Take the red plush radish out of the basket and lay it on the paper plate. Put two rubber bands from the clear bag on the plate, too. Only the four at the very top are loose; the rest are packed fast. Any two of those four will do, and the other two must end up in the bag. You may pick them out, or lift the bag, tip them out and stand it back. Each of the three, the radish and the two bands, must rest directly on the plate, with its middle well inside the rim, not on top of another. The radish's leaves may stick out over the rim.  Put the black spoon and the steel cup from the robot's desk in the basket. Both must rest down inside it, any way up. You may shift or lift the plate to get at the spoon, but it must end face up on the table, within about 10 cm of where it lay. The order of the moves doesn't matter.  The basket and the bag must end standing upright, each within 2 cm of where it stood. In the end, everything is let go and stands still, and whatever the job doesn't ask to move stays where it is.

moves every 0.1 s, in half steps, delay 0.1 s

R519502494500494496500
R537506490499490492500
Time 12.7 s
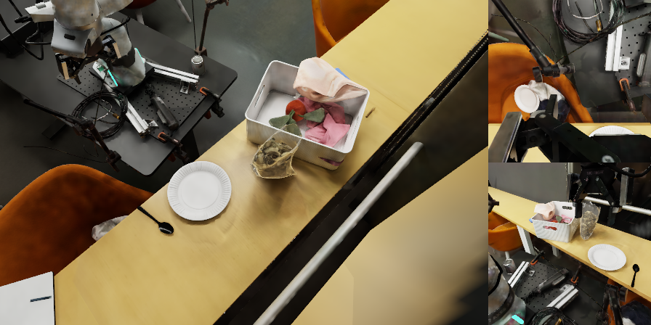C563 R395665395476597507574514565088e356586495

R579512477500478484500
R609516470498470478500
R643520460499460470500
R663522451499454466500
R676522445499450464500
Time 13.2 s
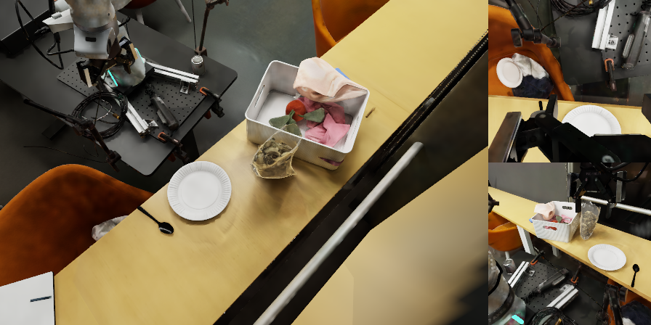C563 R412668391487599501564508576088e357585490

R681522439499448464500
R683522437499446464500
R683522435499446464500
R683522433499446464500
R683522431497446464500
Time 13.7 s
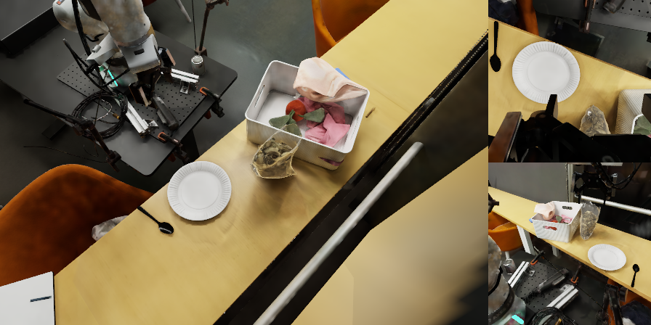C563 R445673383512599500536496593088e364580474

R686522430497446464500
R686522428495446463500
R688524426495446463500
R688524424494446463500
R686524422491448465500
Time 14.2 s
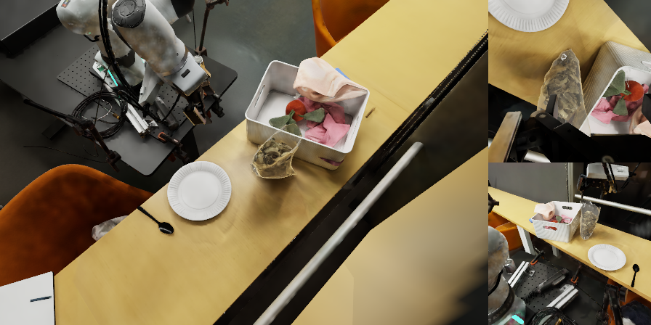C563 R479678375536593508501491600088e384579458

R684524421489450467500
R664522429491454471500
R644518442494458475500
R609508456496468482500
R580500464497476486500
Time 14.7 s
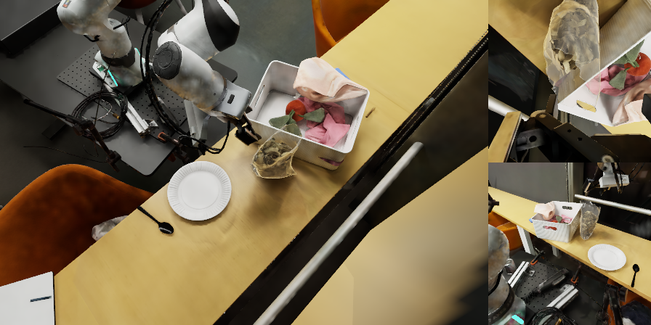C563 R508683366550585516473497596088e408586447

R547492474499484490500
R528486485501488492500
R515484491501492494500
R511484495501494494500
R508486499503496494500
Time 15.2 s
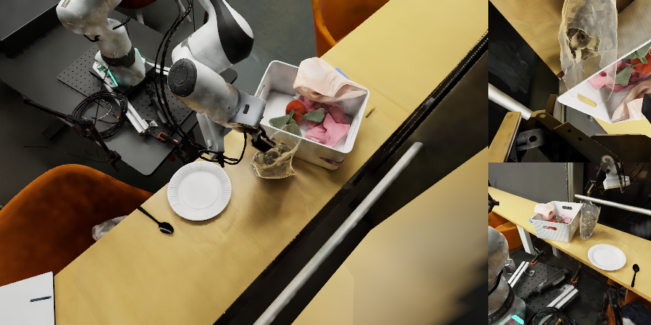C563 R515685362552583519467500594088e415591443

R508486501502496496500
R504490498
R504494498
hold
hold
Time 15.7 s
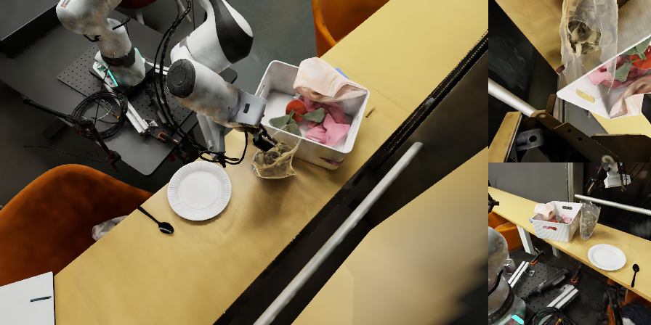C563 R516683362553582520465500594088e415591442

hold
hold
hold
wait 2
R498504498505500490500
R496512498510502483500
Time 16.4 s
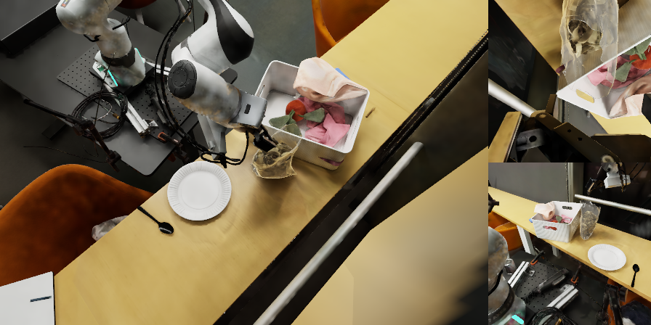C563 R516683362554582521465500594088e416591441

R493526493521502468500
R487540493528502457500
R483550492538504443500
R481558490542504436500
R483558492543504434500
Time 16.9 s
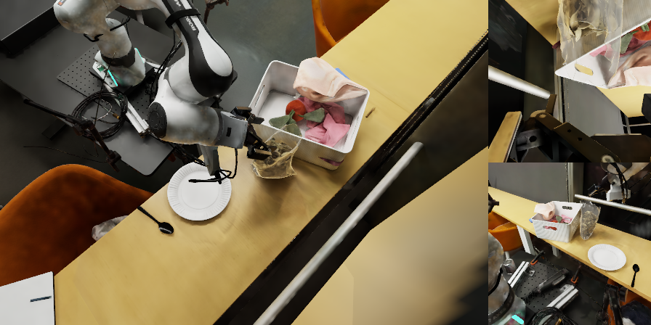C563 R516687361573560532465493593088e416595434

R489558493542504436500
R496564498536504443500
R504570500533502451500
R516574506528502459500
R525576508524500462500
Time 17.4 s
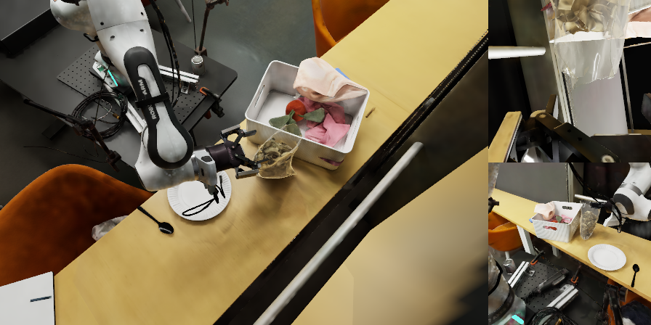C563 R513697359590517539464483592088e417608418

R533564511516500475500
R539550514509498487500
R540530518505496494500
R542514520
R531506517
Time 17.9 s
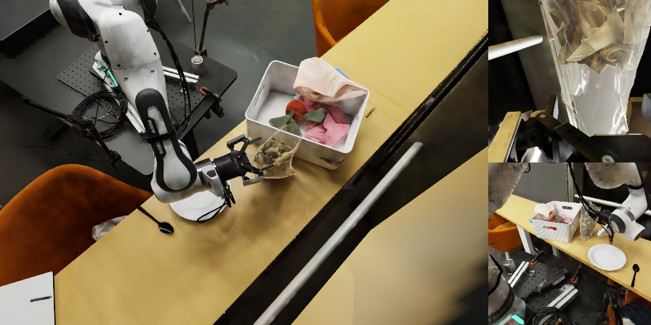C563 R520707361592499539461480590088e420621409

R517508512
R507512509
R503516506501500506500
R503516506501500506500
R503514506
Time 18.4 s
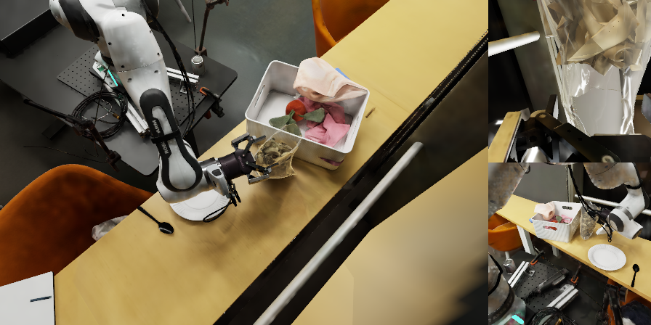C563 R521707362592498540460481590088e421622409

R502510504
R500504502
hold
hold
R498496500
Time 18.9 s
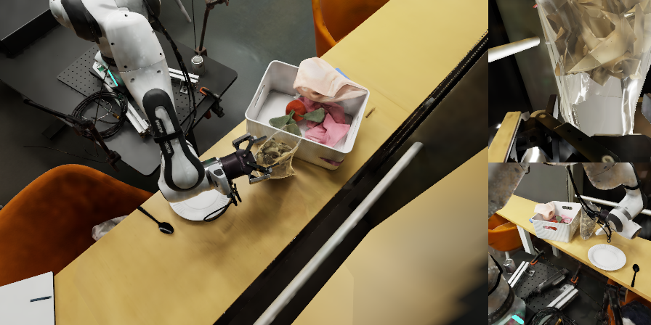C563 R522709363592500540461480590088e422622410

R498496500
R500496502
R500496502
R500496502
R500496502
R500496502
R500496502
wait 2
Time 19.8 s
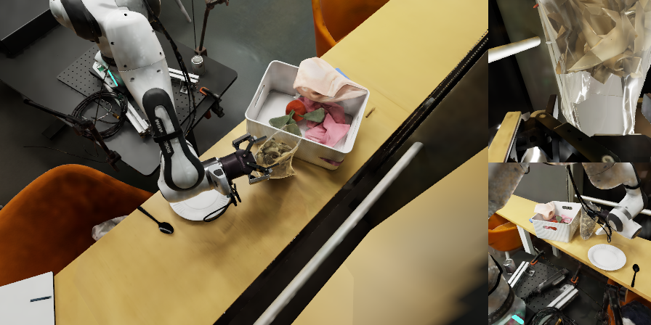C563 R522708362592500540461480590088e422622410

hold
hold
hold
hold
hold
R498500502
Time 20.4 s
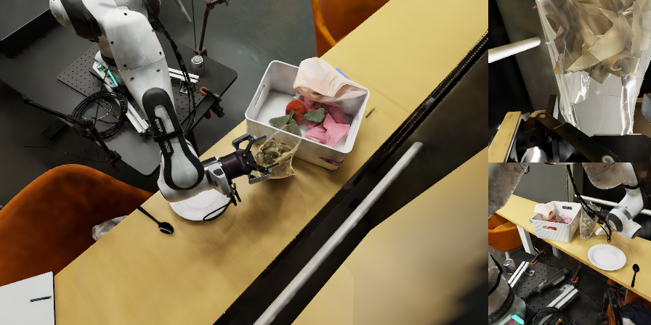C563 R522708363592500540461479590088e421621410

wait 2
R500500500498500500460
R500500500498500500460
R500500500498500500460
R500500500498500500460
R500500500498500500460
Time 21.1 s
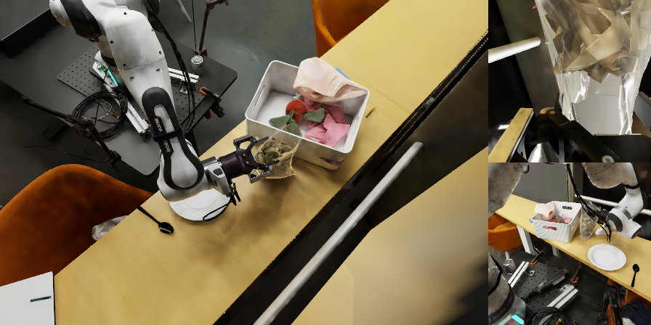C563 R522708363592500540461479590075e421621410

R500500500498500500460
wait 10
R498486500
R496468500
R488456497502498500490
R480444498504494500490
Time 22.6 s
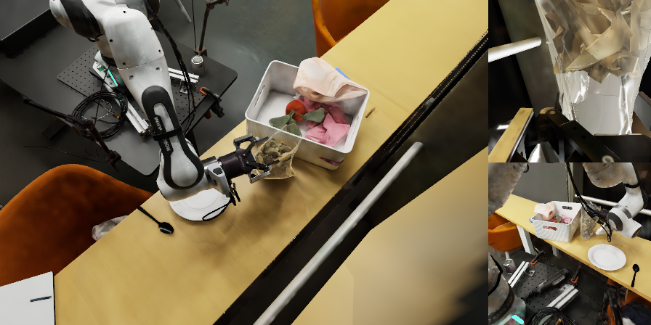C563 R522707362592501540461481590075e421620410

R456446496512484505490
R432450493517474512490
R398456490525462516490
R377460484530452519490
R383472485542466522490
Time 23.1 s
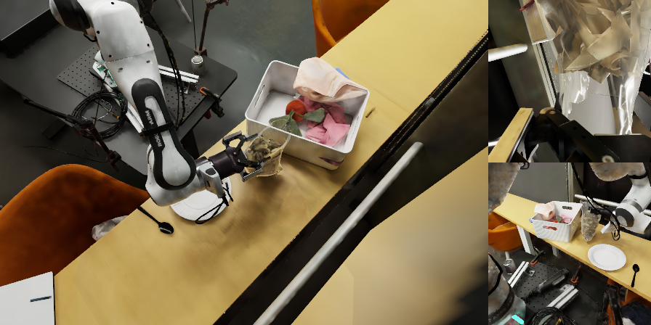C563 R511702363586507551452476584075e417617410

R399488484550484527490
R418506492557504530490
R431512503561514530490
R435514512565522530490
R432508514565528530490
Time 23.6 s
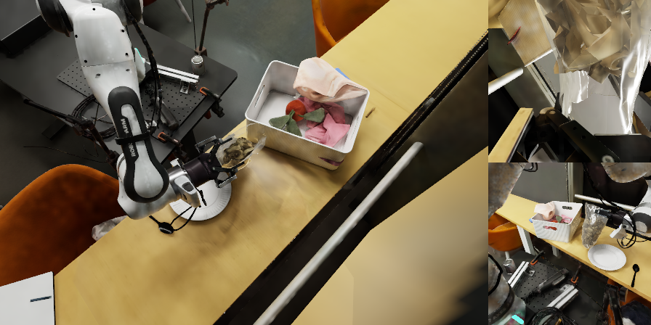C563 R493704360583509556457447573075e411617407

R433502508565532532490
R434500502563536534490
R434506500565536534490
R434512498565536532490
R428528495569534531490
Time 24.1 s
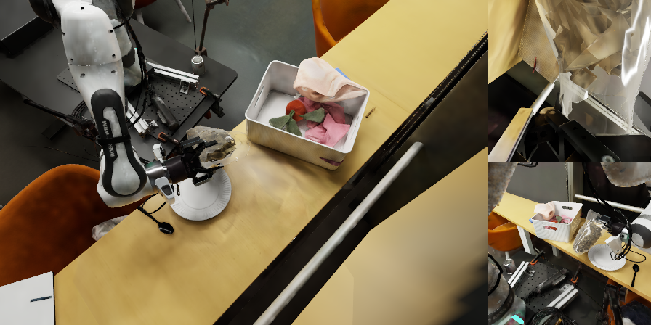C563 R478712361590512542487416553075e407613408

R425542491572530529490
R421556484574528527490
R422566478574526525490
R432570475572524523490
R442572474570520521490
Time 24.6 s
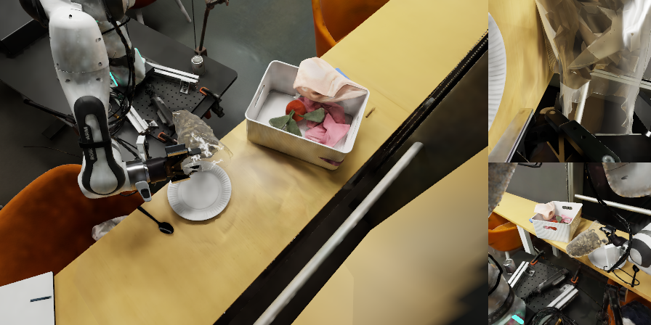C563 R464722361593516533509403523075e404613407

R460558476561516518490
R474544473553512515490
R485532472545510510490
R491524471543508510490
R493522471543508508490
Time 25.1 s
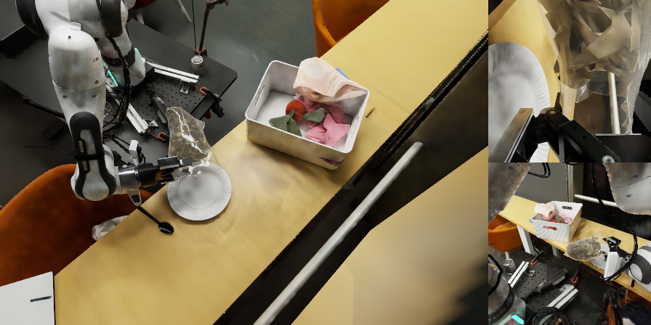C563 R456733360594518529521402494075e402619402

R491522471543508508490
R491524471545508508490
R491526471547508509490
R493522471543508508490
R497518474540506506490
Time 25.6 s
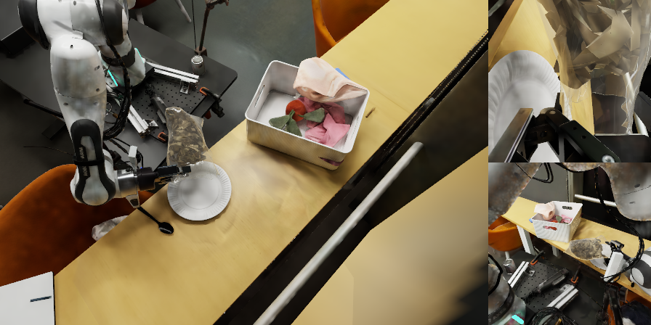C563 R453738358594520529527407475075e402622400

R500510478530504503490
R502502480524504500490
R504498482520502500490
R504496484516502498490
R504496484516502498490
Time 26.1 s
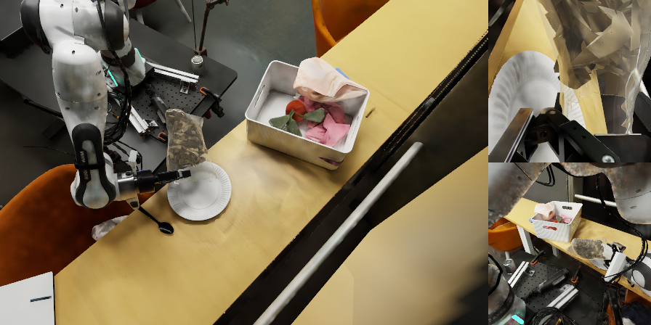C563 R453740357594520529530411466075e402625399

R503496486516502498490
R501496488514502497490
R501494492511502495490
R500494496507502495490
R500494498
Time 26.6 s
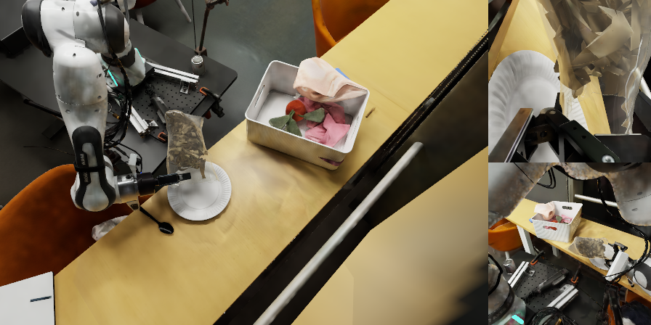C563 R453740355594519529530413461075e402626398

R502496498
R502496500
R502496500
hold
hold
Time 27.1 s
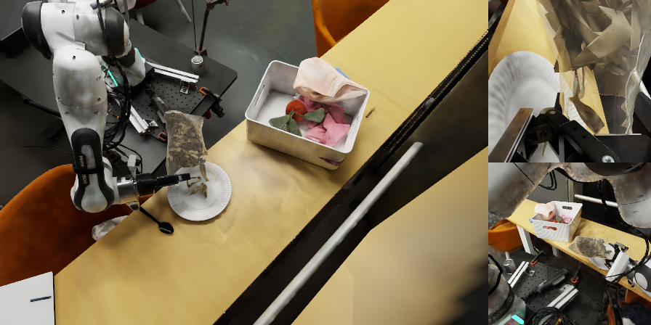C563 R453740355594517529528413460075e401628397

hold
hold
hold
hold
hold
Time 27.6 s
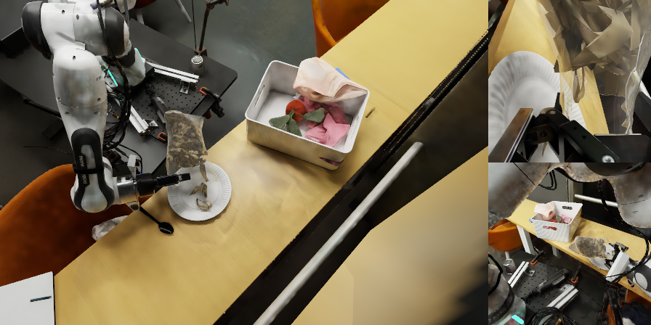C563 R453740355594517529528413460075e401627397

hold
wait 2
R502490504492498499490
R501482508482496496490
R503464514467494491490
R502450520455492486490
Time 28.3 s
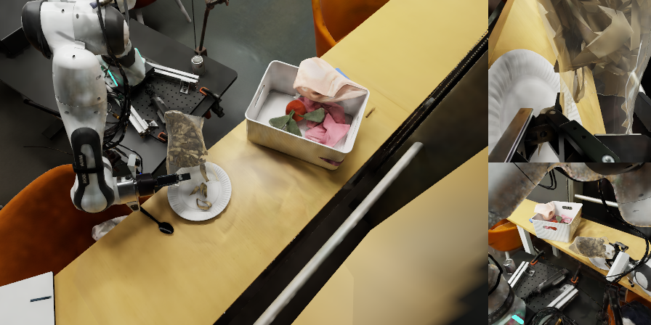C563 R453739354594517529527411464075e401626398

R521424528446490481490
R539404532442488478490
R559394534436484476490
R569392535432482473490
R579394534430480473490
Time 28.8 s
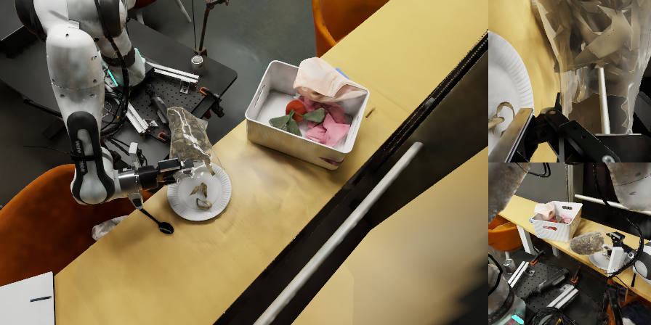C563 R460725356594513530514401499075e402617403

R583400530430482473490
R584412524430480471490
R583426518430480471490
R577444509433478467490
R574460501435474466490
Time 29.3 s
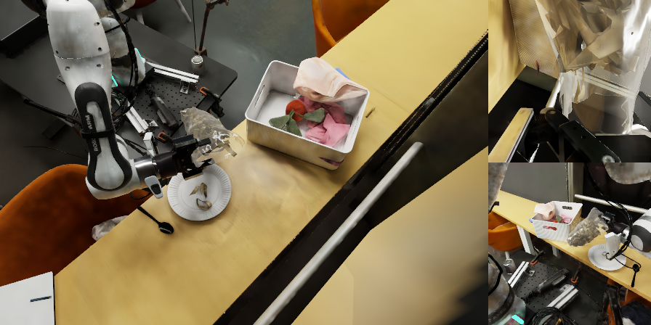C563 R477705362592508539491409540075e404609410

R573474493437470464490
R569484491437466462490
R571498491440462460490
R573510491440460460490
R577522491442464460490
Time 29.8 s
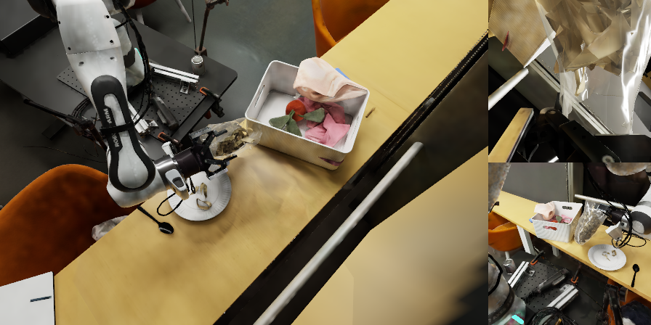C563 R492696362585504552463435566075e407611410

R579528492443466462490
R585534494451490467490
R591536495460512472490
R595542493468530475490
R595542495474540477490
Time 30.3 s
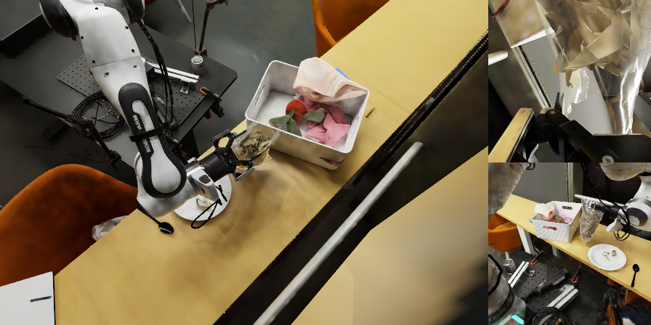C563 R508697362582503557447465577075e413619407

R576540499477536484490
R556534503481530488490
R528524499484520494490
R511514495488512497490
R499508492490508499490
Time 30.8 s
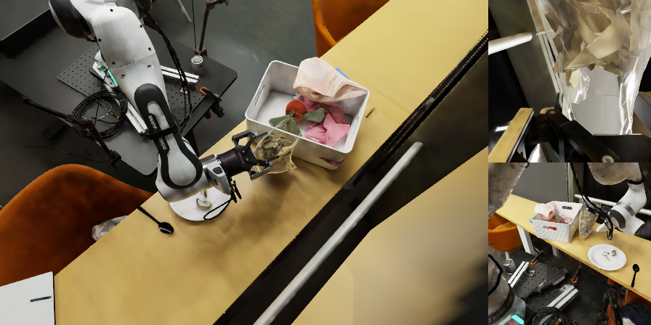C563 R521702364590499543458476587075e417619409

R497504490490508499490
R497506490492506501490
R497506492492506501490
R496504496494504501490
hold
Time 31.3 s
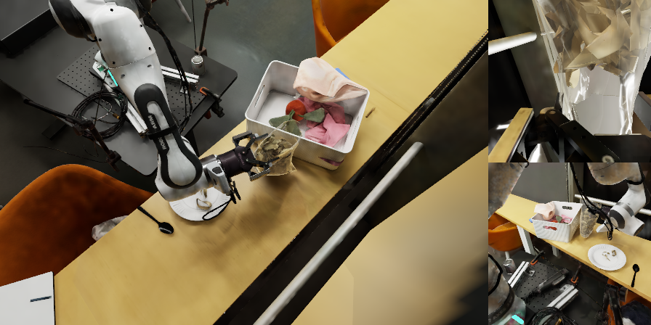C563 R521703362591500541460479589075e417618409

hold
hold
hold
hold
hold
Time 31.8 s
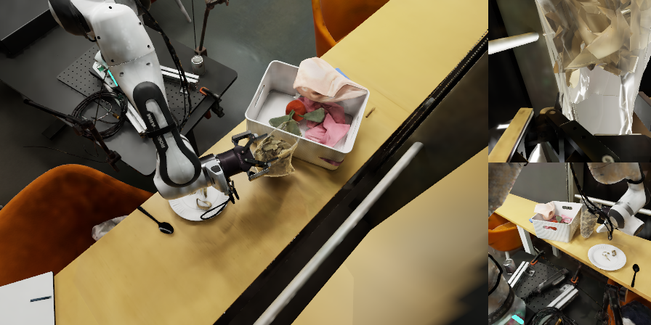C563 R521703363592501540461479590075e417618409

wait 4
R500514498
R500526498500502498490
R502534498
R502540498
R502534498
R504526496
R505516494
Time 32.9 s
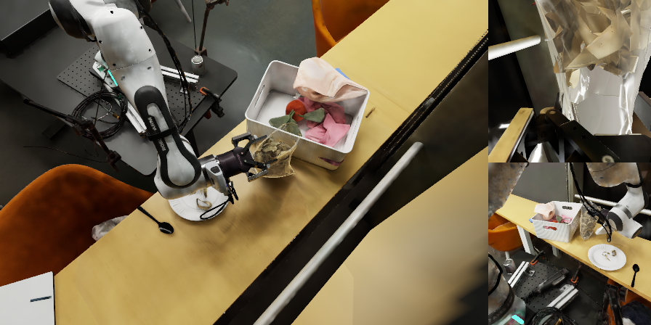C563 R520707363592501539462479590075e417619409

R505510494
R505508494498498498514
R507508495498498498513
R507508495500498498513
R505510494500498500507
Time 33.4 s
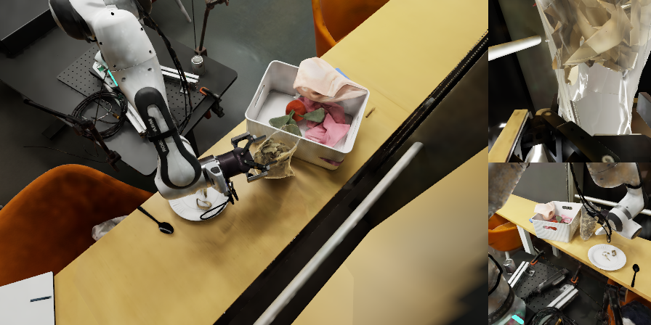C563 R521707363592500539462480590085e417619408

R500514498
R498514500
R498510502
R498504502
hold
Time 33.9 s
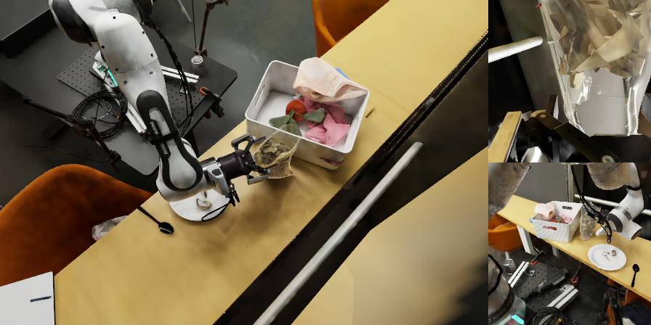C563 R521709362592500539462480590088e417621408

R498496502
R498496504
R496498504
R496498504
R496500504
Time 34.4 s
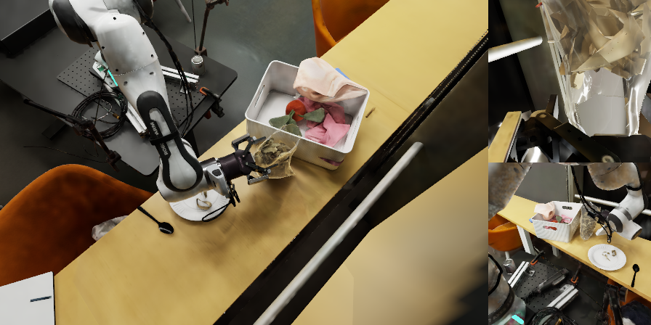C563 R521708362592500539462480590088e418621407

R498500504
R498500504
hold
hold
hold
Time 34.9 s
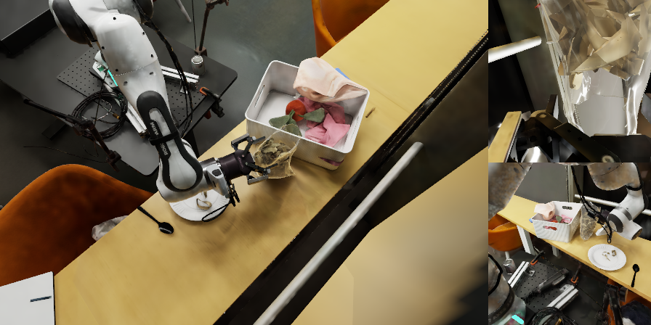C563 R521709362592500540461480590088e417621407

hold
R480488494
R463476486
R442464476
R426454471
R414456474493502511500
R408462479488500523500
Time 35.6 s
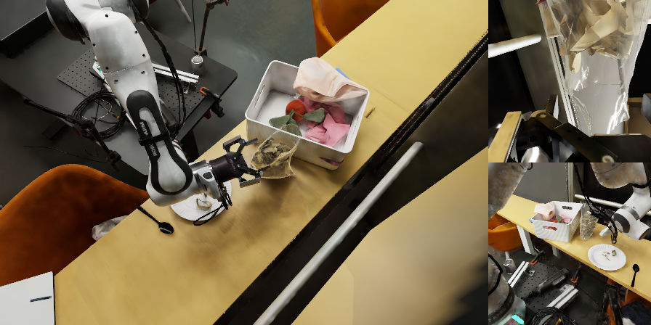C563 R513705358591501541460480590088e415618408

R391470485478500542500
R379476488468500557500
R388494491469508569500
R406506497471518576500
R431522507476526578491
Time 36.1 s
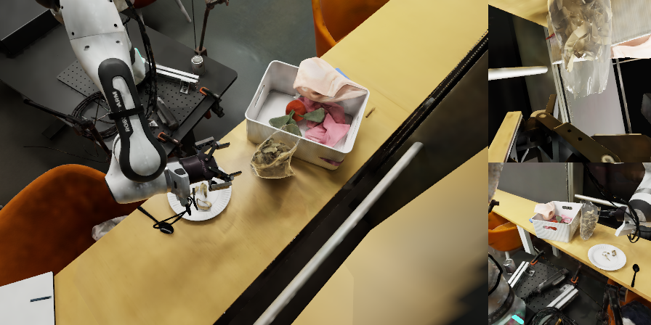C563 R492703352585534540465482592088e408605416

R444534517480530580491
R450544519484532581488
R450550515484534579500
R447552509482536579492
R445554505483536577495
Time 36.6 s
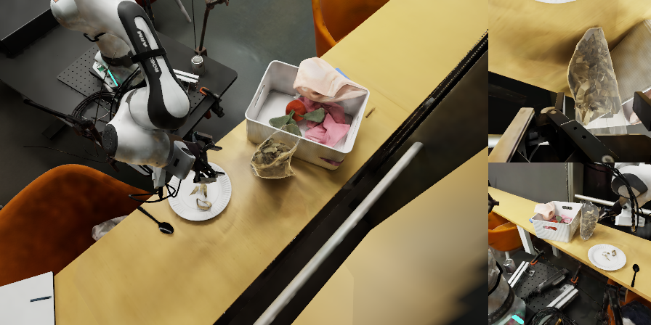C563 R481710352560577521491480598074e408593432

R445552503483534577491
R448550501483534575495
R456544498482532565493
R467540493482528557500
R477534490486520541500
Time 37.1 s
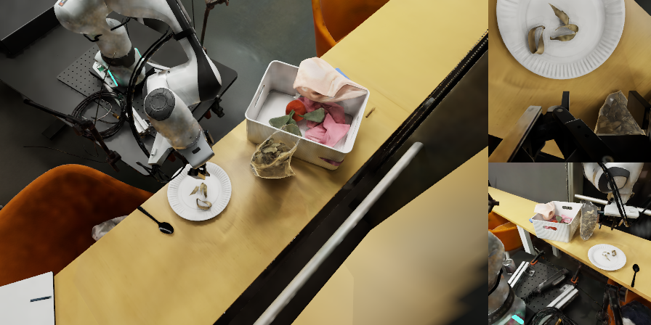C563 R470718354517598506519491598063e413591439

R485530487489516531500
R496522483492510517500
R504514482493504509500
R509508485496502504500
R511506485
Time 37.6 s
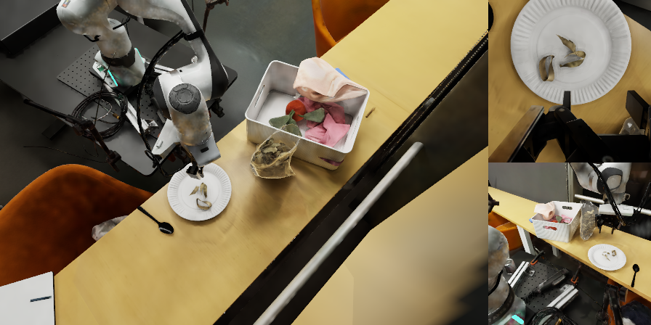C563 R466722354501600501527499596061e417593440

R513504487
R513504489
R513506491
R509506495
R504504496
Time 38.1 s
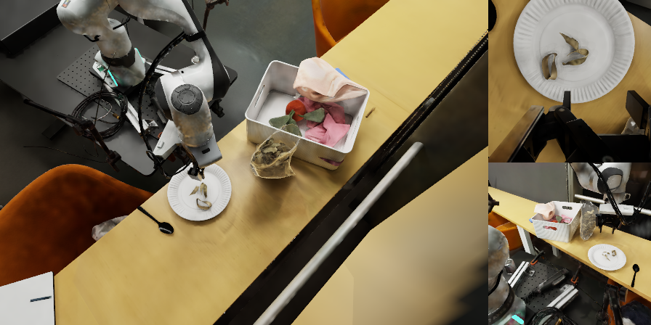C563 R467722352500600500528500596061e418593440

R502502498
hold
hold
hold
R498508498498508500500
R496518498500516500500
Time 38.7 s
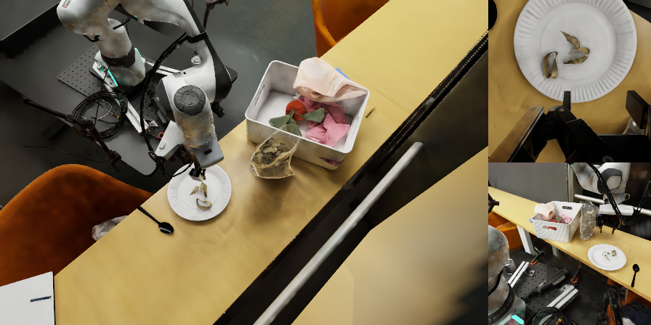C563 R468723352500600500528500596061e420594440

R490536497500532500493
R488554495500544500493
R487572493500558498490
R485586492500568498495
R485590491500572498491
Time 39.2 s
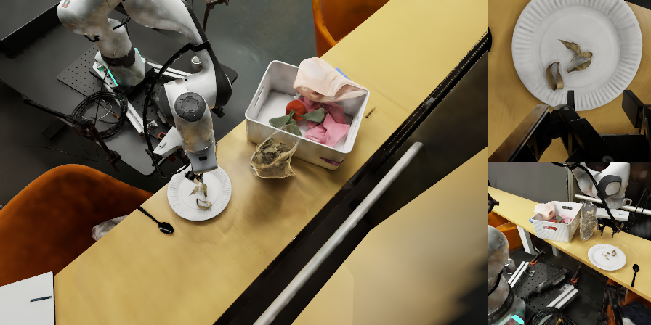C563 R466730351499600499550501587052e423597438

R485590489500574498495
R487580489500566498493
R491568487500558496500
R495550487500544496500
R499536490502534496500
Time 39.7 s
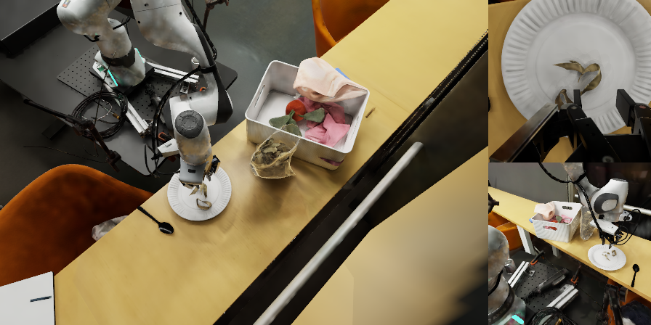C563 R463744350498600499581502559042e430605435

R503522492502522496500
R505512494502514496500
R504506498502508496500
R504504500502506496500
R504504500502504496500
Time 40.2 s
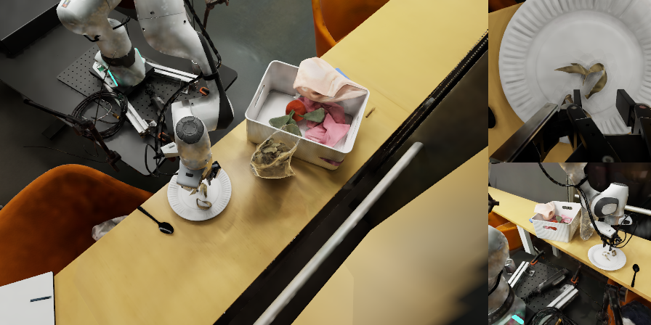C563 R462748348498600499586503550042e432607433

R502504502502504496500
R502504502
hold
hold
hold
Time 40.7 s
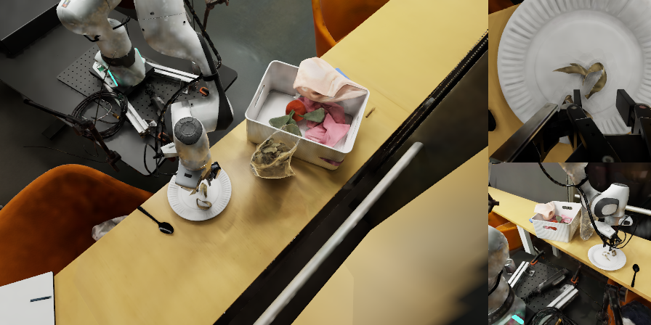C563 R462748348499600499588501548042e432608433

hold
hold
hold
hold
hold
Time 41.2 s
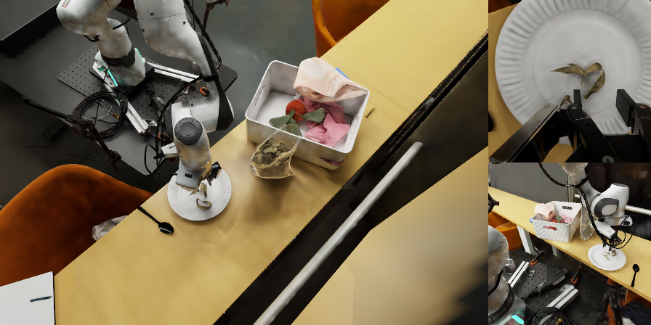C563 R463748348499600499588501548042e432608433

hold
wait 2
R500516500
R500534500
R500546498
R501554494
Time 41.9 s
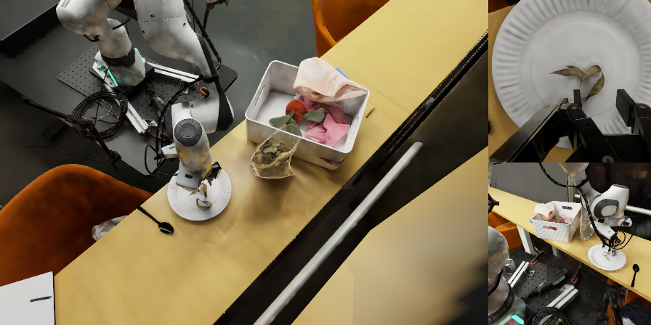C563 R463750349500600501587500548042e432609432

R501552490
R501548488
R501532488
R501518488
R499510490
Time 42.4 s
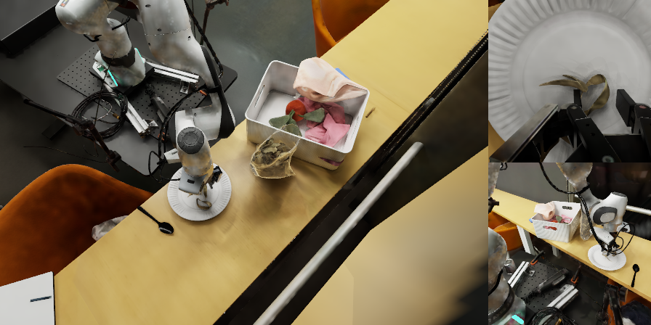C563 R463758349500600502587500548042e435613429

R497510494
R497508494496500500460
R500504496498500500460
R502498498498500500461
R502494498500500500471
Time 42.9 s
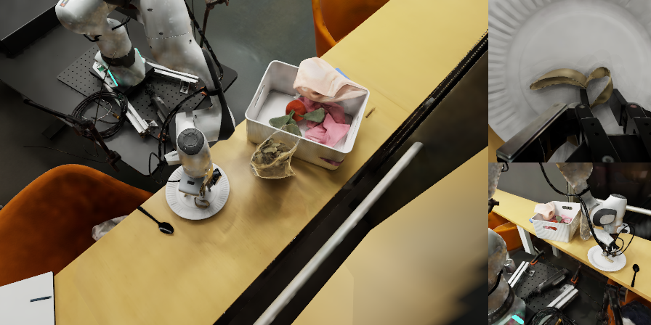C563 R463760348499600500587501548024e435615428

R502494498500500500482
R502494500500500500484
R500494502500500500484
R500496504500500500484
R500496504
R500496504
R498496504
R498496504
R500496504
R498496504
R498496504
R498496504
R498496504
R498498504
R498498504
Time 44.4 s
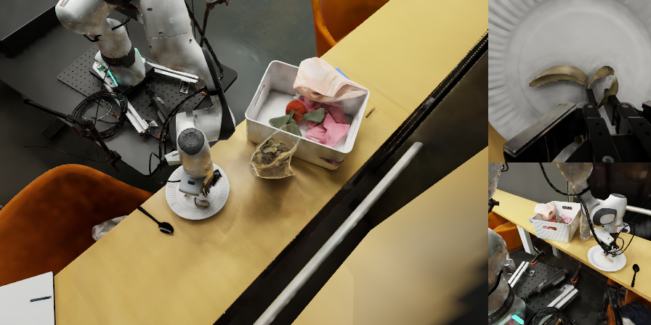C563 R463759348500600499587501549016e435614429

hold
hold
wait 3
R498478498
R498454498
R506410501500498500490
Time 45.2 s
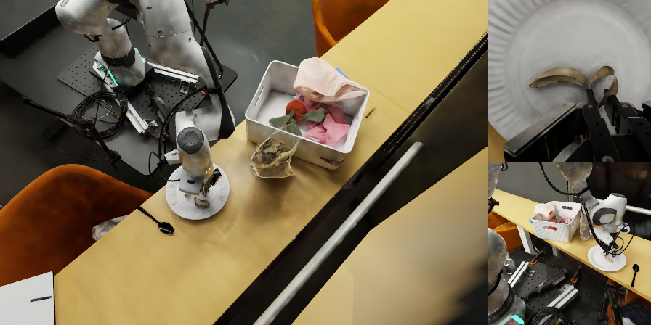C563 R463757348500600499587501549016e434612430

R513374507
R536342520506490501490
R553324529508482499490
R569318535508476499490
R575318533506474499490
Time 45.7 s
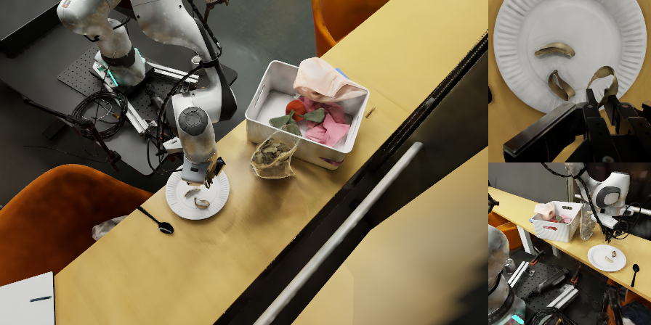C563 R469734348500600498583501556016e428602436

R584324528506472501490
R588330525506472503490
R606346524504470504490
R624362524504466504490
R648398526504452504490
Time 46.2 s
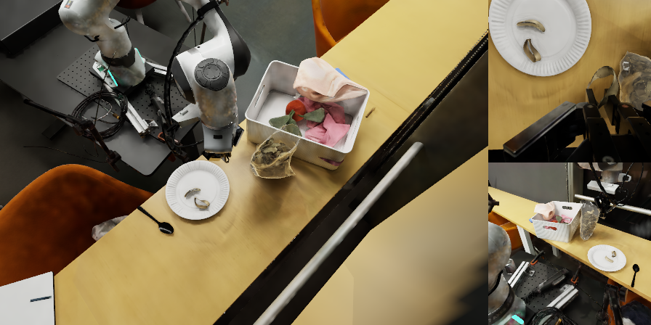C563 R486701355503600501570497571016e420593444

R664430528506438505490
R659472519503438506490
R650506510503442508490
R619530497503454508490
R593538489503466508490
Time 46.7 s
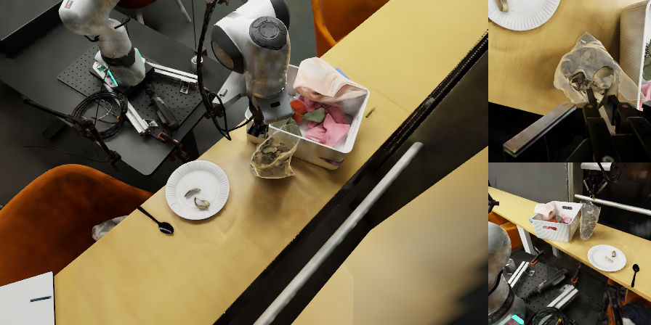C563 R513687364503600504542495591016e426597444

R558532481503478506490
R534522479504488504490
R520512484504492502490
R513508487504496502490
R513508493504496502490
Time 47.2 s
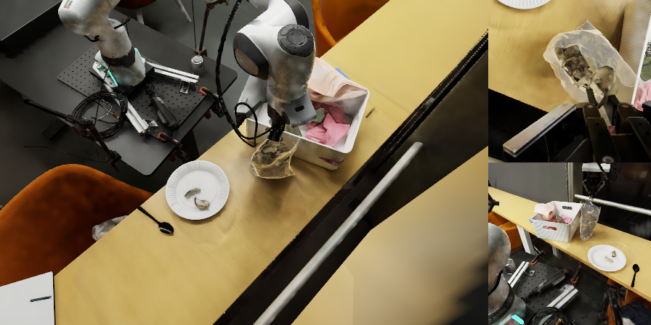C563 R521690363500600503532497595016e433605440

R513510495506496503490
R515510495
R515504493
R513498495
R510492499
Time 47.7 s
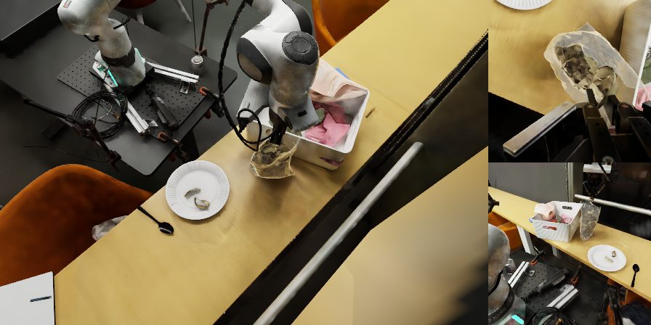C563 R522692362498600505531495595016e435607438

R504492500
R500492502500502498486
R498496502500502498487
R496500504500502500487
R496500504
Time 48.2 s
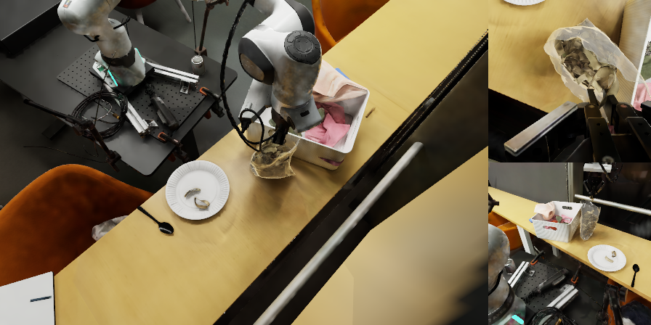C563 R523691362499600505530495595013e435608438

R496500504
R496500504
R496500504
R496500504
R496500504500500500490
R496500504500500500490
R498498504500500500490
R498496502
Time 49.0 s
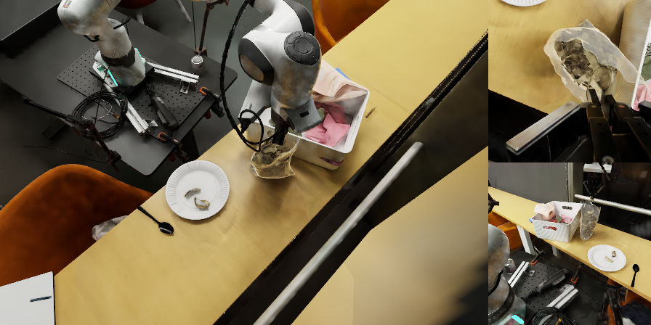C563 R523692362499600506531495595010e435608438

R498496502
hold
hold
hold
hold
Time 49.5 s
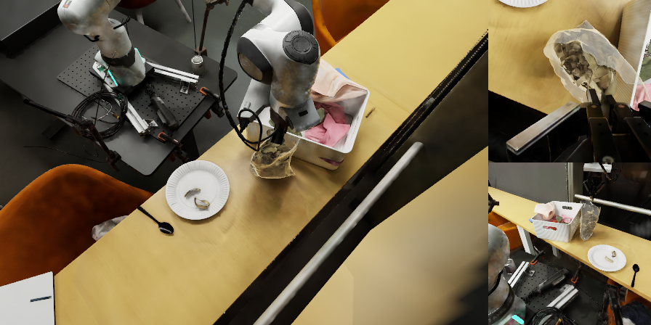C563 R522691362499600506531494595010e435607438

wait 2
R502502496
R502500496
R504502496498490500491
R504504498498480498491
R506510497498460498491
R506512497498444496491
R504516496498432496491
R505518494498424496491
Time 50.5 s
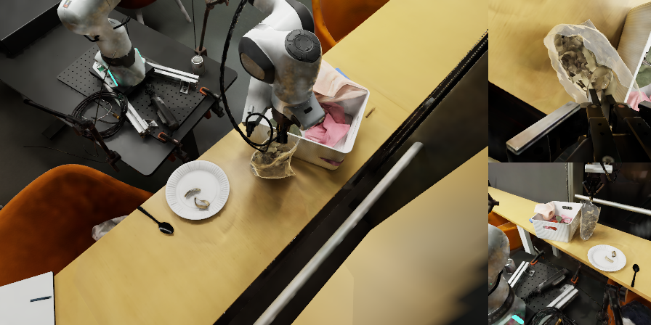C563 R524692363499600506512494599010e435607438

R503516492500430496491
R501514492500436496491
R501528492500458496491
R501546492498474498491
R499562494498486500491
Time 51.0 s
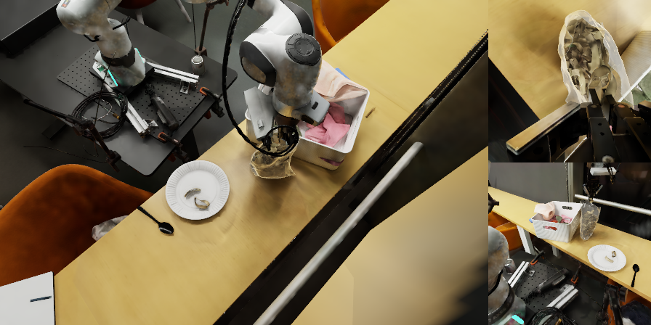C563 R525695364500600506475494597010e435608437

R499570494498492500491
R501570492
R501568488
R501548486
R502530484
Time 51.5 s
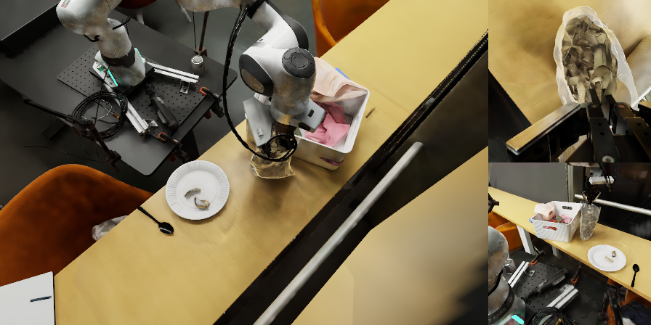C563 R524706365500600506472495596010e435609437

R504516484
R504508484
R504508484500496500514
R504508484500498500513
R505506486500498500513
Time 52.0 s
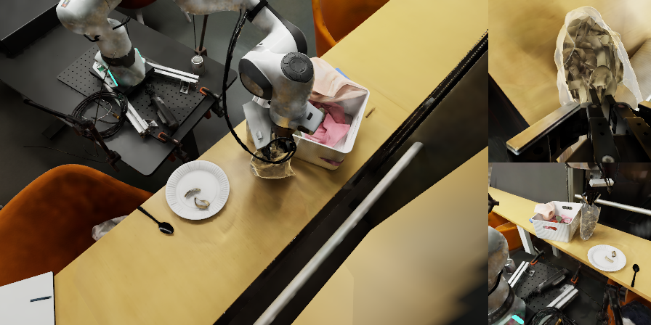C563 R524708365500600505471495596014e436609436

R507504491
R507502495
R506500499
hold
hold
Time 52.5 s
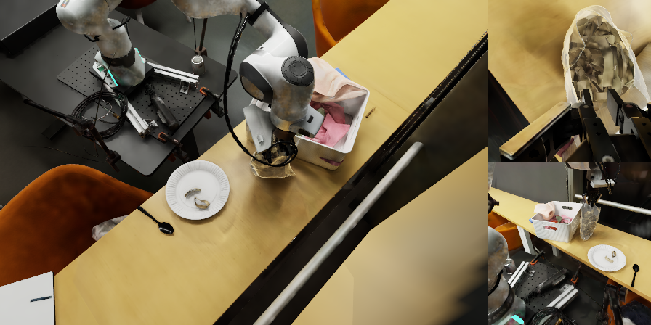C563 R525709363500600505470495595023e436611435

hold
R496498502
R496498502
R494500501
R496500504
R496500504
R496498504
R496498502
hold
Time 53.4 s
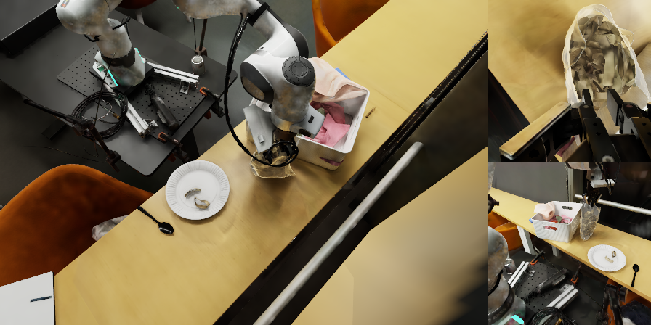C563 R525709363500600505470495595023e436611435

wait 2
R500476500
R500454498
R500426498
R498404498
R498398504500506500500
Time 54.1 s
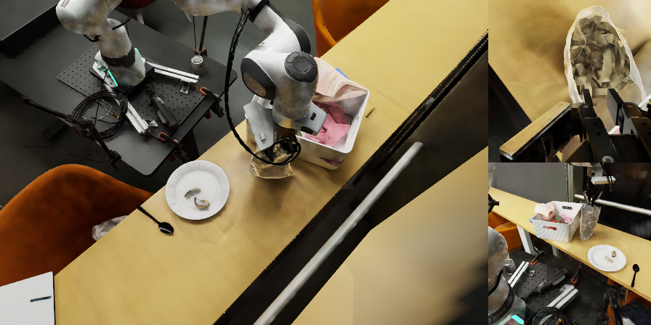C563 R525703363499600505470495595023e436610435

R497402512500510500500
R501432526500530502520
R502460538500548504520
R507484557501566506538
R509498571501576506528
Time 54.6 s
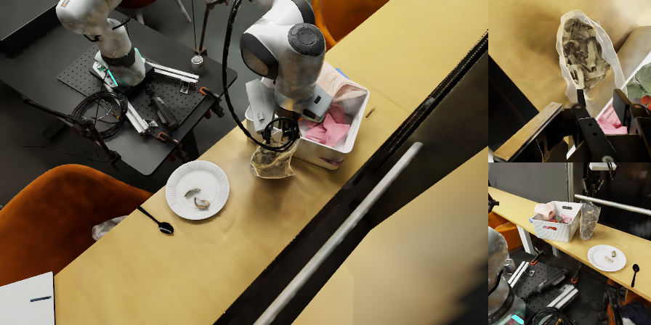C563 R526689365500600506485494599040e434607437

R508508587501580508539
R507514599501584506530
R503516597504586504524
R502516589506586501515
R503518577506588497505
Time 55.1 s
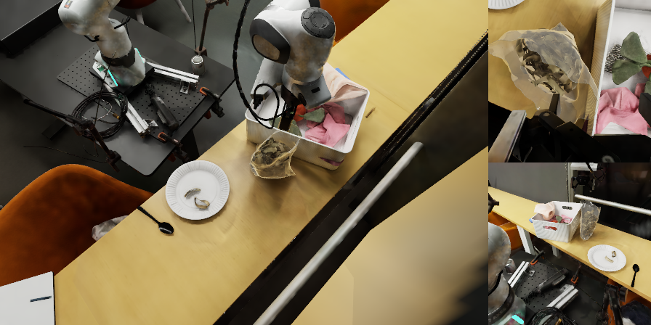C563 R529691380496600507534495594086e435605443

R501520568507588495500
R502522566507590495500
R501524570507588495500
R503524577509588495500
R502526579509588495500
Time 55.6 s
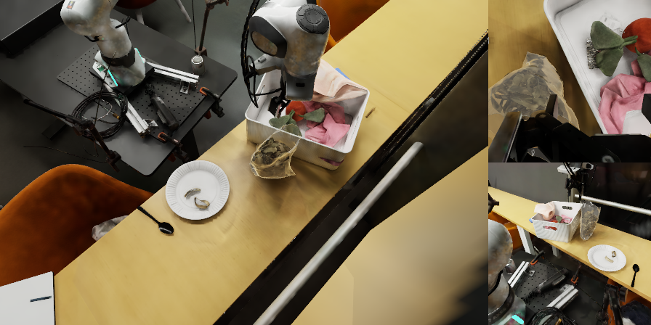C563 R531696393500599512581493558088e434601448

R502526581508590497500
R502528581508590497500
R500528580508590497500
R500530580509590495500
R499532574509590495500
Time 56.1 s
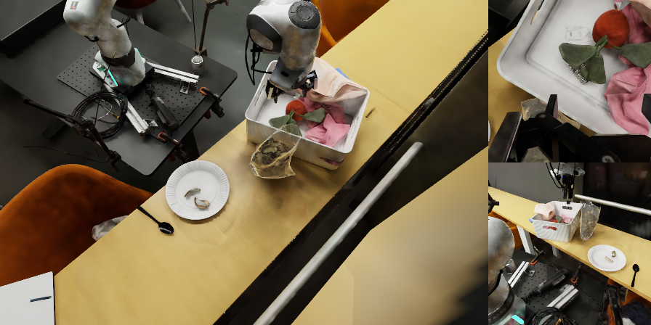C563 R534701405506599513599493513088e432598453

R497534568509590495500
R498552562515578489500
R501568556522564480500
R500590540529542471500
R500604522532524463500
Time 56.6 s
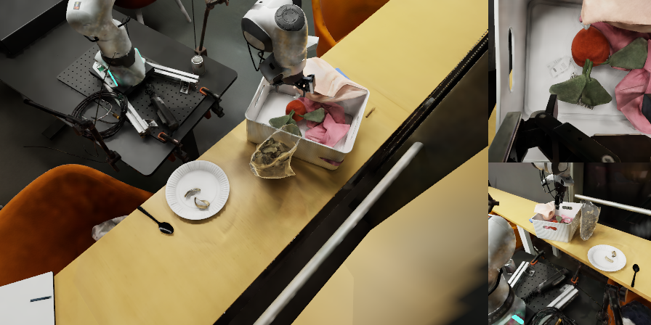C563 R538712418519596519593488464088e432598457

R500594504525512466500
R499582488519506472500
R499552486510504483500
R503526492503504488500
R504508496499504492500
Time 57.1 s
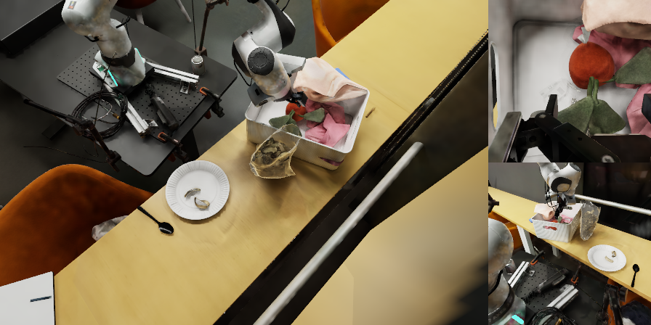C563 R537725419533589531589481460088e434600452

R506500499499504494500
R504500496498506496500
R503502494498506496500
R499502494498504498500
R496504498
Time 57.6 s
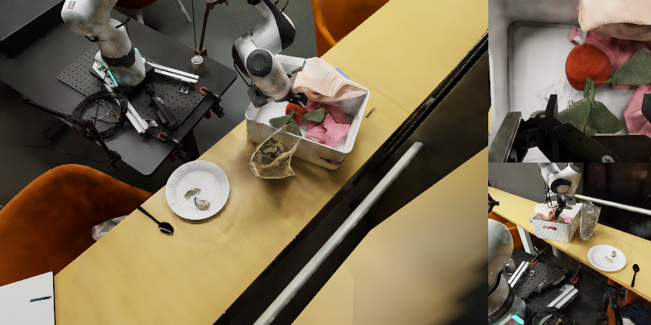C563 R538725419536588531589479459088e434601451

R494504499
R494504501
R496502502
hold
hold
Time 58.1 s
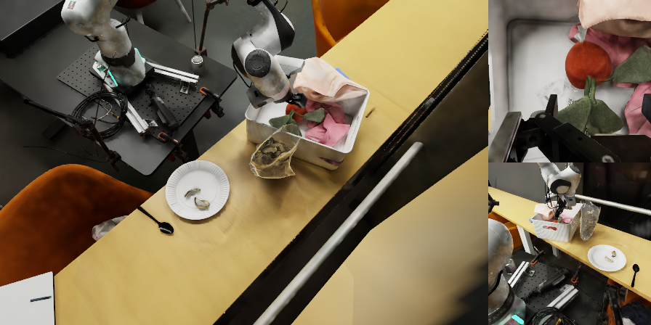C563 R538726419536588530588479458088e434601451

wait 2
R506508503508502501500
R510520505516504502500
R521544514522504502500
R530566519526502502500
R542586524520500502500
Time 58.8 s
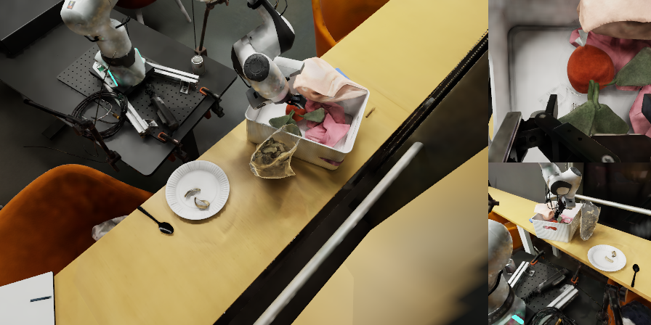C563 R538728420537587534587481455088e436602450

R551596529514498501500
R553594533510498501500
R555588533506498501500
R550574523
R545562514
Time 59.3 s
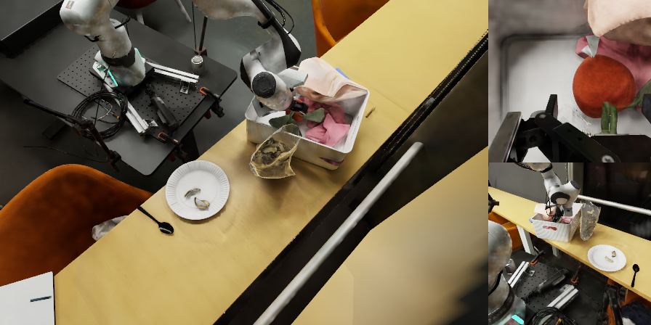C563 R543743428535584541587486454088e443612447

R539550508
R535544507
R530532503
R524524500
R520516496
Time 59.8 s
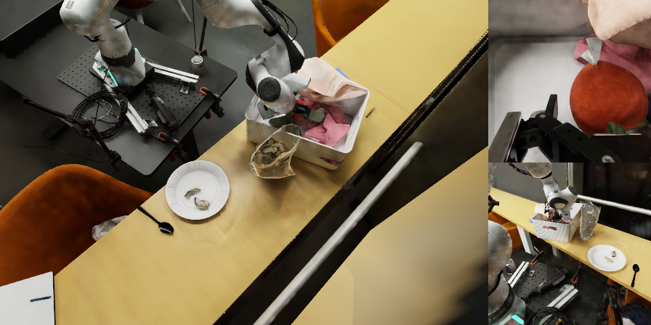C563 R547750430535584541587486454088e447618447

R517512496
R515510495500500500460
R512510497500500500460
R508510497500500500460
R502508500500500502460
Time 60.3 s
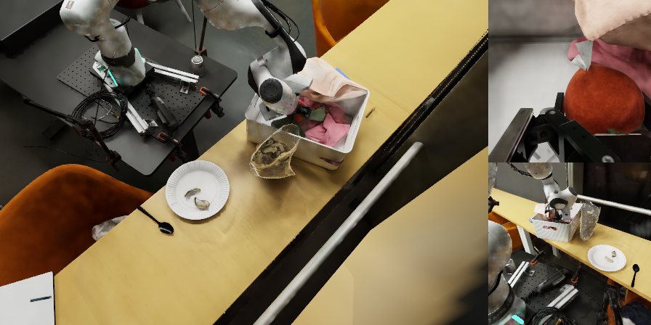C563 R549751430536584541587485454070e448620446

R498510502500500502460
R498510502500500502460
R498510502500500502460
R498508502
R498508502
R498508502
R496508502
R496508502
R496508502
R496508502
R496508502
R496508502
R496508502
R496508502
R496508502
R496508502
R496508502
R490506495493496507490
R485502489487492513490
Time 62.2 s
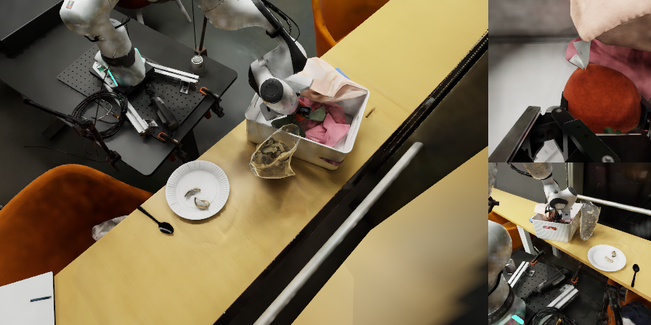C563 R550751430536584540587484454066e449620447

R472496475475484526490
R461490464464480535490
R447484449455476546490
R437476444449472551490
R435468442447472553490
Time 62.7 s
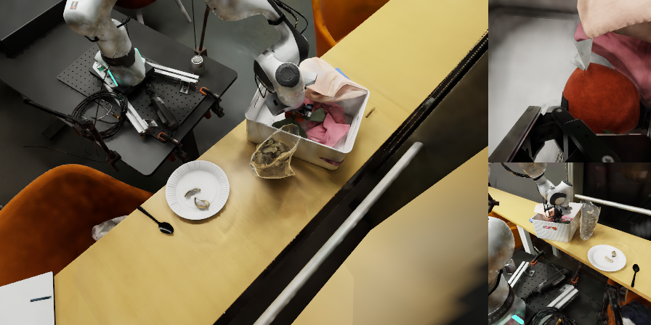C563 R546750425518595526594491468065e450620454

R441462444447472553490
R448446451454478544490
R456432454461484534490
R462406458470490521490
R465382464479494514490
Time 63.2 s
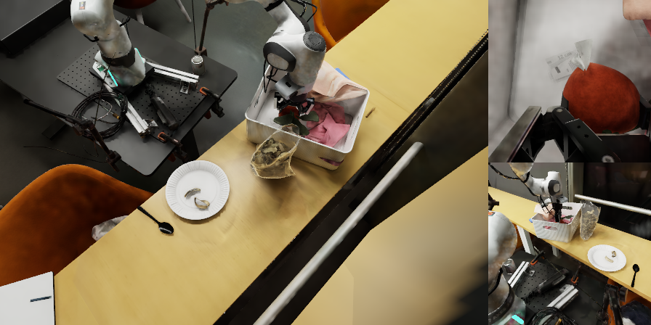C563 R539743418491600496599508485065e451619466

R460362472485498509490
R456348480487500505490
R445342489498506502490
R432342495506510499490
R397342502521516494490
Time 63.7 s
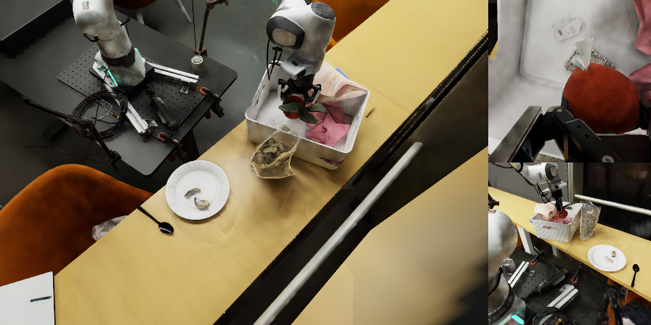C563 R540721412491598484599507488065e445610469

R369342503531522491490
R323378507535522489490
R290414516538522486490
R270464510538518486490
R269500502536514483490
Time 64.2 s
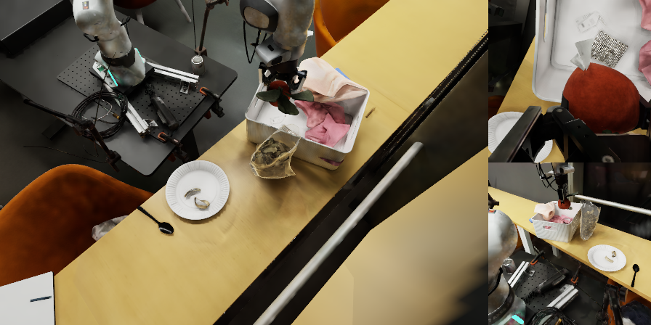C563 R521698407497600498597503475065e426593464

R292536472534514477490
R318558446535516473490
R353574422533518469490
R381584402531518469490
R406590386527518470490
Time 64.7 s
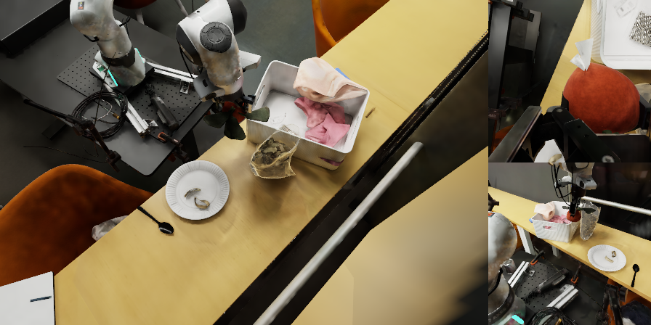C563 R488706394512597519593496463065e408584455

R422600372525516474490
R432606367524514478490
R443608366524512480490
R455596379524510482490
R466586394522508484490
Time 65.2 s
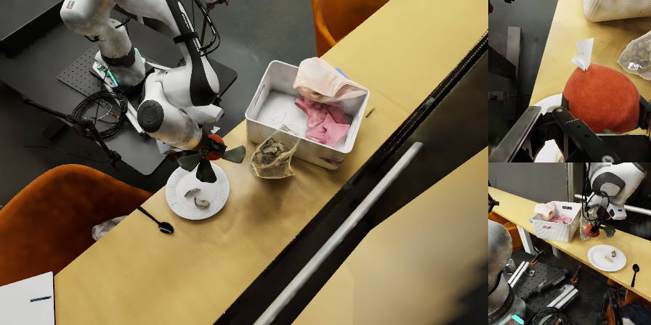C563 R473723369532590529585486449064e419594442

R479562424519504488490
R489542447515502489490
R501518474513500493490
R507500493509500493490
R508490505507498495490
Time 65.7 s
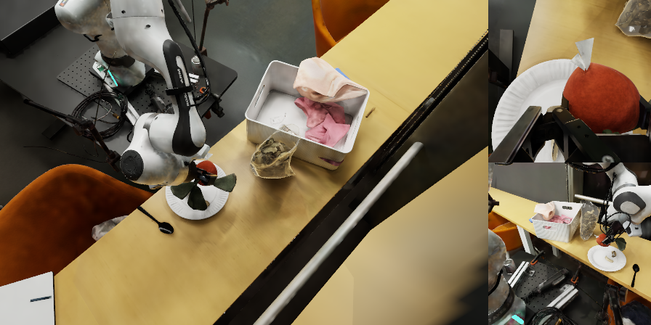C563 R468735355538586534582486445064e427607427

R505486511507498495490
R501486512507500495490
R497486514509500495490
R495488512506500497490
R495488508
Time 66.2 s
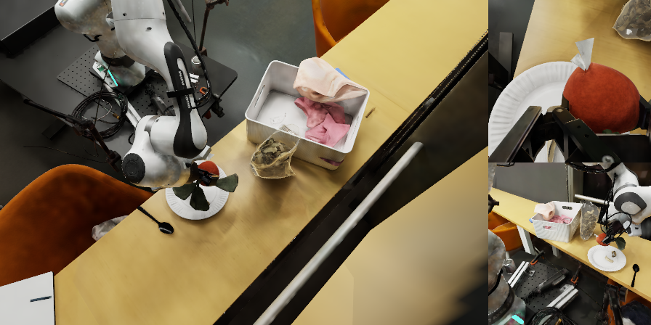C563 R469735355539585536582486445064e427608426

R497490506
R499490506
R499492506
R499494506
R495498506
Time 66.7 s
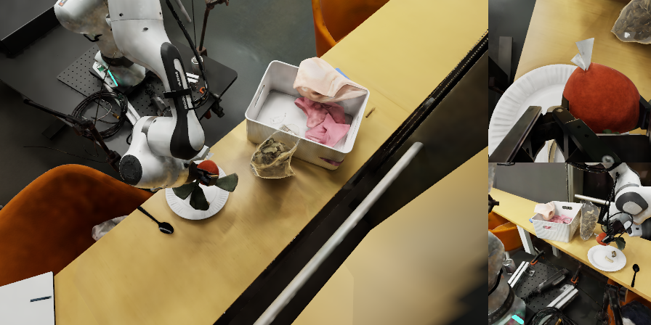C563 R469734355540584537582485444064e426607426

R493500505
R493502505
R494502503
R496502502
hold
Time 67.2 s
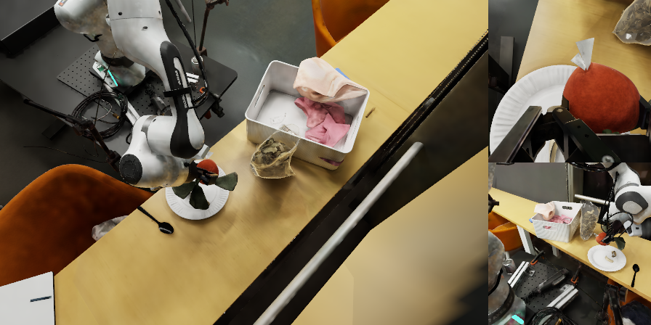C563 R468734356540584537582485445064e425607426

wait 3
R500522498
R500544500
R500566498
R503586494
R503588488
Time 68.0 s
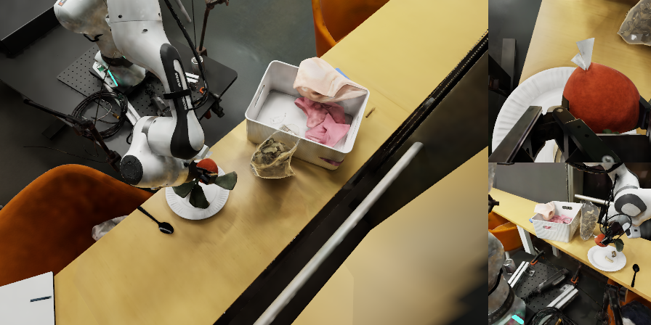C563 R468736358540583538582486445064e426608425

R506582484
R506570480
R510560477
R510546475
R512536475
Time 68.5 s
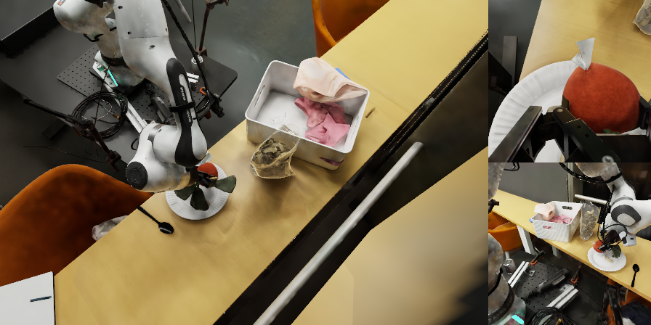C563 R467746359539584539582487445064e428612422

R510528475
R510524475
R510524477494502497517
R508522481496502500517
R505518488498500500517
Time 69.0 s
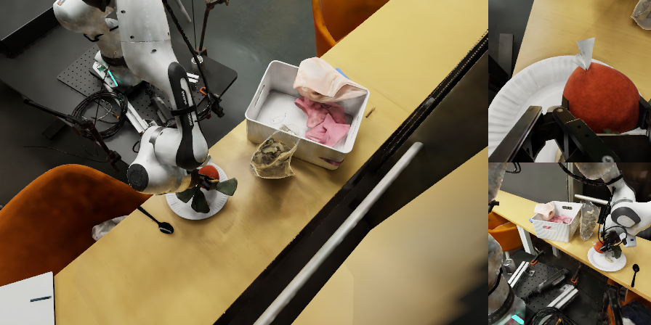C563 R468749357540584537582486445067e429614421

R503512494500500500511
R502504496
hold
R500494502
R500494502
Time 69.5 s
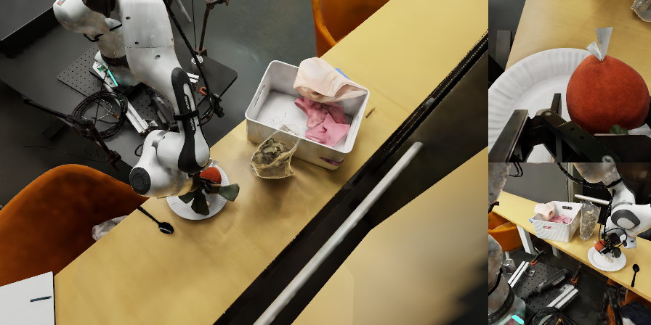C563 R468751356540584537582485445081e430617420

R500494504
R500494504
R500494504
R500494504
R500494504
R500494504
R500494504
R500494504
R499494506
R499494506
R499496506
R499498506
R498498504
R498500504
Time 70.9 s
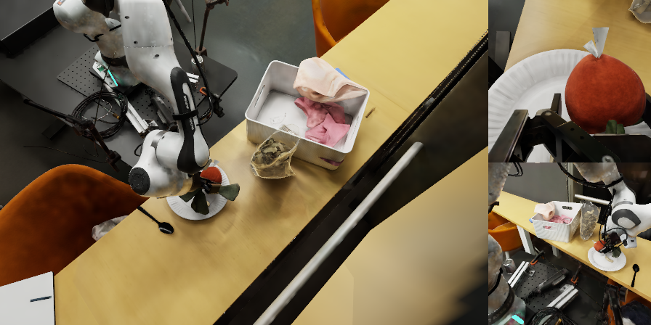C563 R469750356540584537582485445081e430616420

R498500504
hold
hold
hold
hold
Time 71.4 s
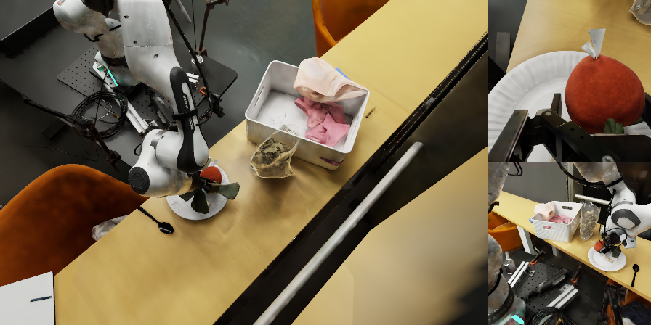C563 R468750356540584537582485444081e429616420

hold
R489482491
R480462482
R470434475493500507500
R465412470491500511500
R461396470479502526500
R458390474470504537500
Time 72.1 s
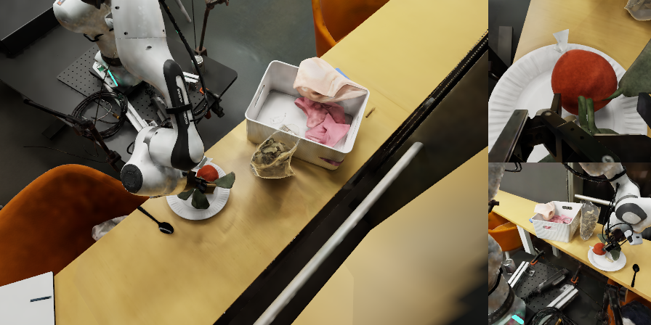C563 R463740351536587534583486446081e426611423

R456420474467480531493
R458454478468456519493
R441492466471438509487
R422520452471428507492
R413532441473422505487
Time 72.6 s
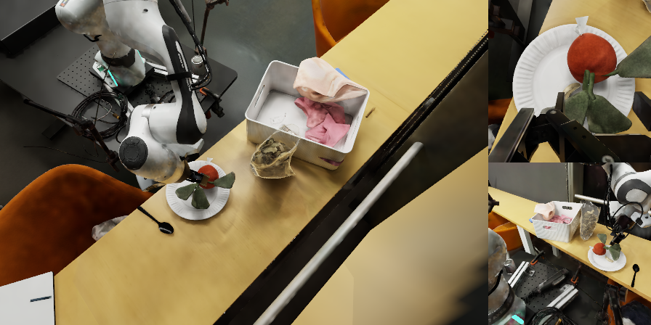C563 R456729347520595524593489466070e423602430

R414534435473418505493
R418536432473416505488
R422540430473414505494
R426542431473414505488
R426542431473414505493
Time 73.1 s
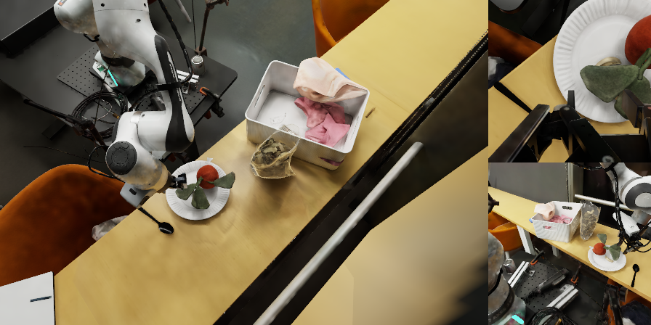C563 R440733339509598517598488518054e421603426

R426540431473416505487
R426538433473416505492
R436534440478426504490
R443530446480434504500
R460524456483450504495
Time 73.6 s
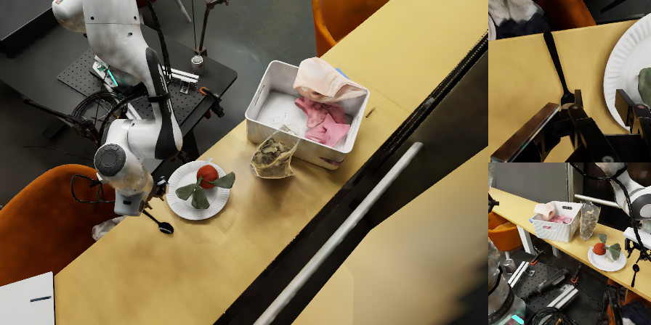C563 R426738329502600506577494564038e418604422

R471520463487462505500
R485516470489476505500
R494514475491486505500
R496512480494492503500
R498512482494494503500
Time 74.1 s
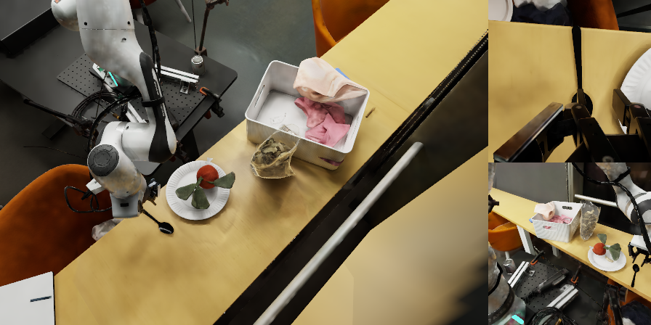C563 R422739326502600502564497576035e416604421

R496512480494494503500
R496512480494496503500
R496512483496496504500
R497510488
R499506490
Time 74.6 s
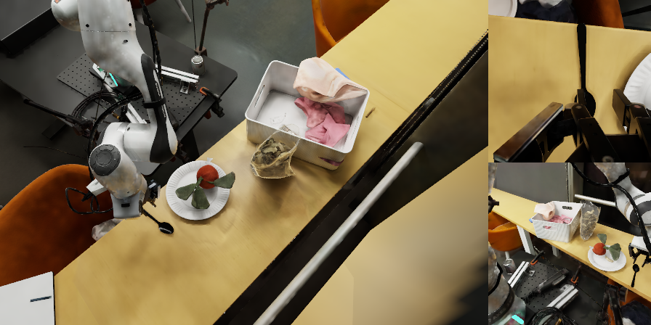C563 R421740325501600500563499578035e416605420

R501500492
R503498492
R503496494
hold
hold
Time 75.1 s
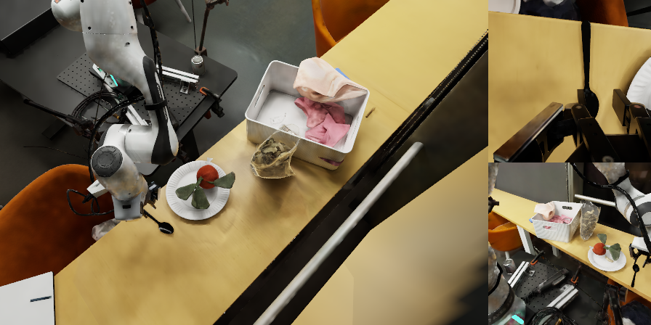C563 R422741324500600499562501578035e417606420

hold
R498500504
hold
hold
hold
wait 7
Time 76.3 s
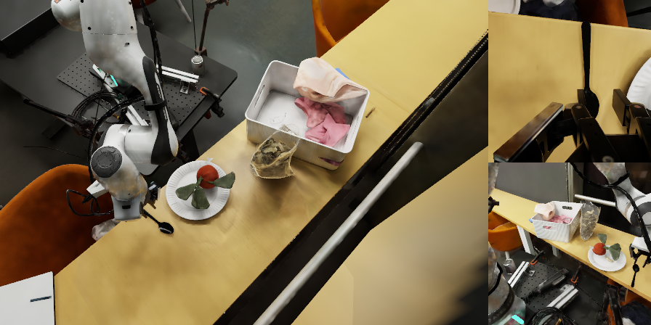C563 R421741324500600500562500578035e417607419

R494522503500498500500
R487546505500496500500
R481572506500492500500
R478592504498490500500
R484590498496492500500
R490578495494496497500
R501564490494498497500
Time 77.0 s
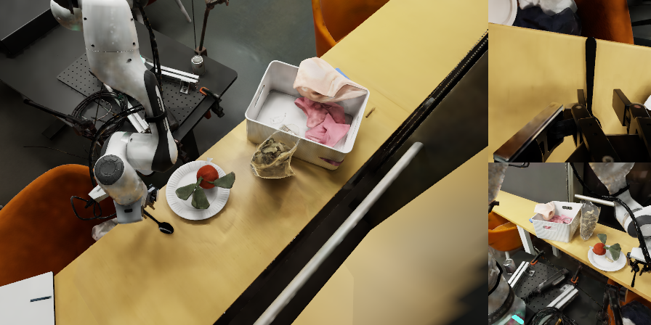C563 R417753327498600503559499581035e417611415

R506552484492500495500
R510534483492500495500
R508520483492500495500
R508510485492500497500
R508504485492500497500
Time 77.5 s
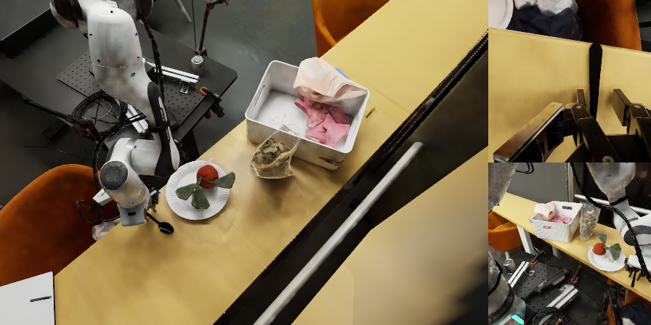C563 R417760327498600503558499581035e418616412

R507504487494500497500
R507504487494500497500
R505506490494500497465
R503506494496500498465
R500506498498500500469
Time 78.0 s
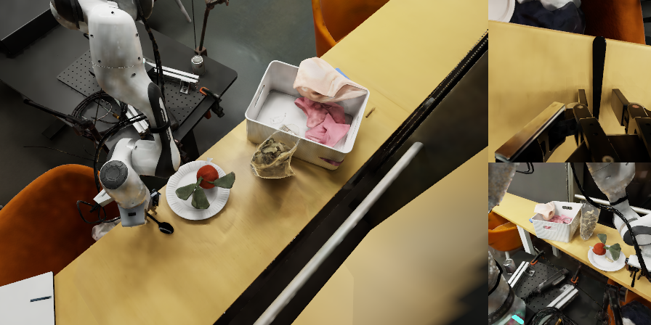C563 R418760325500600500558500581027e418616411

R498502500500500500479
R498500500500500500489
hold
hold
hold
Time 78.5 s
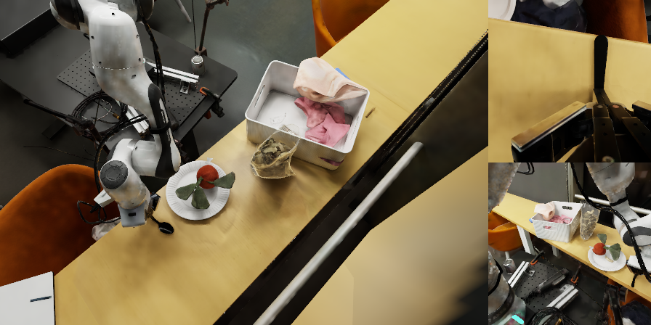C563 R418761325500600499558501581000e418616411

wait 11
R500500502500500500526
R500500502500500500526
R500500502500500500523
R502500504502500500513
hold
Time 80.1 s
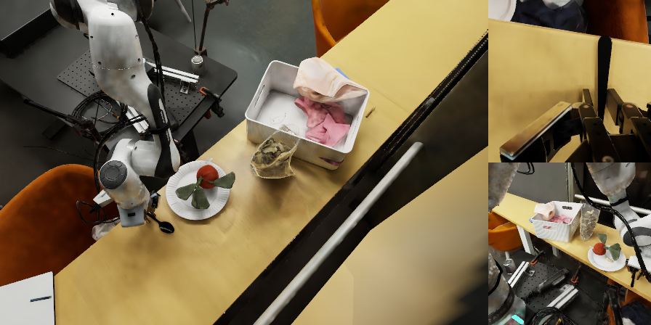C563 R417761325500600499559501581025e418616411

hold
R500494496
R500494496
R500494496
R500494496
R500494496
R500494498
R500496500
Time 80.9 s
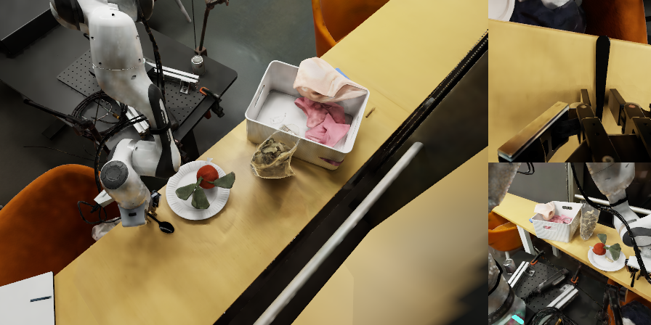C563 R418761325500600500558500581026e418617411

hold
R500504502
R502508502
R502508500
R502508500
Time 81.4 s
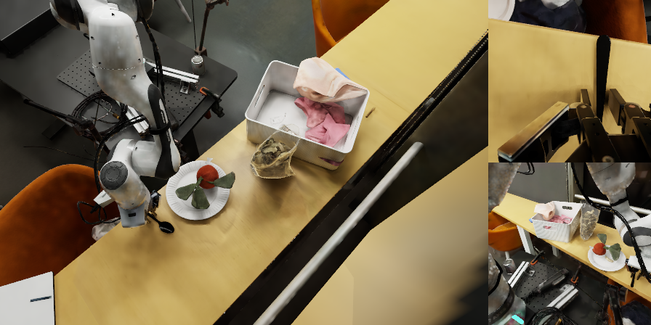C563 R418761325500600500558500581026e418616411

R502508500500500500474
R502508500500500500474
R502508500500500500477
R502508500500500500487
R502508500500500500491
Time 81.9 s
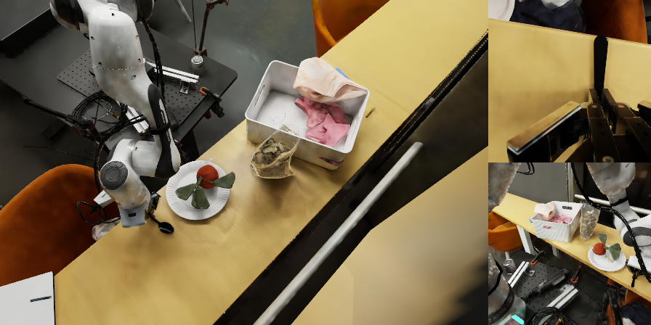C563 R418761325500600500558500581009e418616411

R502508500500500500491
R502508500500500500491
R500508500
R500508500
R500508500
R500508500
R500508500
R500508500
R500508500
R500508500
R500508500
R500508500
R500508500
R500508500
R500508500
R500508500
R500484500
R500462500
R500416500
R500372500
R508322517
R517292536
R542304586
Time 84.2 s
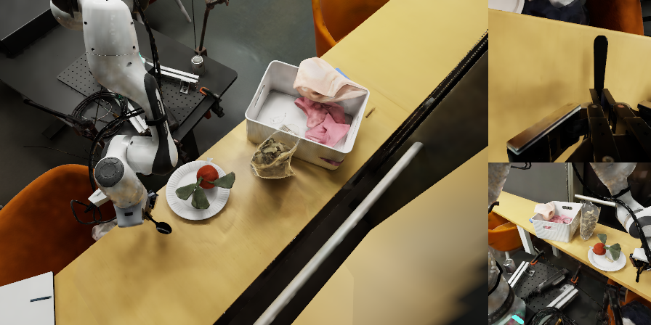C563 R419748322499600499557501582009e416610416

R562330633502506496491
R582374673502506496491
R590408694502506496491
R593428700502506496491
R592436696500506496491
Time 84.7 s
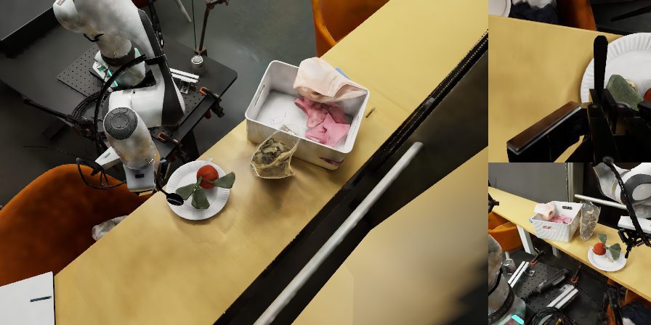C563 R434722340498600500559502581009e409591435

R595438684501506494491
R602440677499508494491
R613444666499508494491
R622450656499506494491
R631458641500506496491
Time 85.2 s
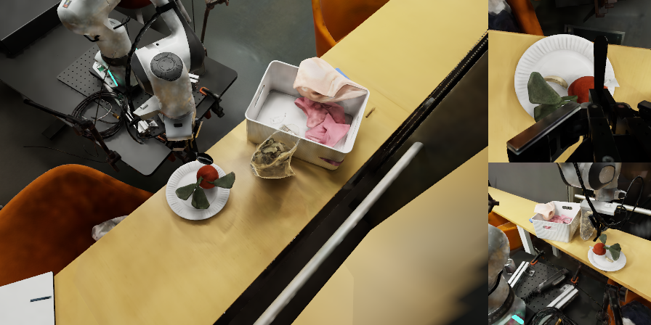C563 R456714370498600499562502578009e400583450

R636466628502506496491
R644474608502506498491
R654478591502506500491
R666486574502506502491
R675496563502508502491
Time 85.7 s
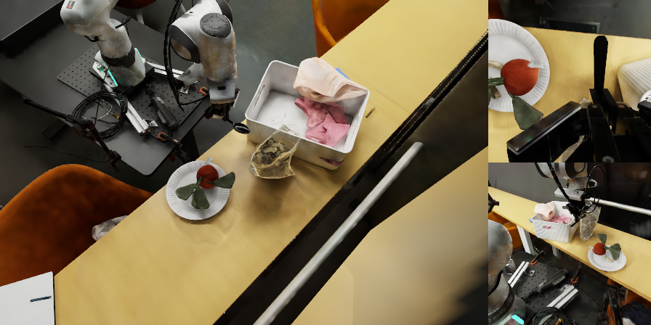C563 R485708393501600499563500577009e403583455

R681504556502508502491
R684508552502508504491
R682518550502508504491
R680524548502508504491
R641560536502506504491
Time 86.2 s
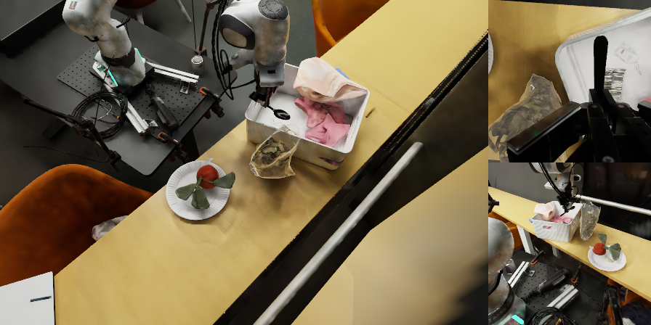C563 R518708406501600499566500575009e422591455

R604592522
R560622508
R532634497
R521636492
R517634492
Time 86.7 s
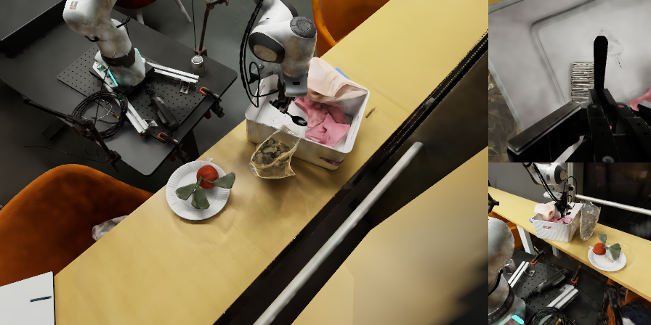C563 R532728410498600500567502575009e439605454

R515614493
R515596493
R517572496
R517554496501500494491
R517540496501500494491
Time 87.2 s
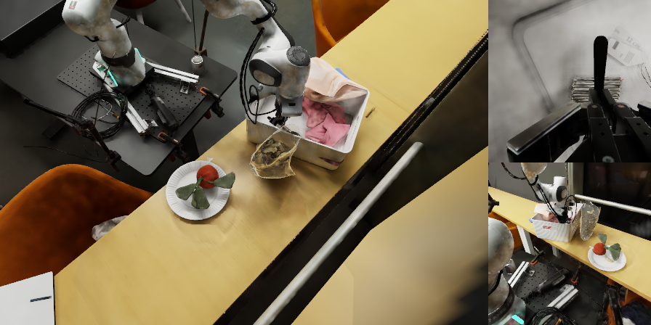C563 R532750410497600500567502574009e447616451

R515534495499500494491
R515520495
R513508495
R512498497
R510494497
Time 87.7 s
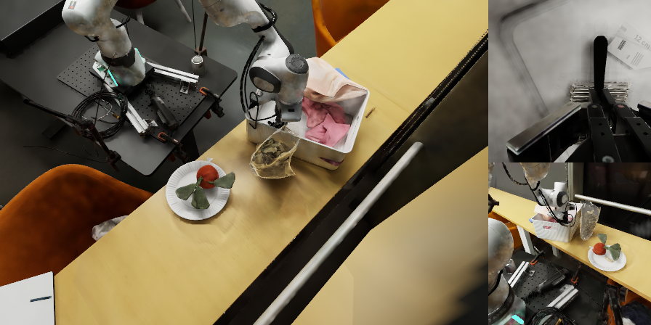C563 R533757410498600500568502574009e449620450

R510494499500500496515
R510494499500500496515
R508496499500498496515
R504496498500498498506
hold
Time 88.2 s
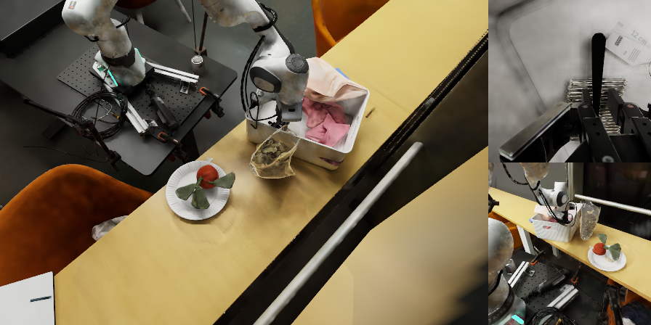C563 R534756410499600500568501573024e449620450

hold
hold
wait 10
R498474500
R498450500
R498410502
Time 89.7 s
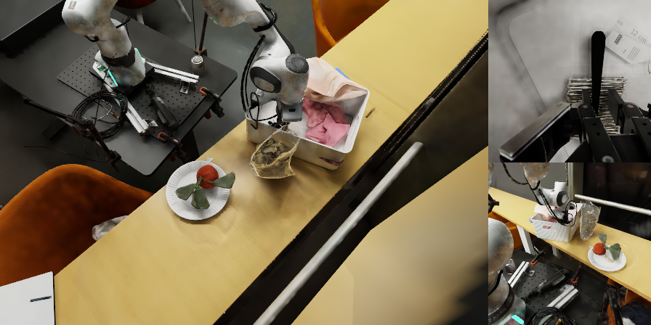C563 R535755409500600500567500574024e449619450

R492378503
R483352510
R472338515
R461322524499498506500
R451310533497500506500
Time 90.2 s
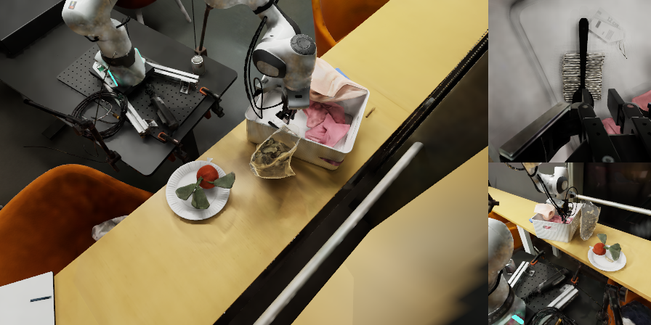C563 R538734409503600501567498574024e442610452

R422316557499496512505
R396328578502494516505
R361374609508484525517
R337414627511476533513
R322452638515468536523
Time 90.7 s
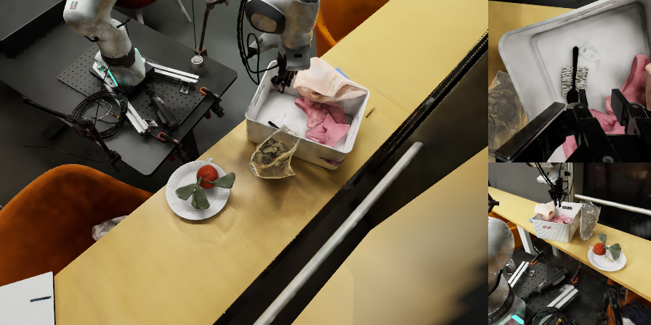C563 R528702420496600505562499578036e427594457

R320474641514464538513
R318484637515464536523
R320484633513464535514
R336482617511468531519
R351480602509470527511
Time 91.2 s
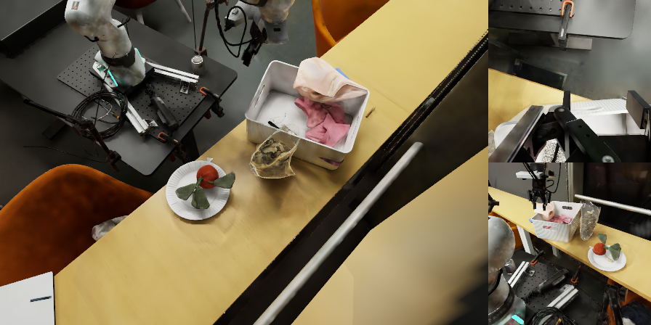C563 R500698447472595514544500590064e412585463

R383482571506478519510
R409486549503484514505
R439488526501490508500
R459490510499494506500
R472492503
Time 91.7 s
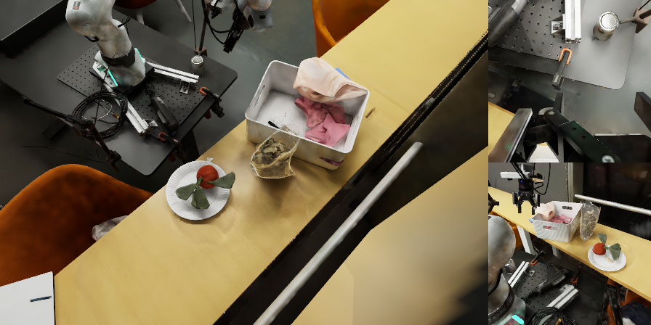C563 R484696460462591515533499594077e404582465

R478492500
R480494500
R480492500
R482494500
R488494499
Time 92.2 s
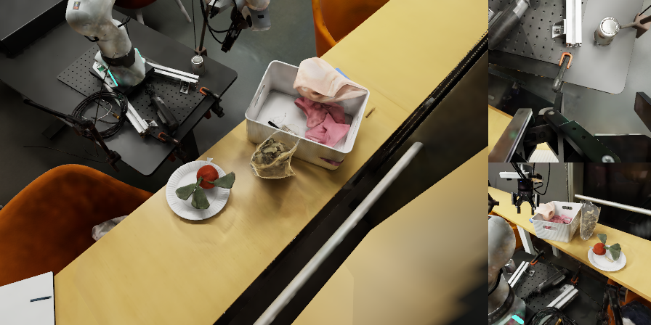C563 R482696460460591515532499595077e403581466

R492496497
R496498498
hold
hold
hold
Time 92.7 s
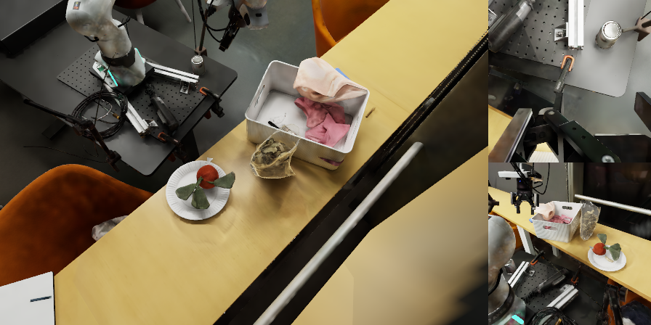C563 R481695460460591514531499595077e402581466

hold
hold
hold
hold
hold
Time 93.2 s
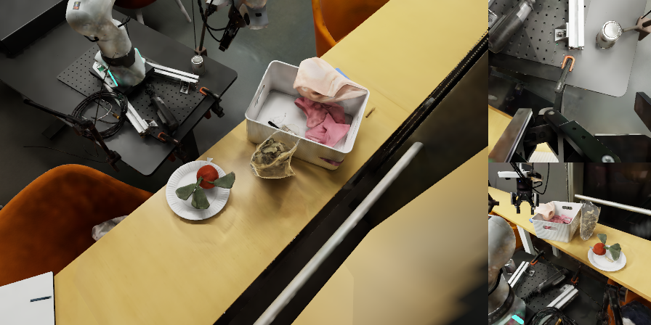C563 R481695460460591513532500595077e402581466

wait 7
R496510504500510500500
R487520509500520502500
R470538519504536502500
R457554530506550503500
R444570539508566501500
R434578542508578501500
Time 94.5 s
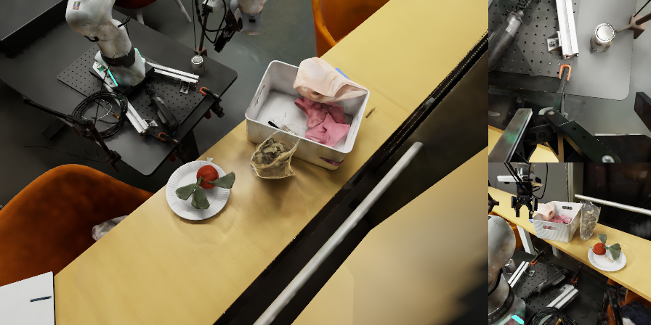C563 R477700463459589520547502588077e401581466

R425578545508584499500
R419576544506586499500
R417572546504588498500
R417570546504590498500
R419568544504590500500
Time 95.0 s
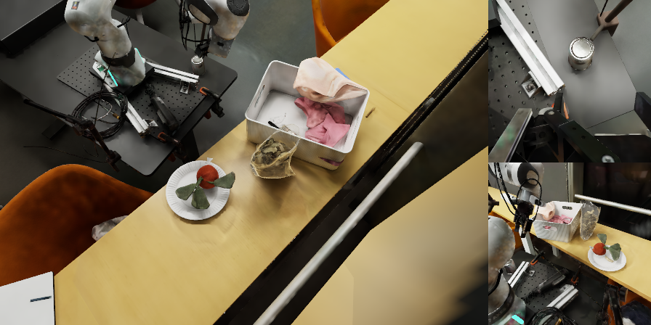C563 R464717472471586541584503554077e397580465

R422566541504588500500
R431558531502578500500
R439550524500568500500
R456534518498552498500
R471520513498540498500
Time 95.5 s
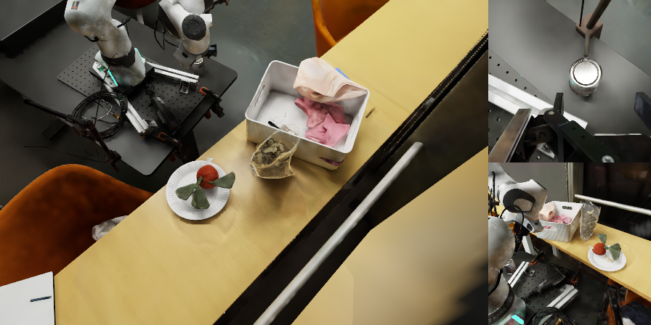C563 R450731480492584553600506506077e392579466

R485506507498526496500
R496498502496516496500
R502494498497510494500
R504494496497508494500
R502494498497508494500
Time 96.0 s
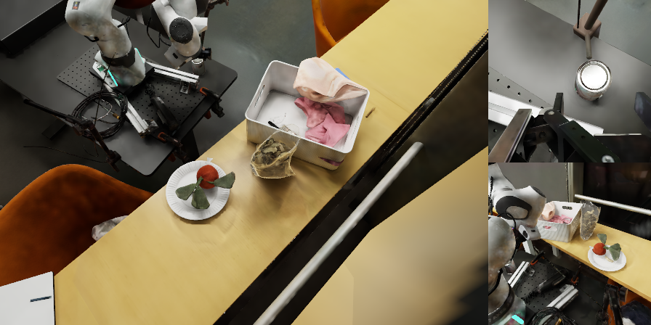C563 R448733481496584554600506498077e390579466

R500494498496506496500
R498494498498504496500
R500496500
hold
hold
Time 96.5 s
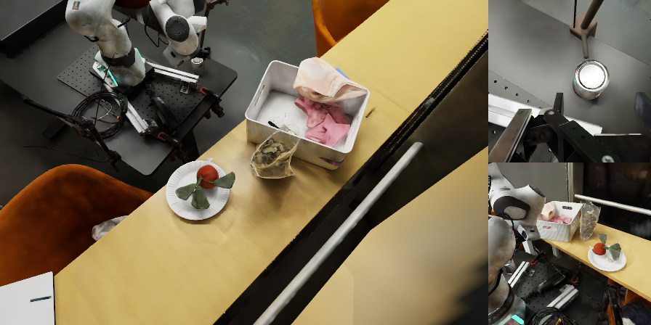C563 R448732481499585553600504495077e388578466

hold
hold
hold
R501522510
R500540522
R499560532
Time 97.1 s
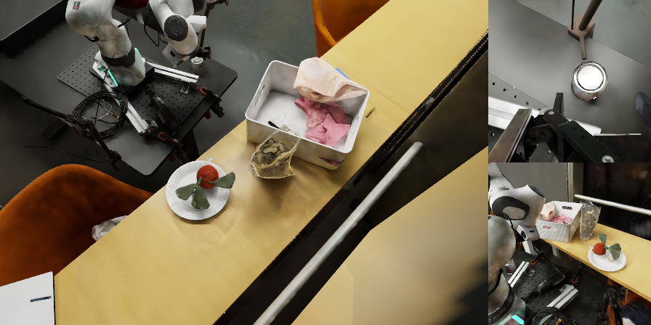C563 R449732482501585553600503494077e388579467

R495576536
R497582534498494504500
R501582530500494504500
R507576527500496504500
R510572523
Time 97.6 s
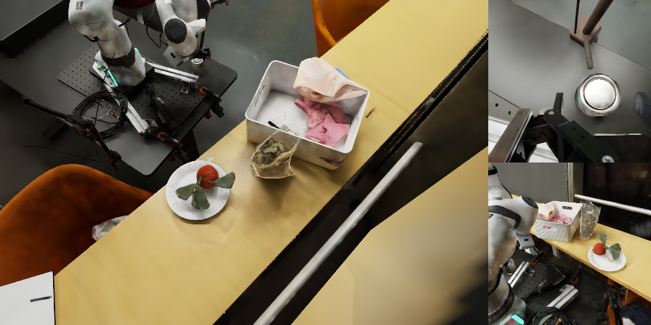C563 R447741489502585553600502493077e400581468

R511554515
R511540507
R512526501
R512518499
R510514499500496500460
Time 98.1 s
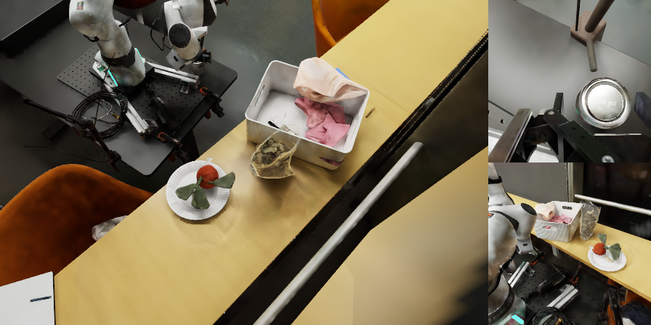C563 R447748492500585553600504494077e411584470

R508512499500496500460
R506512499500496500460
R504510500500498500460
R500508500500498502460
R498508498500500502460
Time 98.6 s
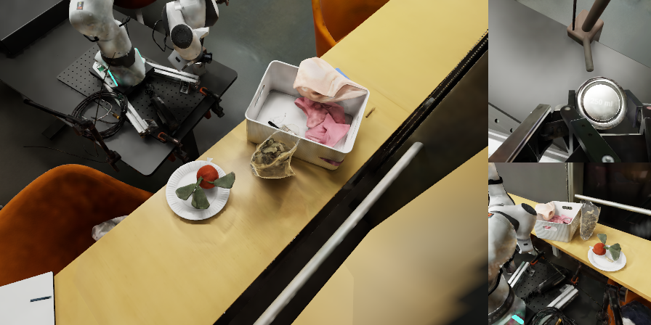C563 R449748492500585553600503495052e413585470

R498508498500500502460
R498508498
R498508498
R498508498
R498508498
R498508498
R498508498
R498508498
R498508498
R498508498
R498508498
R498508498
R498508498
R498508498
R498508498
R501486494
R505462490
R510422481
R515382473
R527352466
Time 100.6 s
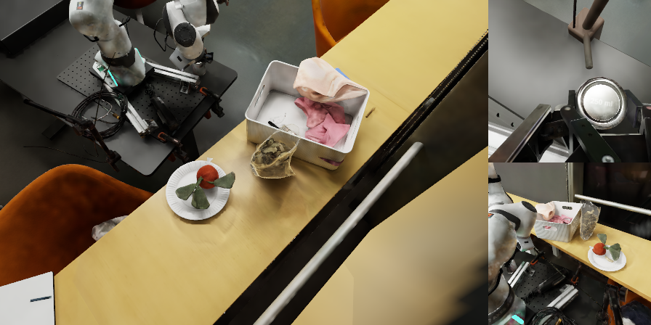C563 R450746490497586551600505497052e409584469

R528338462506506497490
R544346444506516497490
R561362426504526498490
R587386408504532500490
R608408398504534502490
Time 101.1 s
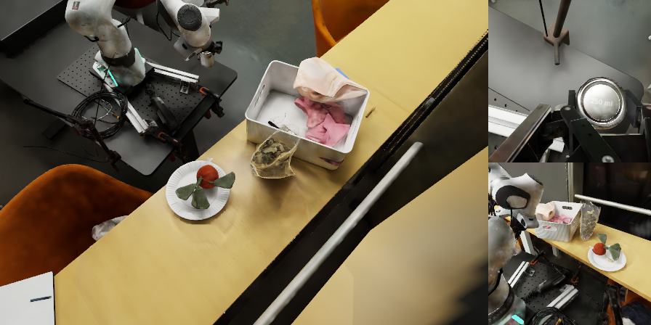C563 R463723479504586551600502490052e387578467

R623424391505534507490
R629436388505532509490
R634448384505532511490
R638456381505532511490
R640464379505532511490
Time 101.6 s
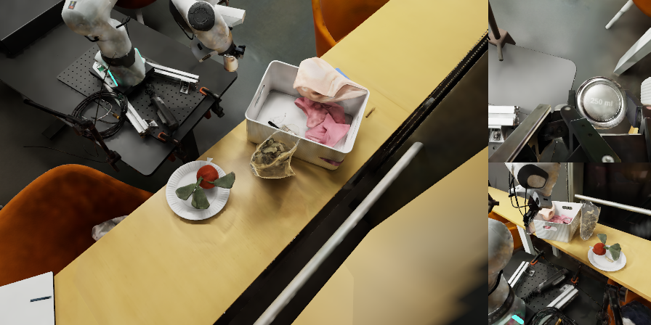C563 R488708459518585549595498468052e391579464

R642468377507534511490
R642472377507532511490
R644476377507532511490
R631484390507530511490
R618488401507526509490
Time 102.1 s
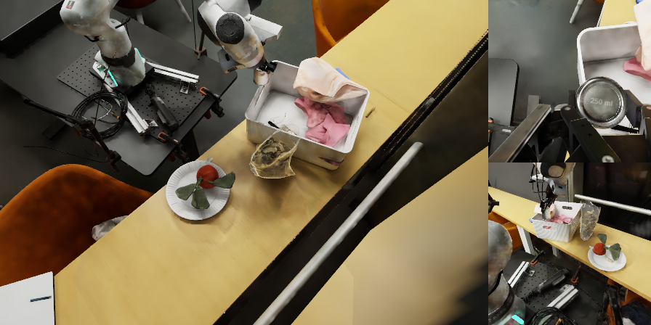C563 R519702435528585544585499447052e410585457

R590492424507520509490
R566492442507516507490
R537490465507510507490
R516486481507506507490
R501484492507504507490
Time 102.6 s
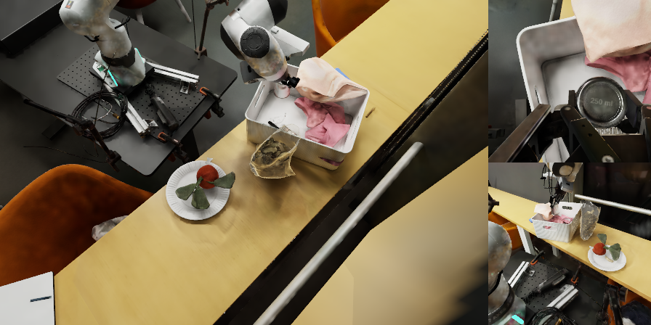C563 R532704425531586542580500440052e421591452

R492480495508504505490
R488480497506504505490
R486480497506504505490
R488482497506502505490
R490486499
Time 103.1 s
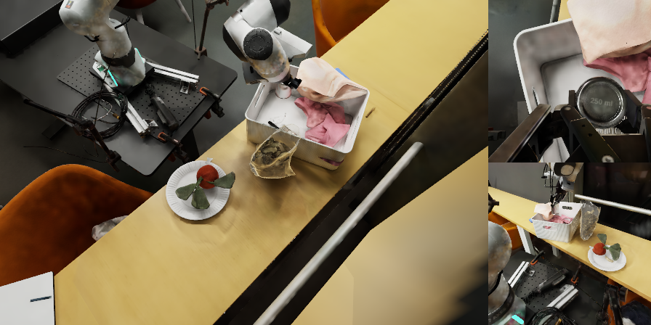C563 R533703424530585543579503439052e422592451

R492490499
R492494501
R494498503
R494498503
R494500501
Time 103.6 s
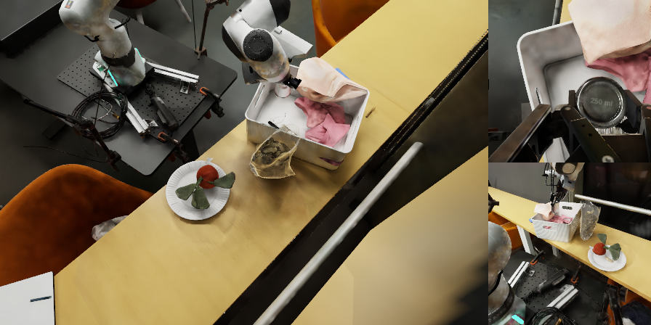C563 R532701424530585544579504439052e422592451

R496502504
R496502504
R496502504
R498502504
hold
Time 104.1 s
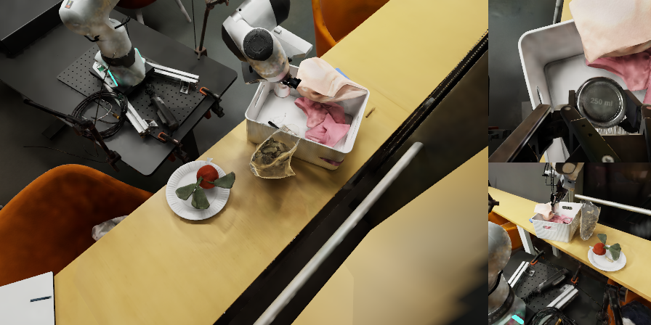C563 R532701424529585544579505439052e422592451

hold
hold
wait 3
R502524498
R504546496
R509584495
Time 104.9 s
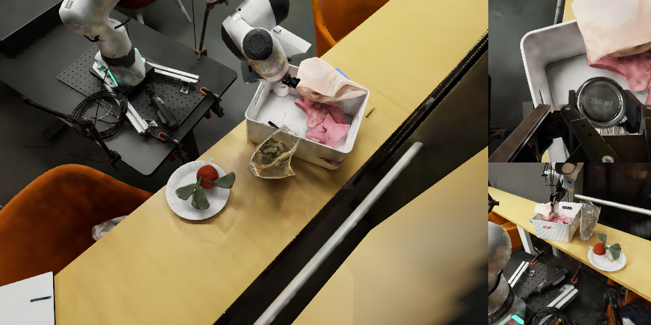C563 R531702424529585544579505439052e422592451

R517616492
R523642490
R527656487
R531646489
R535630491501500494490
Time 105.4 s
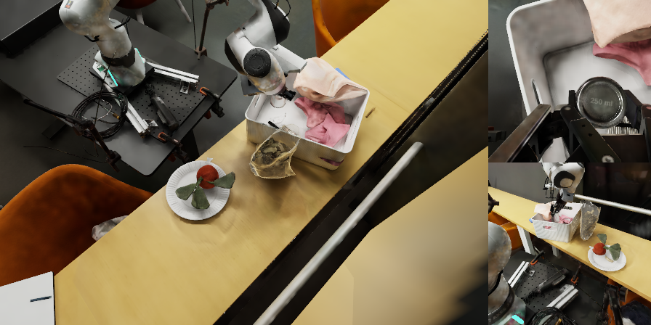C563 R530721426527586544579506439052e429597449

R542610500501500492490
R548598505501500492490
R547588509501500492490
R547584509499500492490
R544574504499500494490
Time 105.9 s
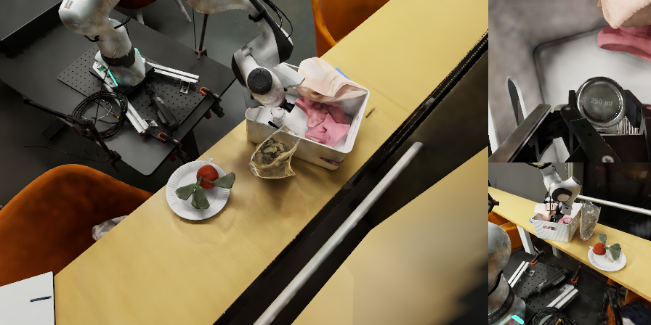C563 R532739429527586544579506439052e438606446

R538566500501502494490
R533548493501502494490
R529532489501502492490
R525522486501500492490
R523516486499500492490
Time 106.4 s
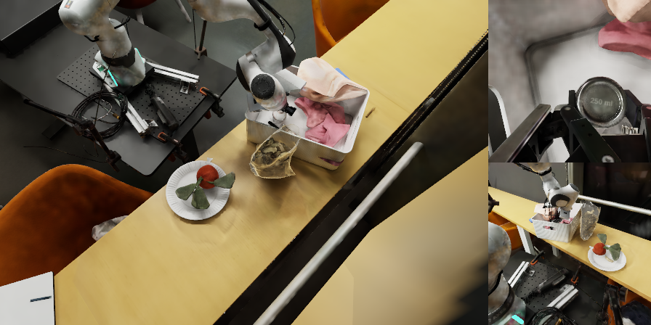C563 R535746431527586544579506439052e442611446

R521516488501500494522
R521518488501502494522
R517518490500502496522
R511516491500500496515
R506510497500500498506
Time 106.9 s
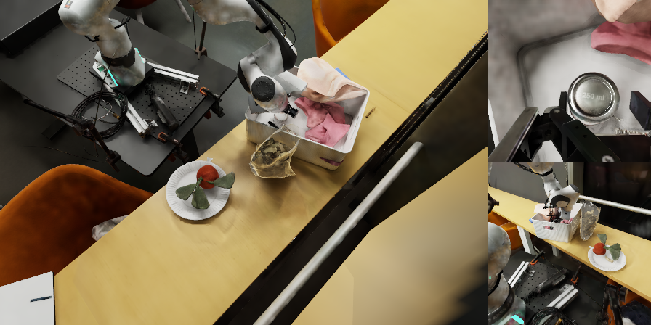C563 R537747430529585544579504439071e443612445

R502504498
hold
R500496502
R498496502
R498496502
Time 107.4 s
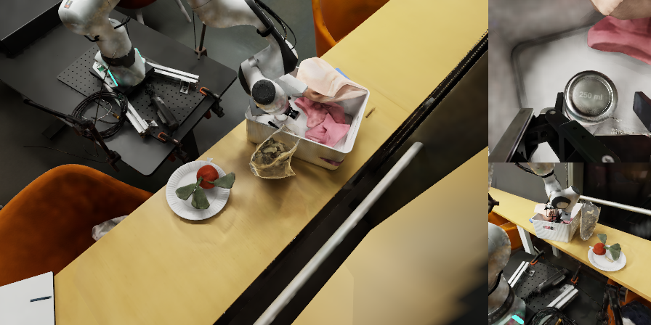C563 R538749429530585544579504439074e444614444

R496496502
R496496502
R496496502
R496496502
R496496502
R496496502
R496496502
R496496502
R496496502
R496496502
R496498502
R496498502
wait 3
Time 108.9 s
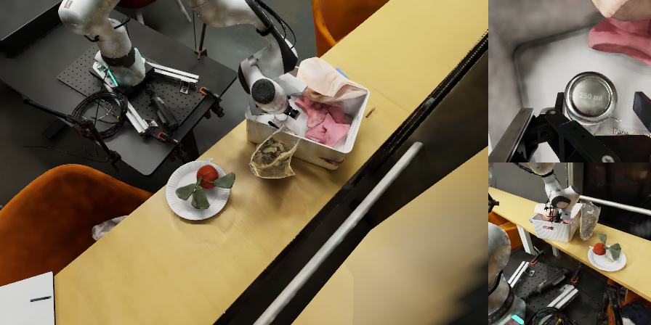C563 R538748429530585544579504439074e443613444

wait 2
R495482491
R488460481
R483436472
R475418469
R472394477
R471376485504496504500
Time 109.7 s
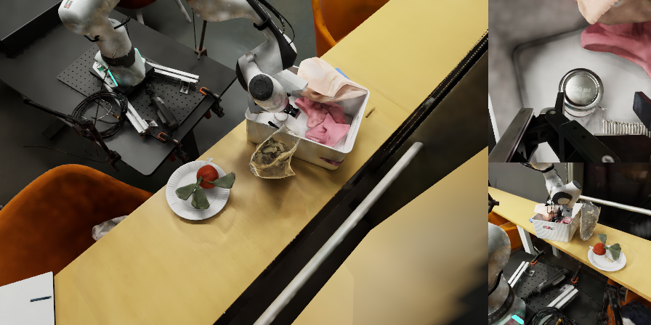C563 R537740425532585542578502437074e439609445

R471362491504496504500
R470354495504496504500
R459362490499490506500
R449372485495484508500
R440392476481464508500
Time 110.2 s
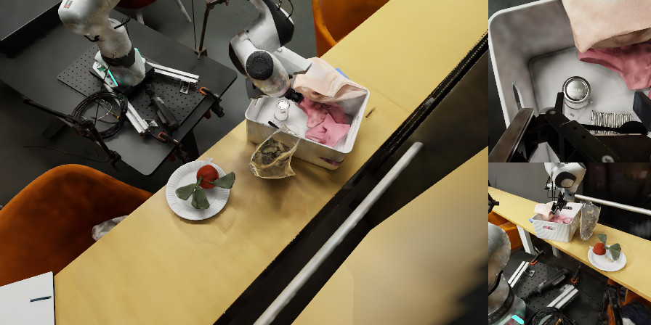C563 R534712422531585542580501440074e428596448

R434408472471446509500
R429420465463432508506
R429424461461424508506
R428424453459420508507
R427422449459420508500
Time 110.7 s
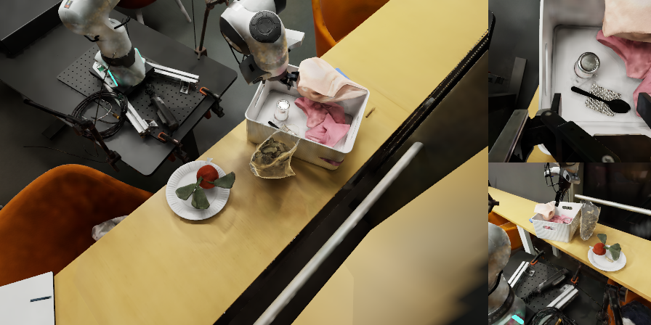C563 R523697416516594532595494470081e418589452

R427422445459420508505
R427420445459420508500
R430430451463428508500
R434438457467436509500
R445456469475450508500
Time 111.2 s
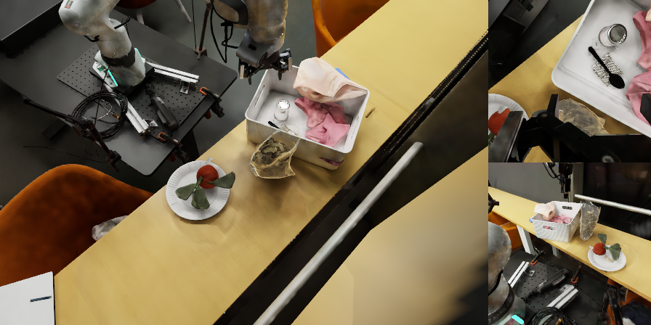C563 R512683407504599510598495518086e409584456

R454470475481462506500
R468484483487476507500
R479494488493484505500
R487500489495490506500
R493502489495492506500
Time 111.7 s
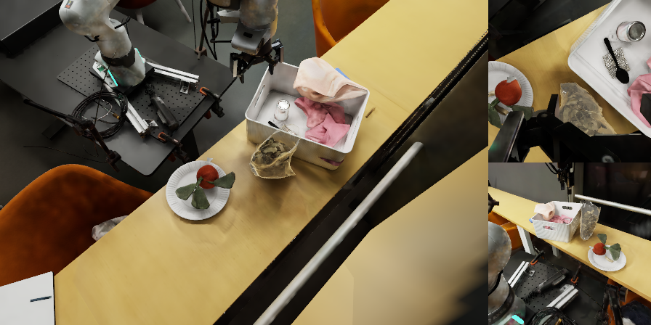C563 R507678405502600501594498535086e403582458

R493500487495494506500
R495498487496494504500
R497498490498496504500
R499498492
R500498496
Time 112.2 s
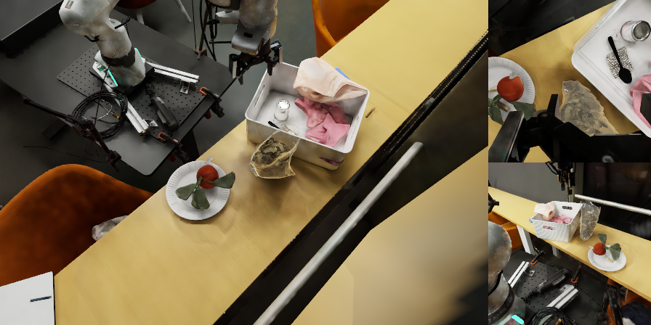C563 R506678403500600499593500537086e403582458

hold
hold
R504498498
R504500498
R502502496
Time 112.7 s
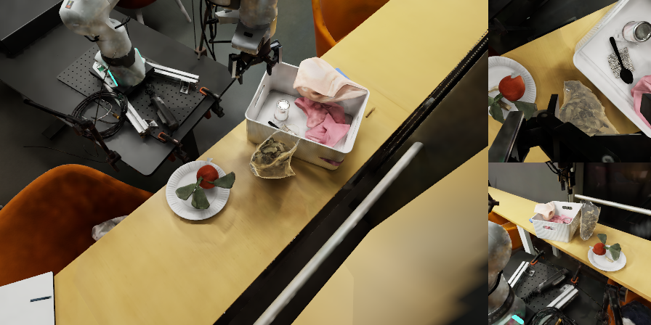C563 R505678403500600499593500538086e403582458

R502504496
R502504498
R502504498
hold
hold
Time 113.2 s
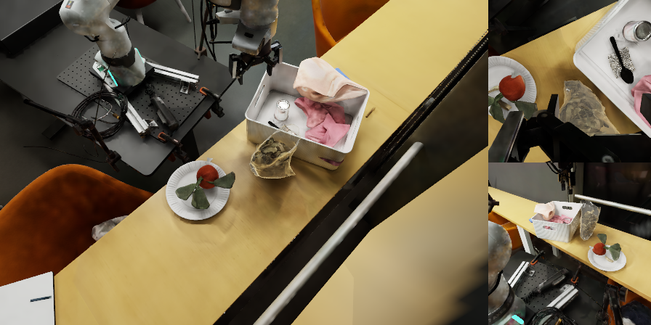C563 R505678403499600500593501537086e403582458

hold
hold
hold
hold
hold
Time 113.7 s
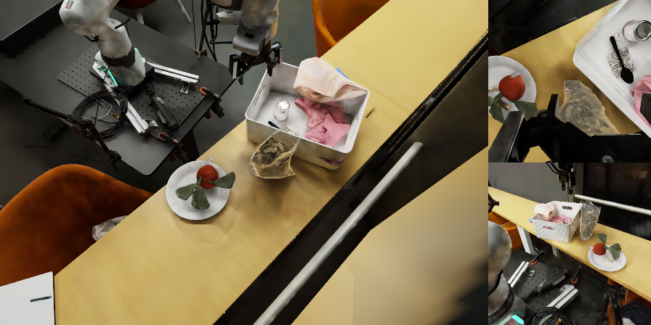C563 R506678403499600500593501537086e403582458

hold
hold
hold
hold
hold
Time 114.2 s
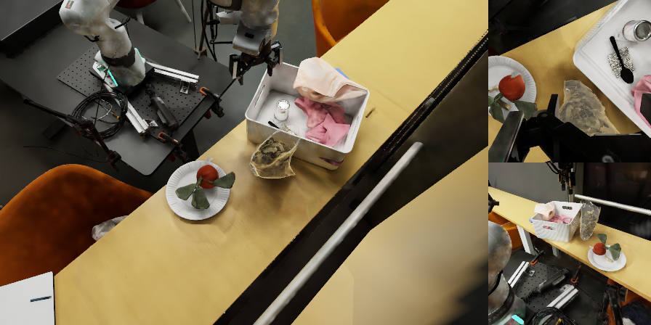C563 R506678403499600500593501537086e403582458

hold
hold
hold
hold
hold
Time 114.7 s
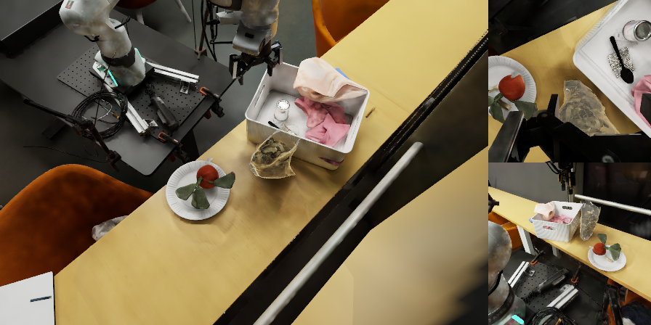C563 R506678403499600500593501537086e403582458

done
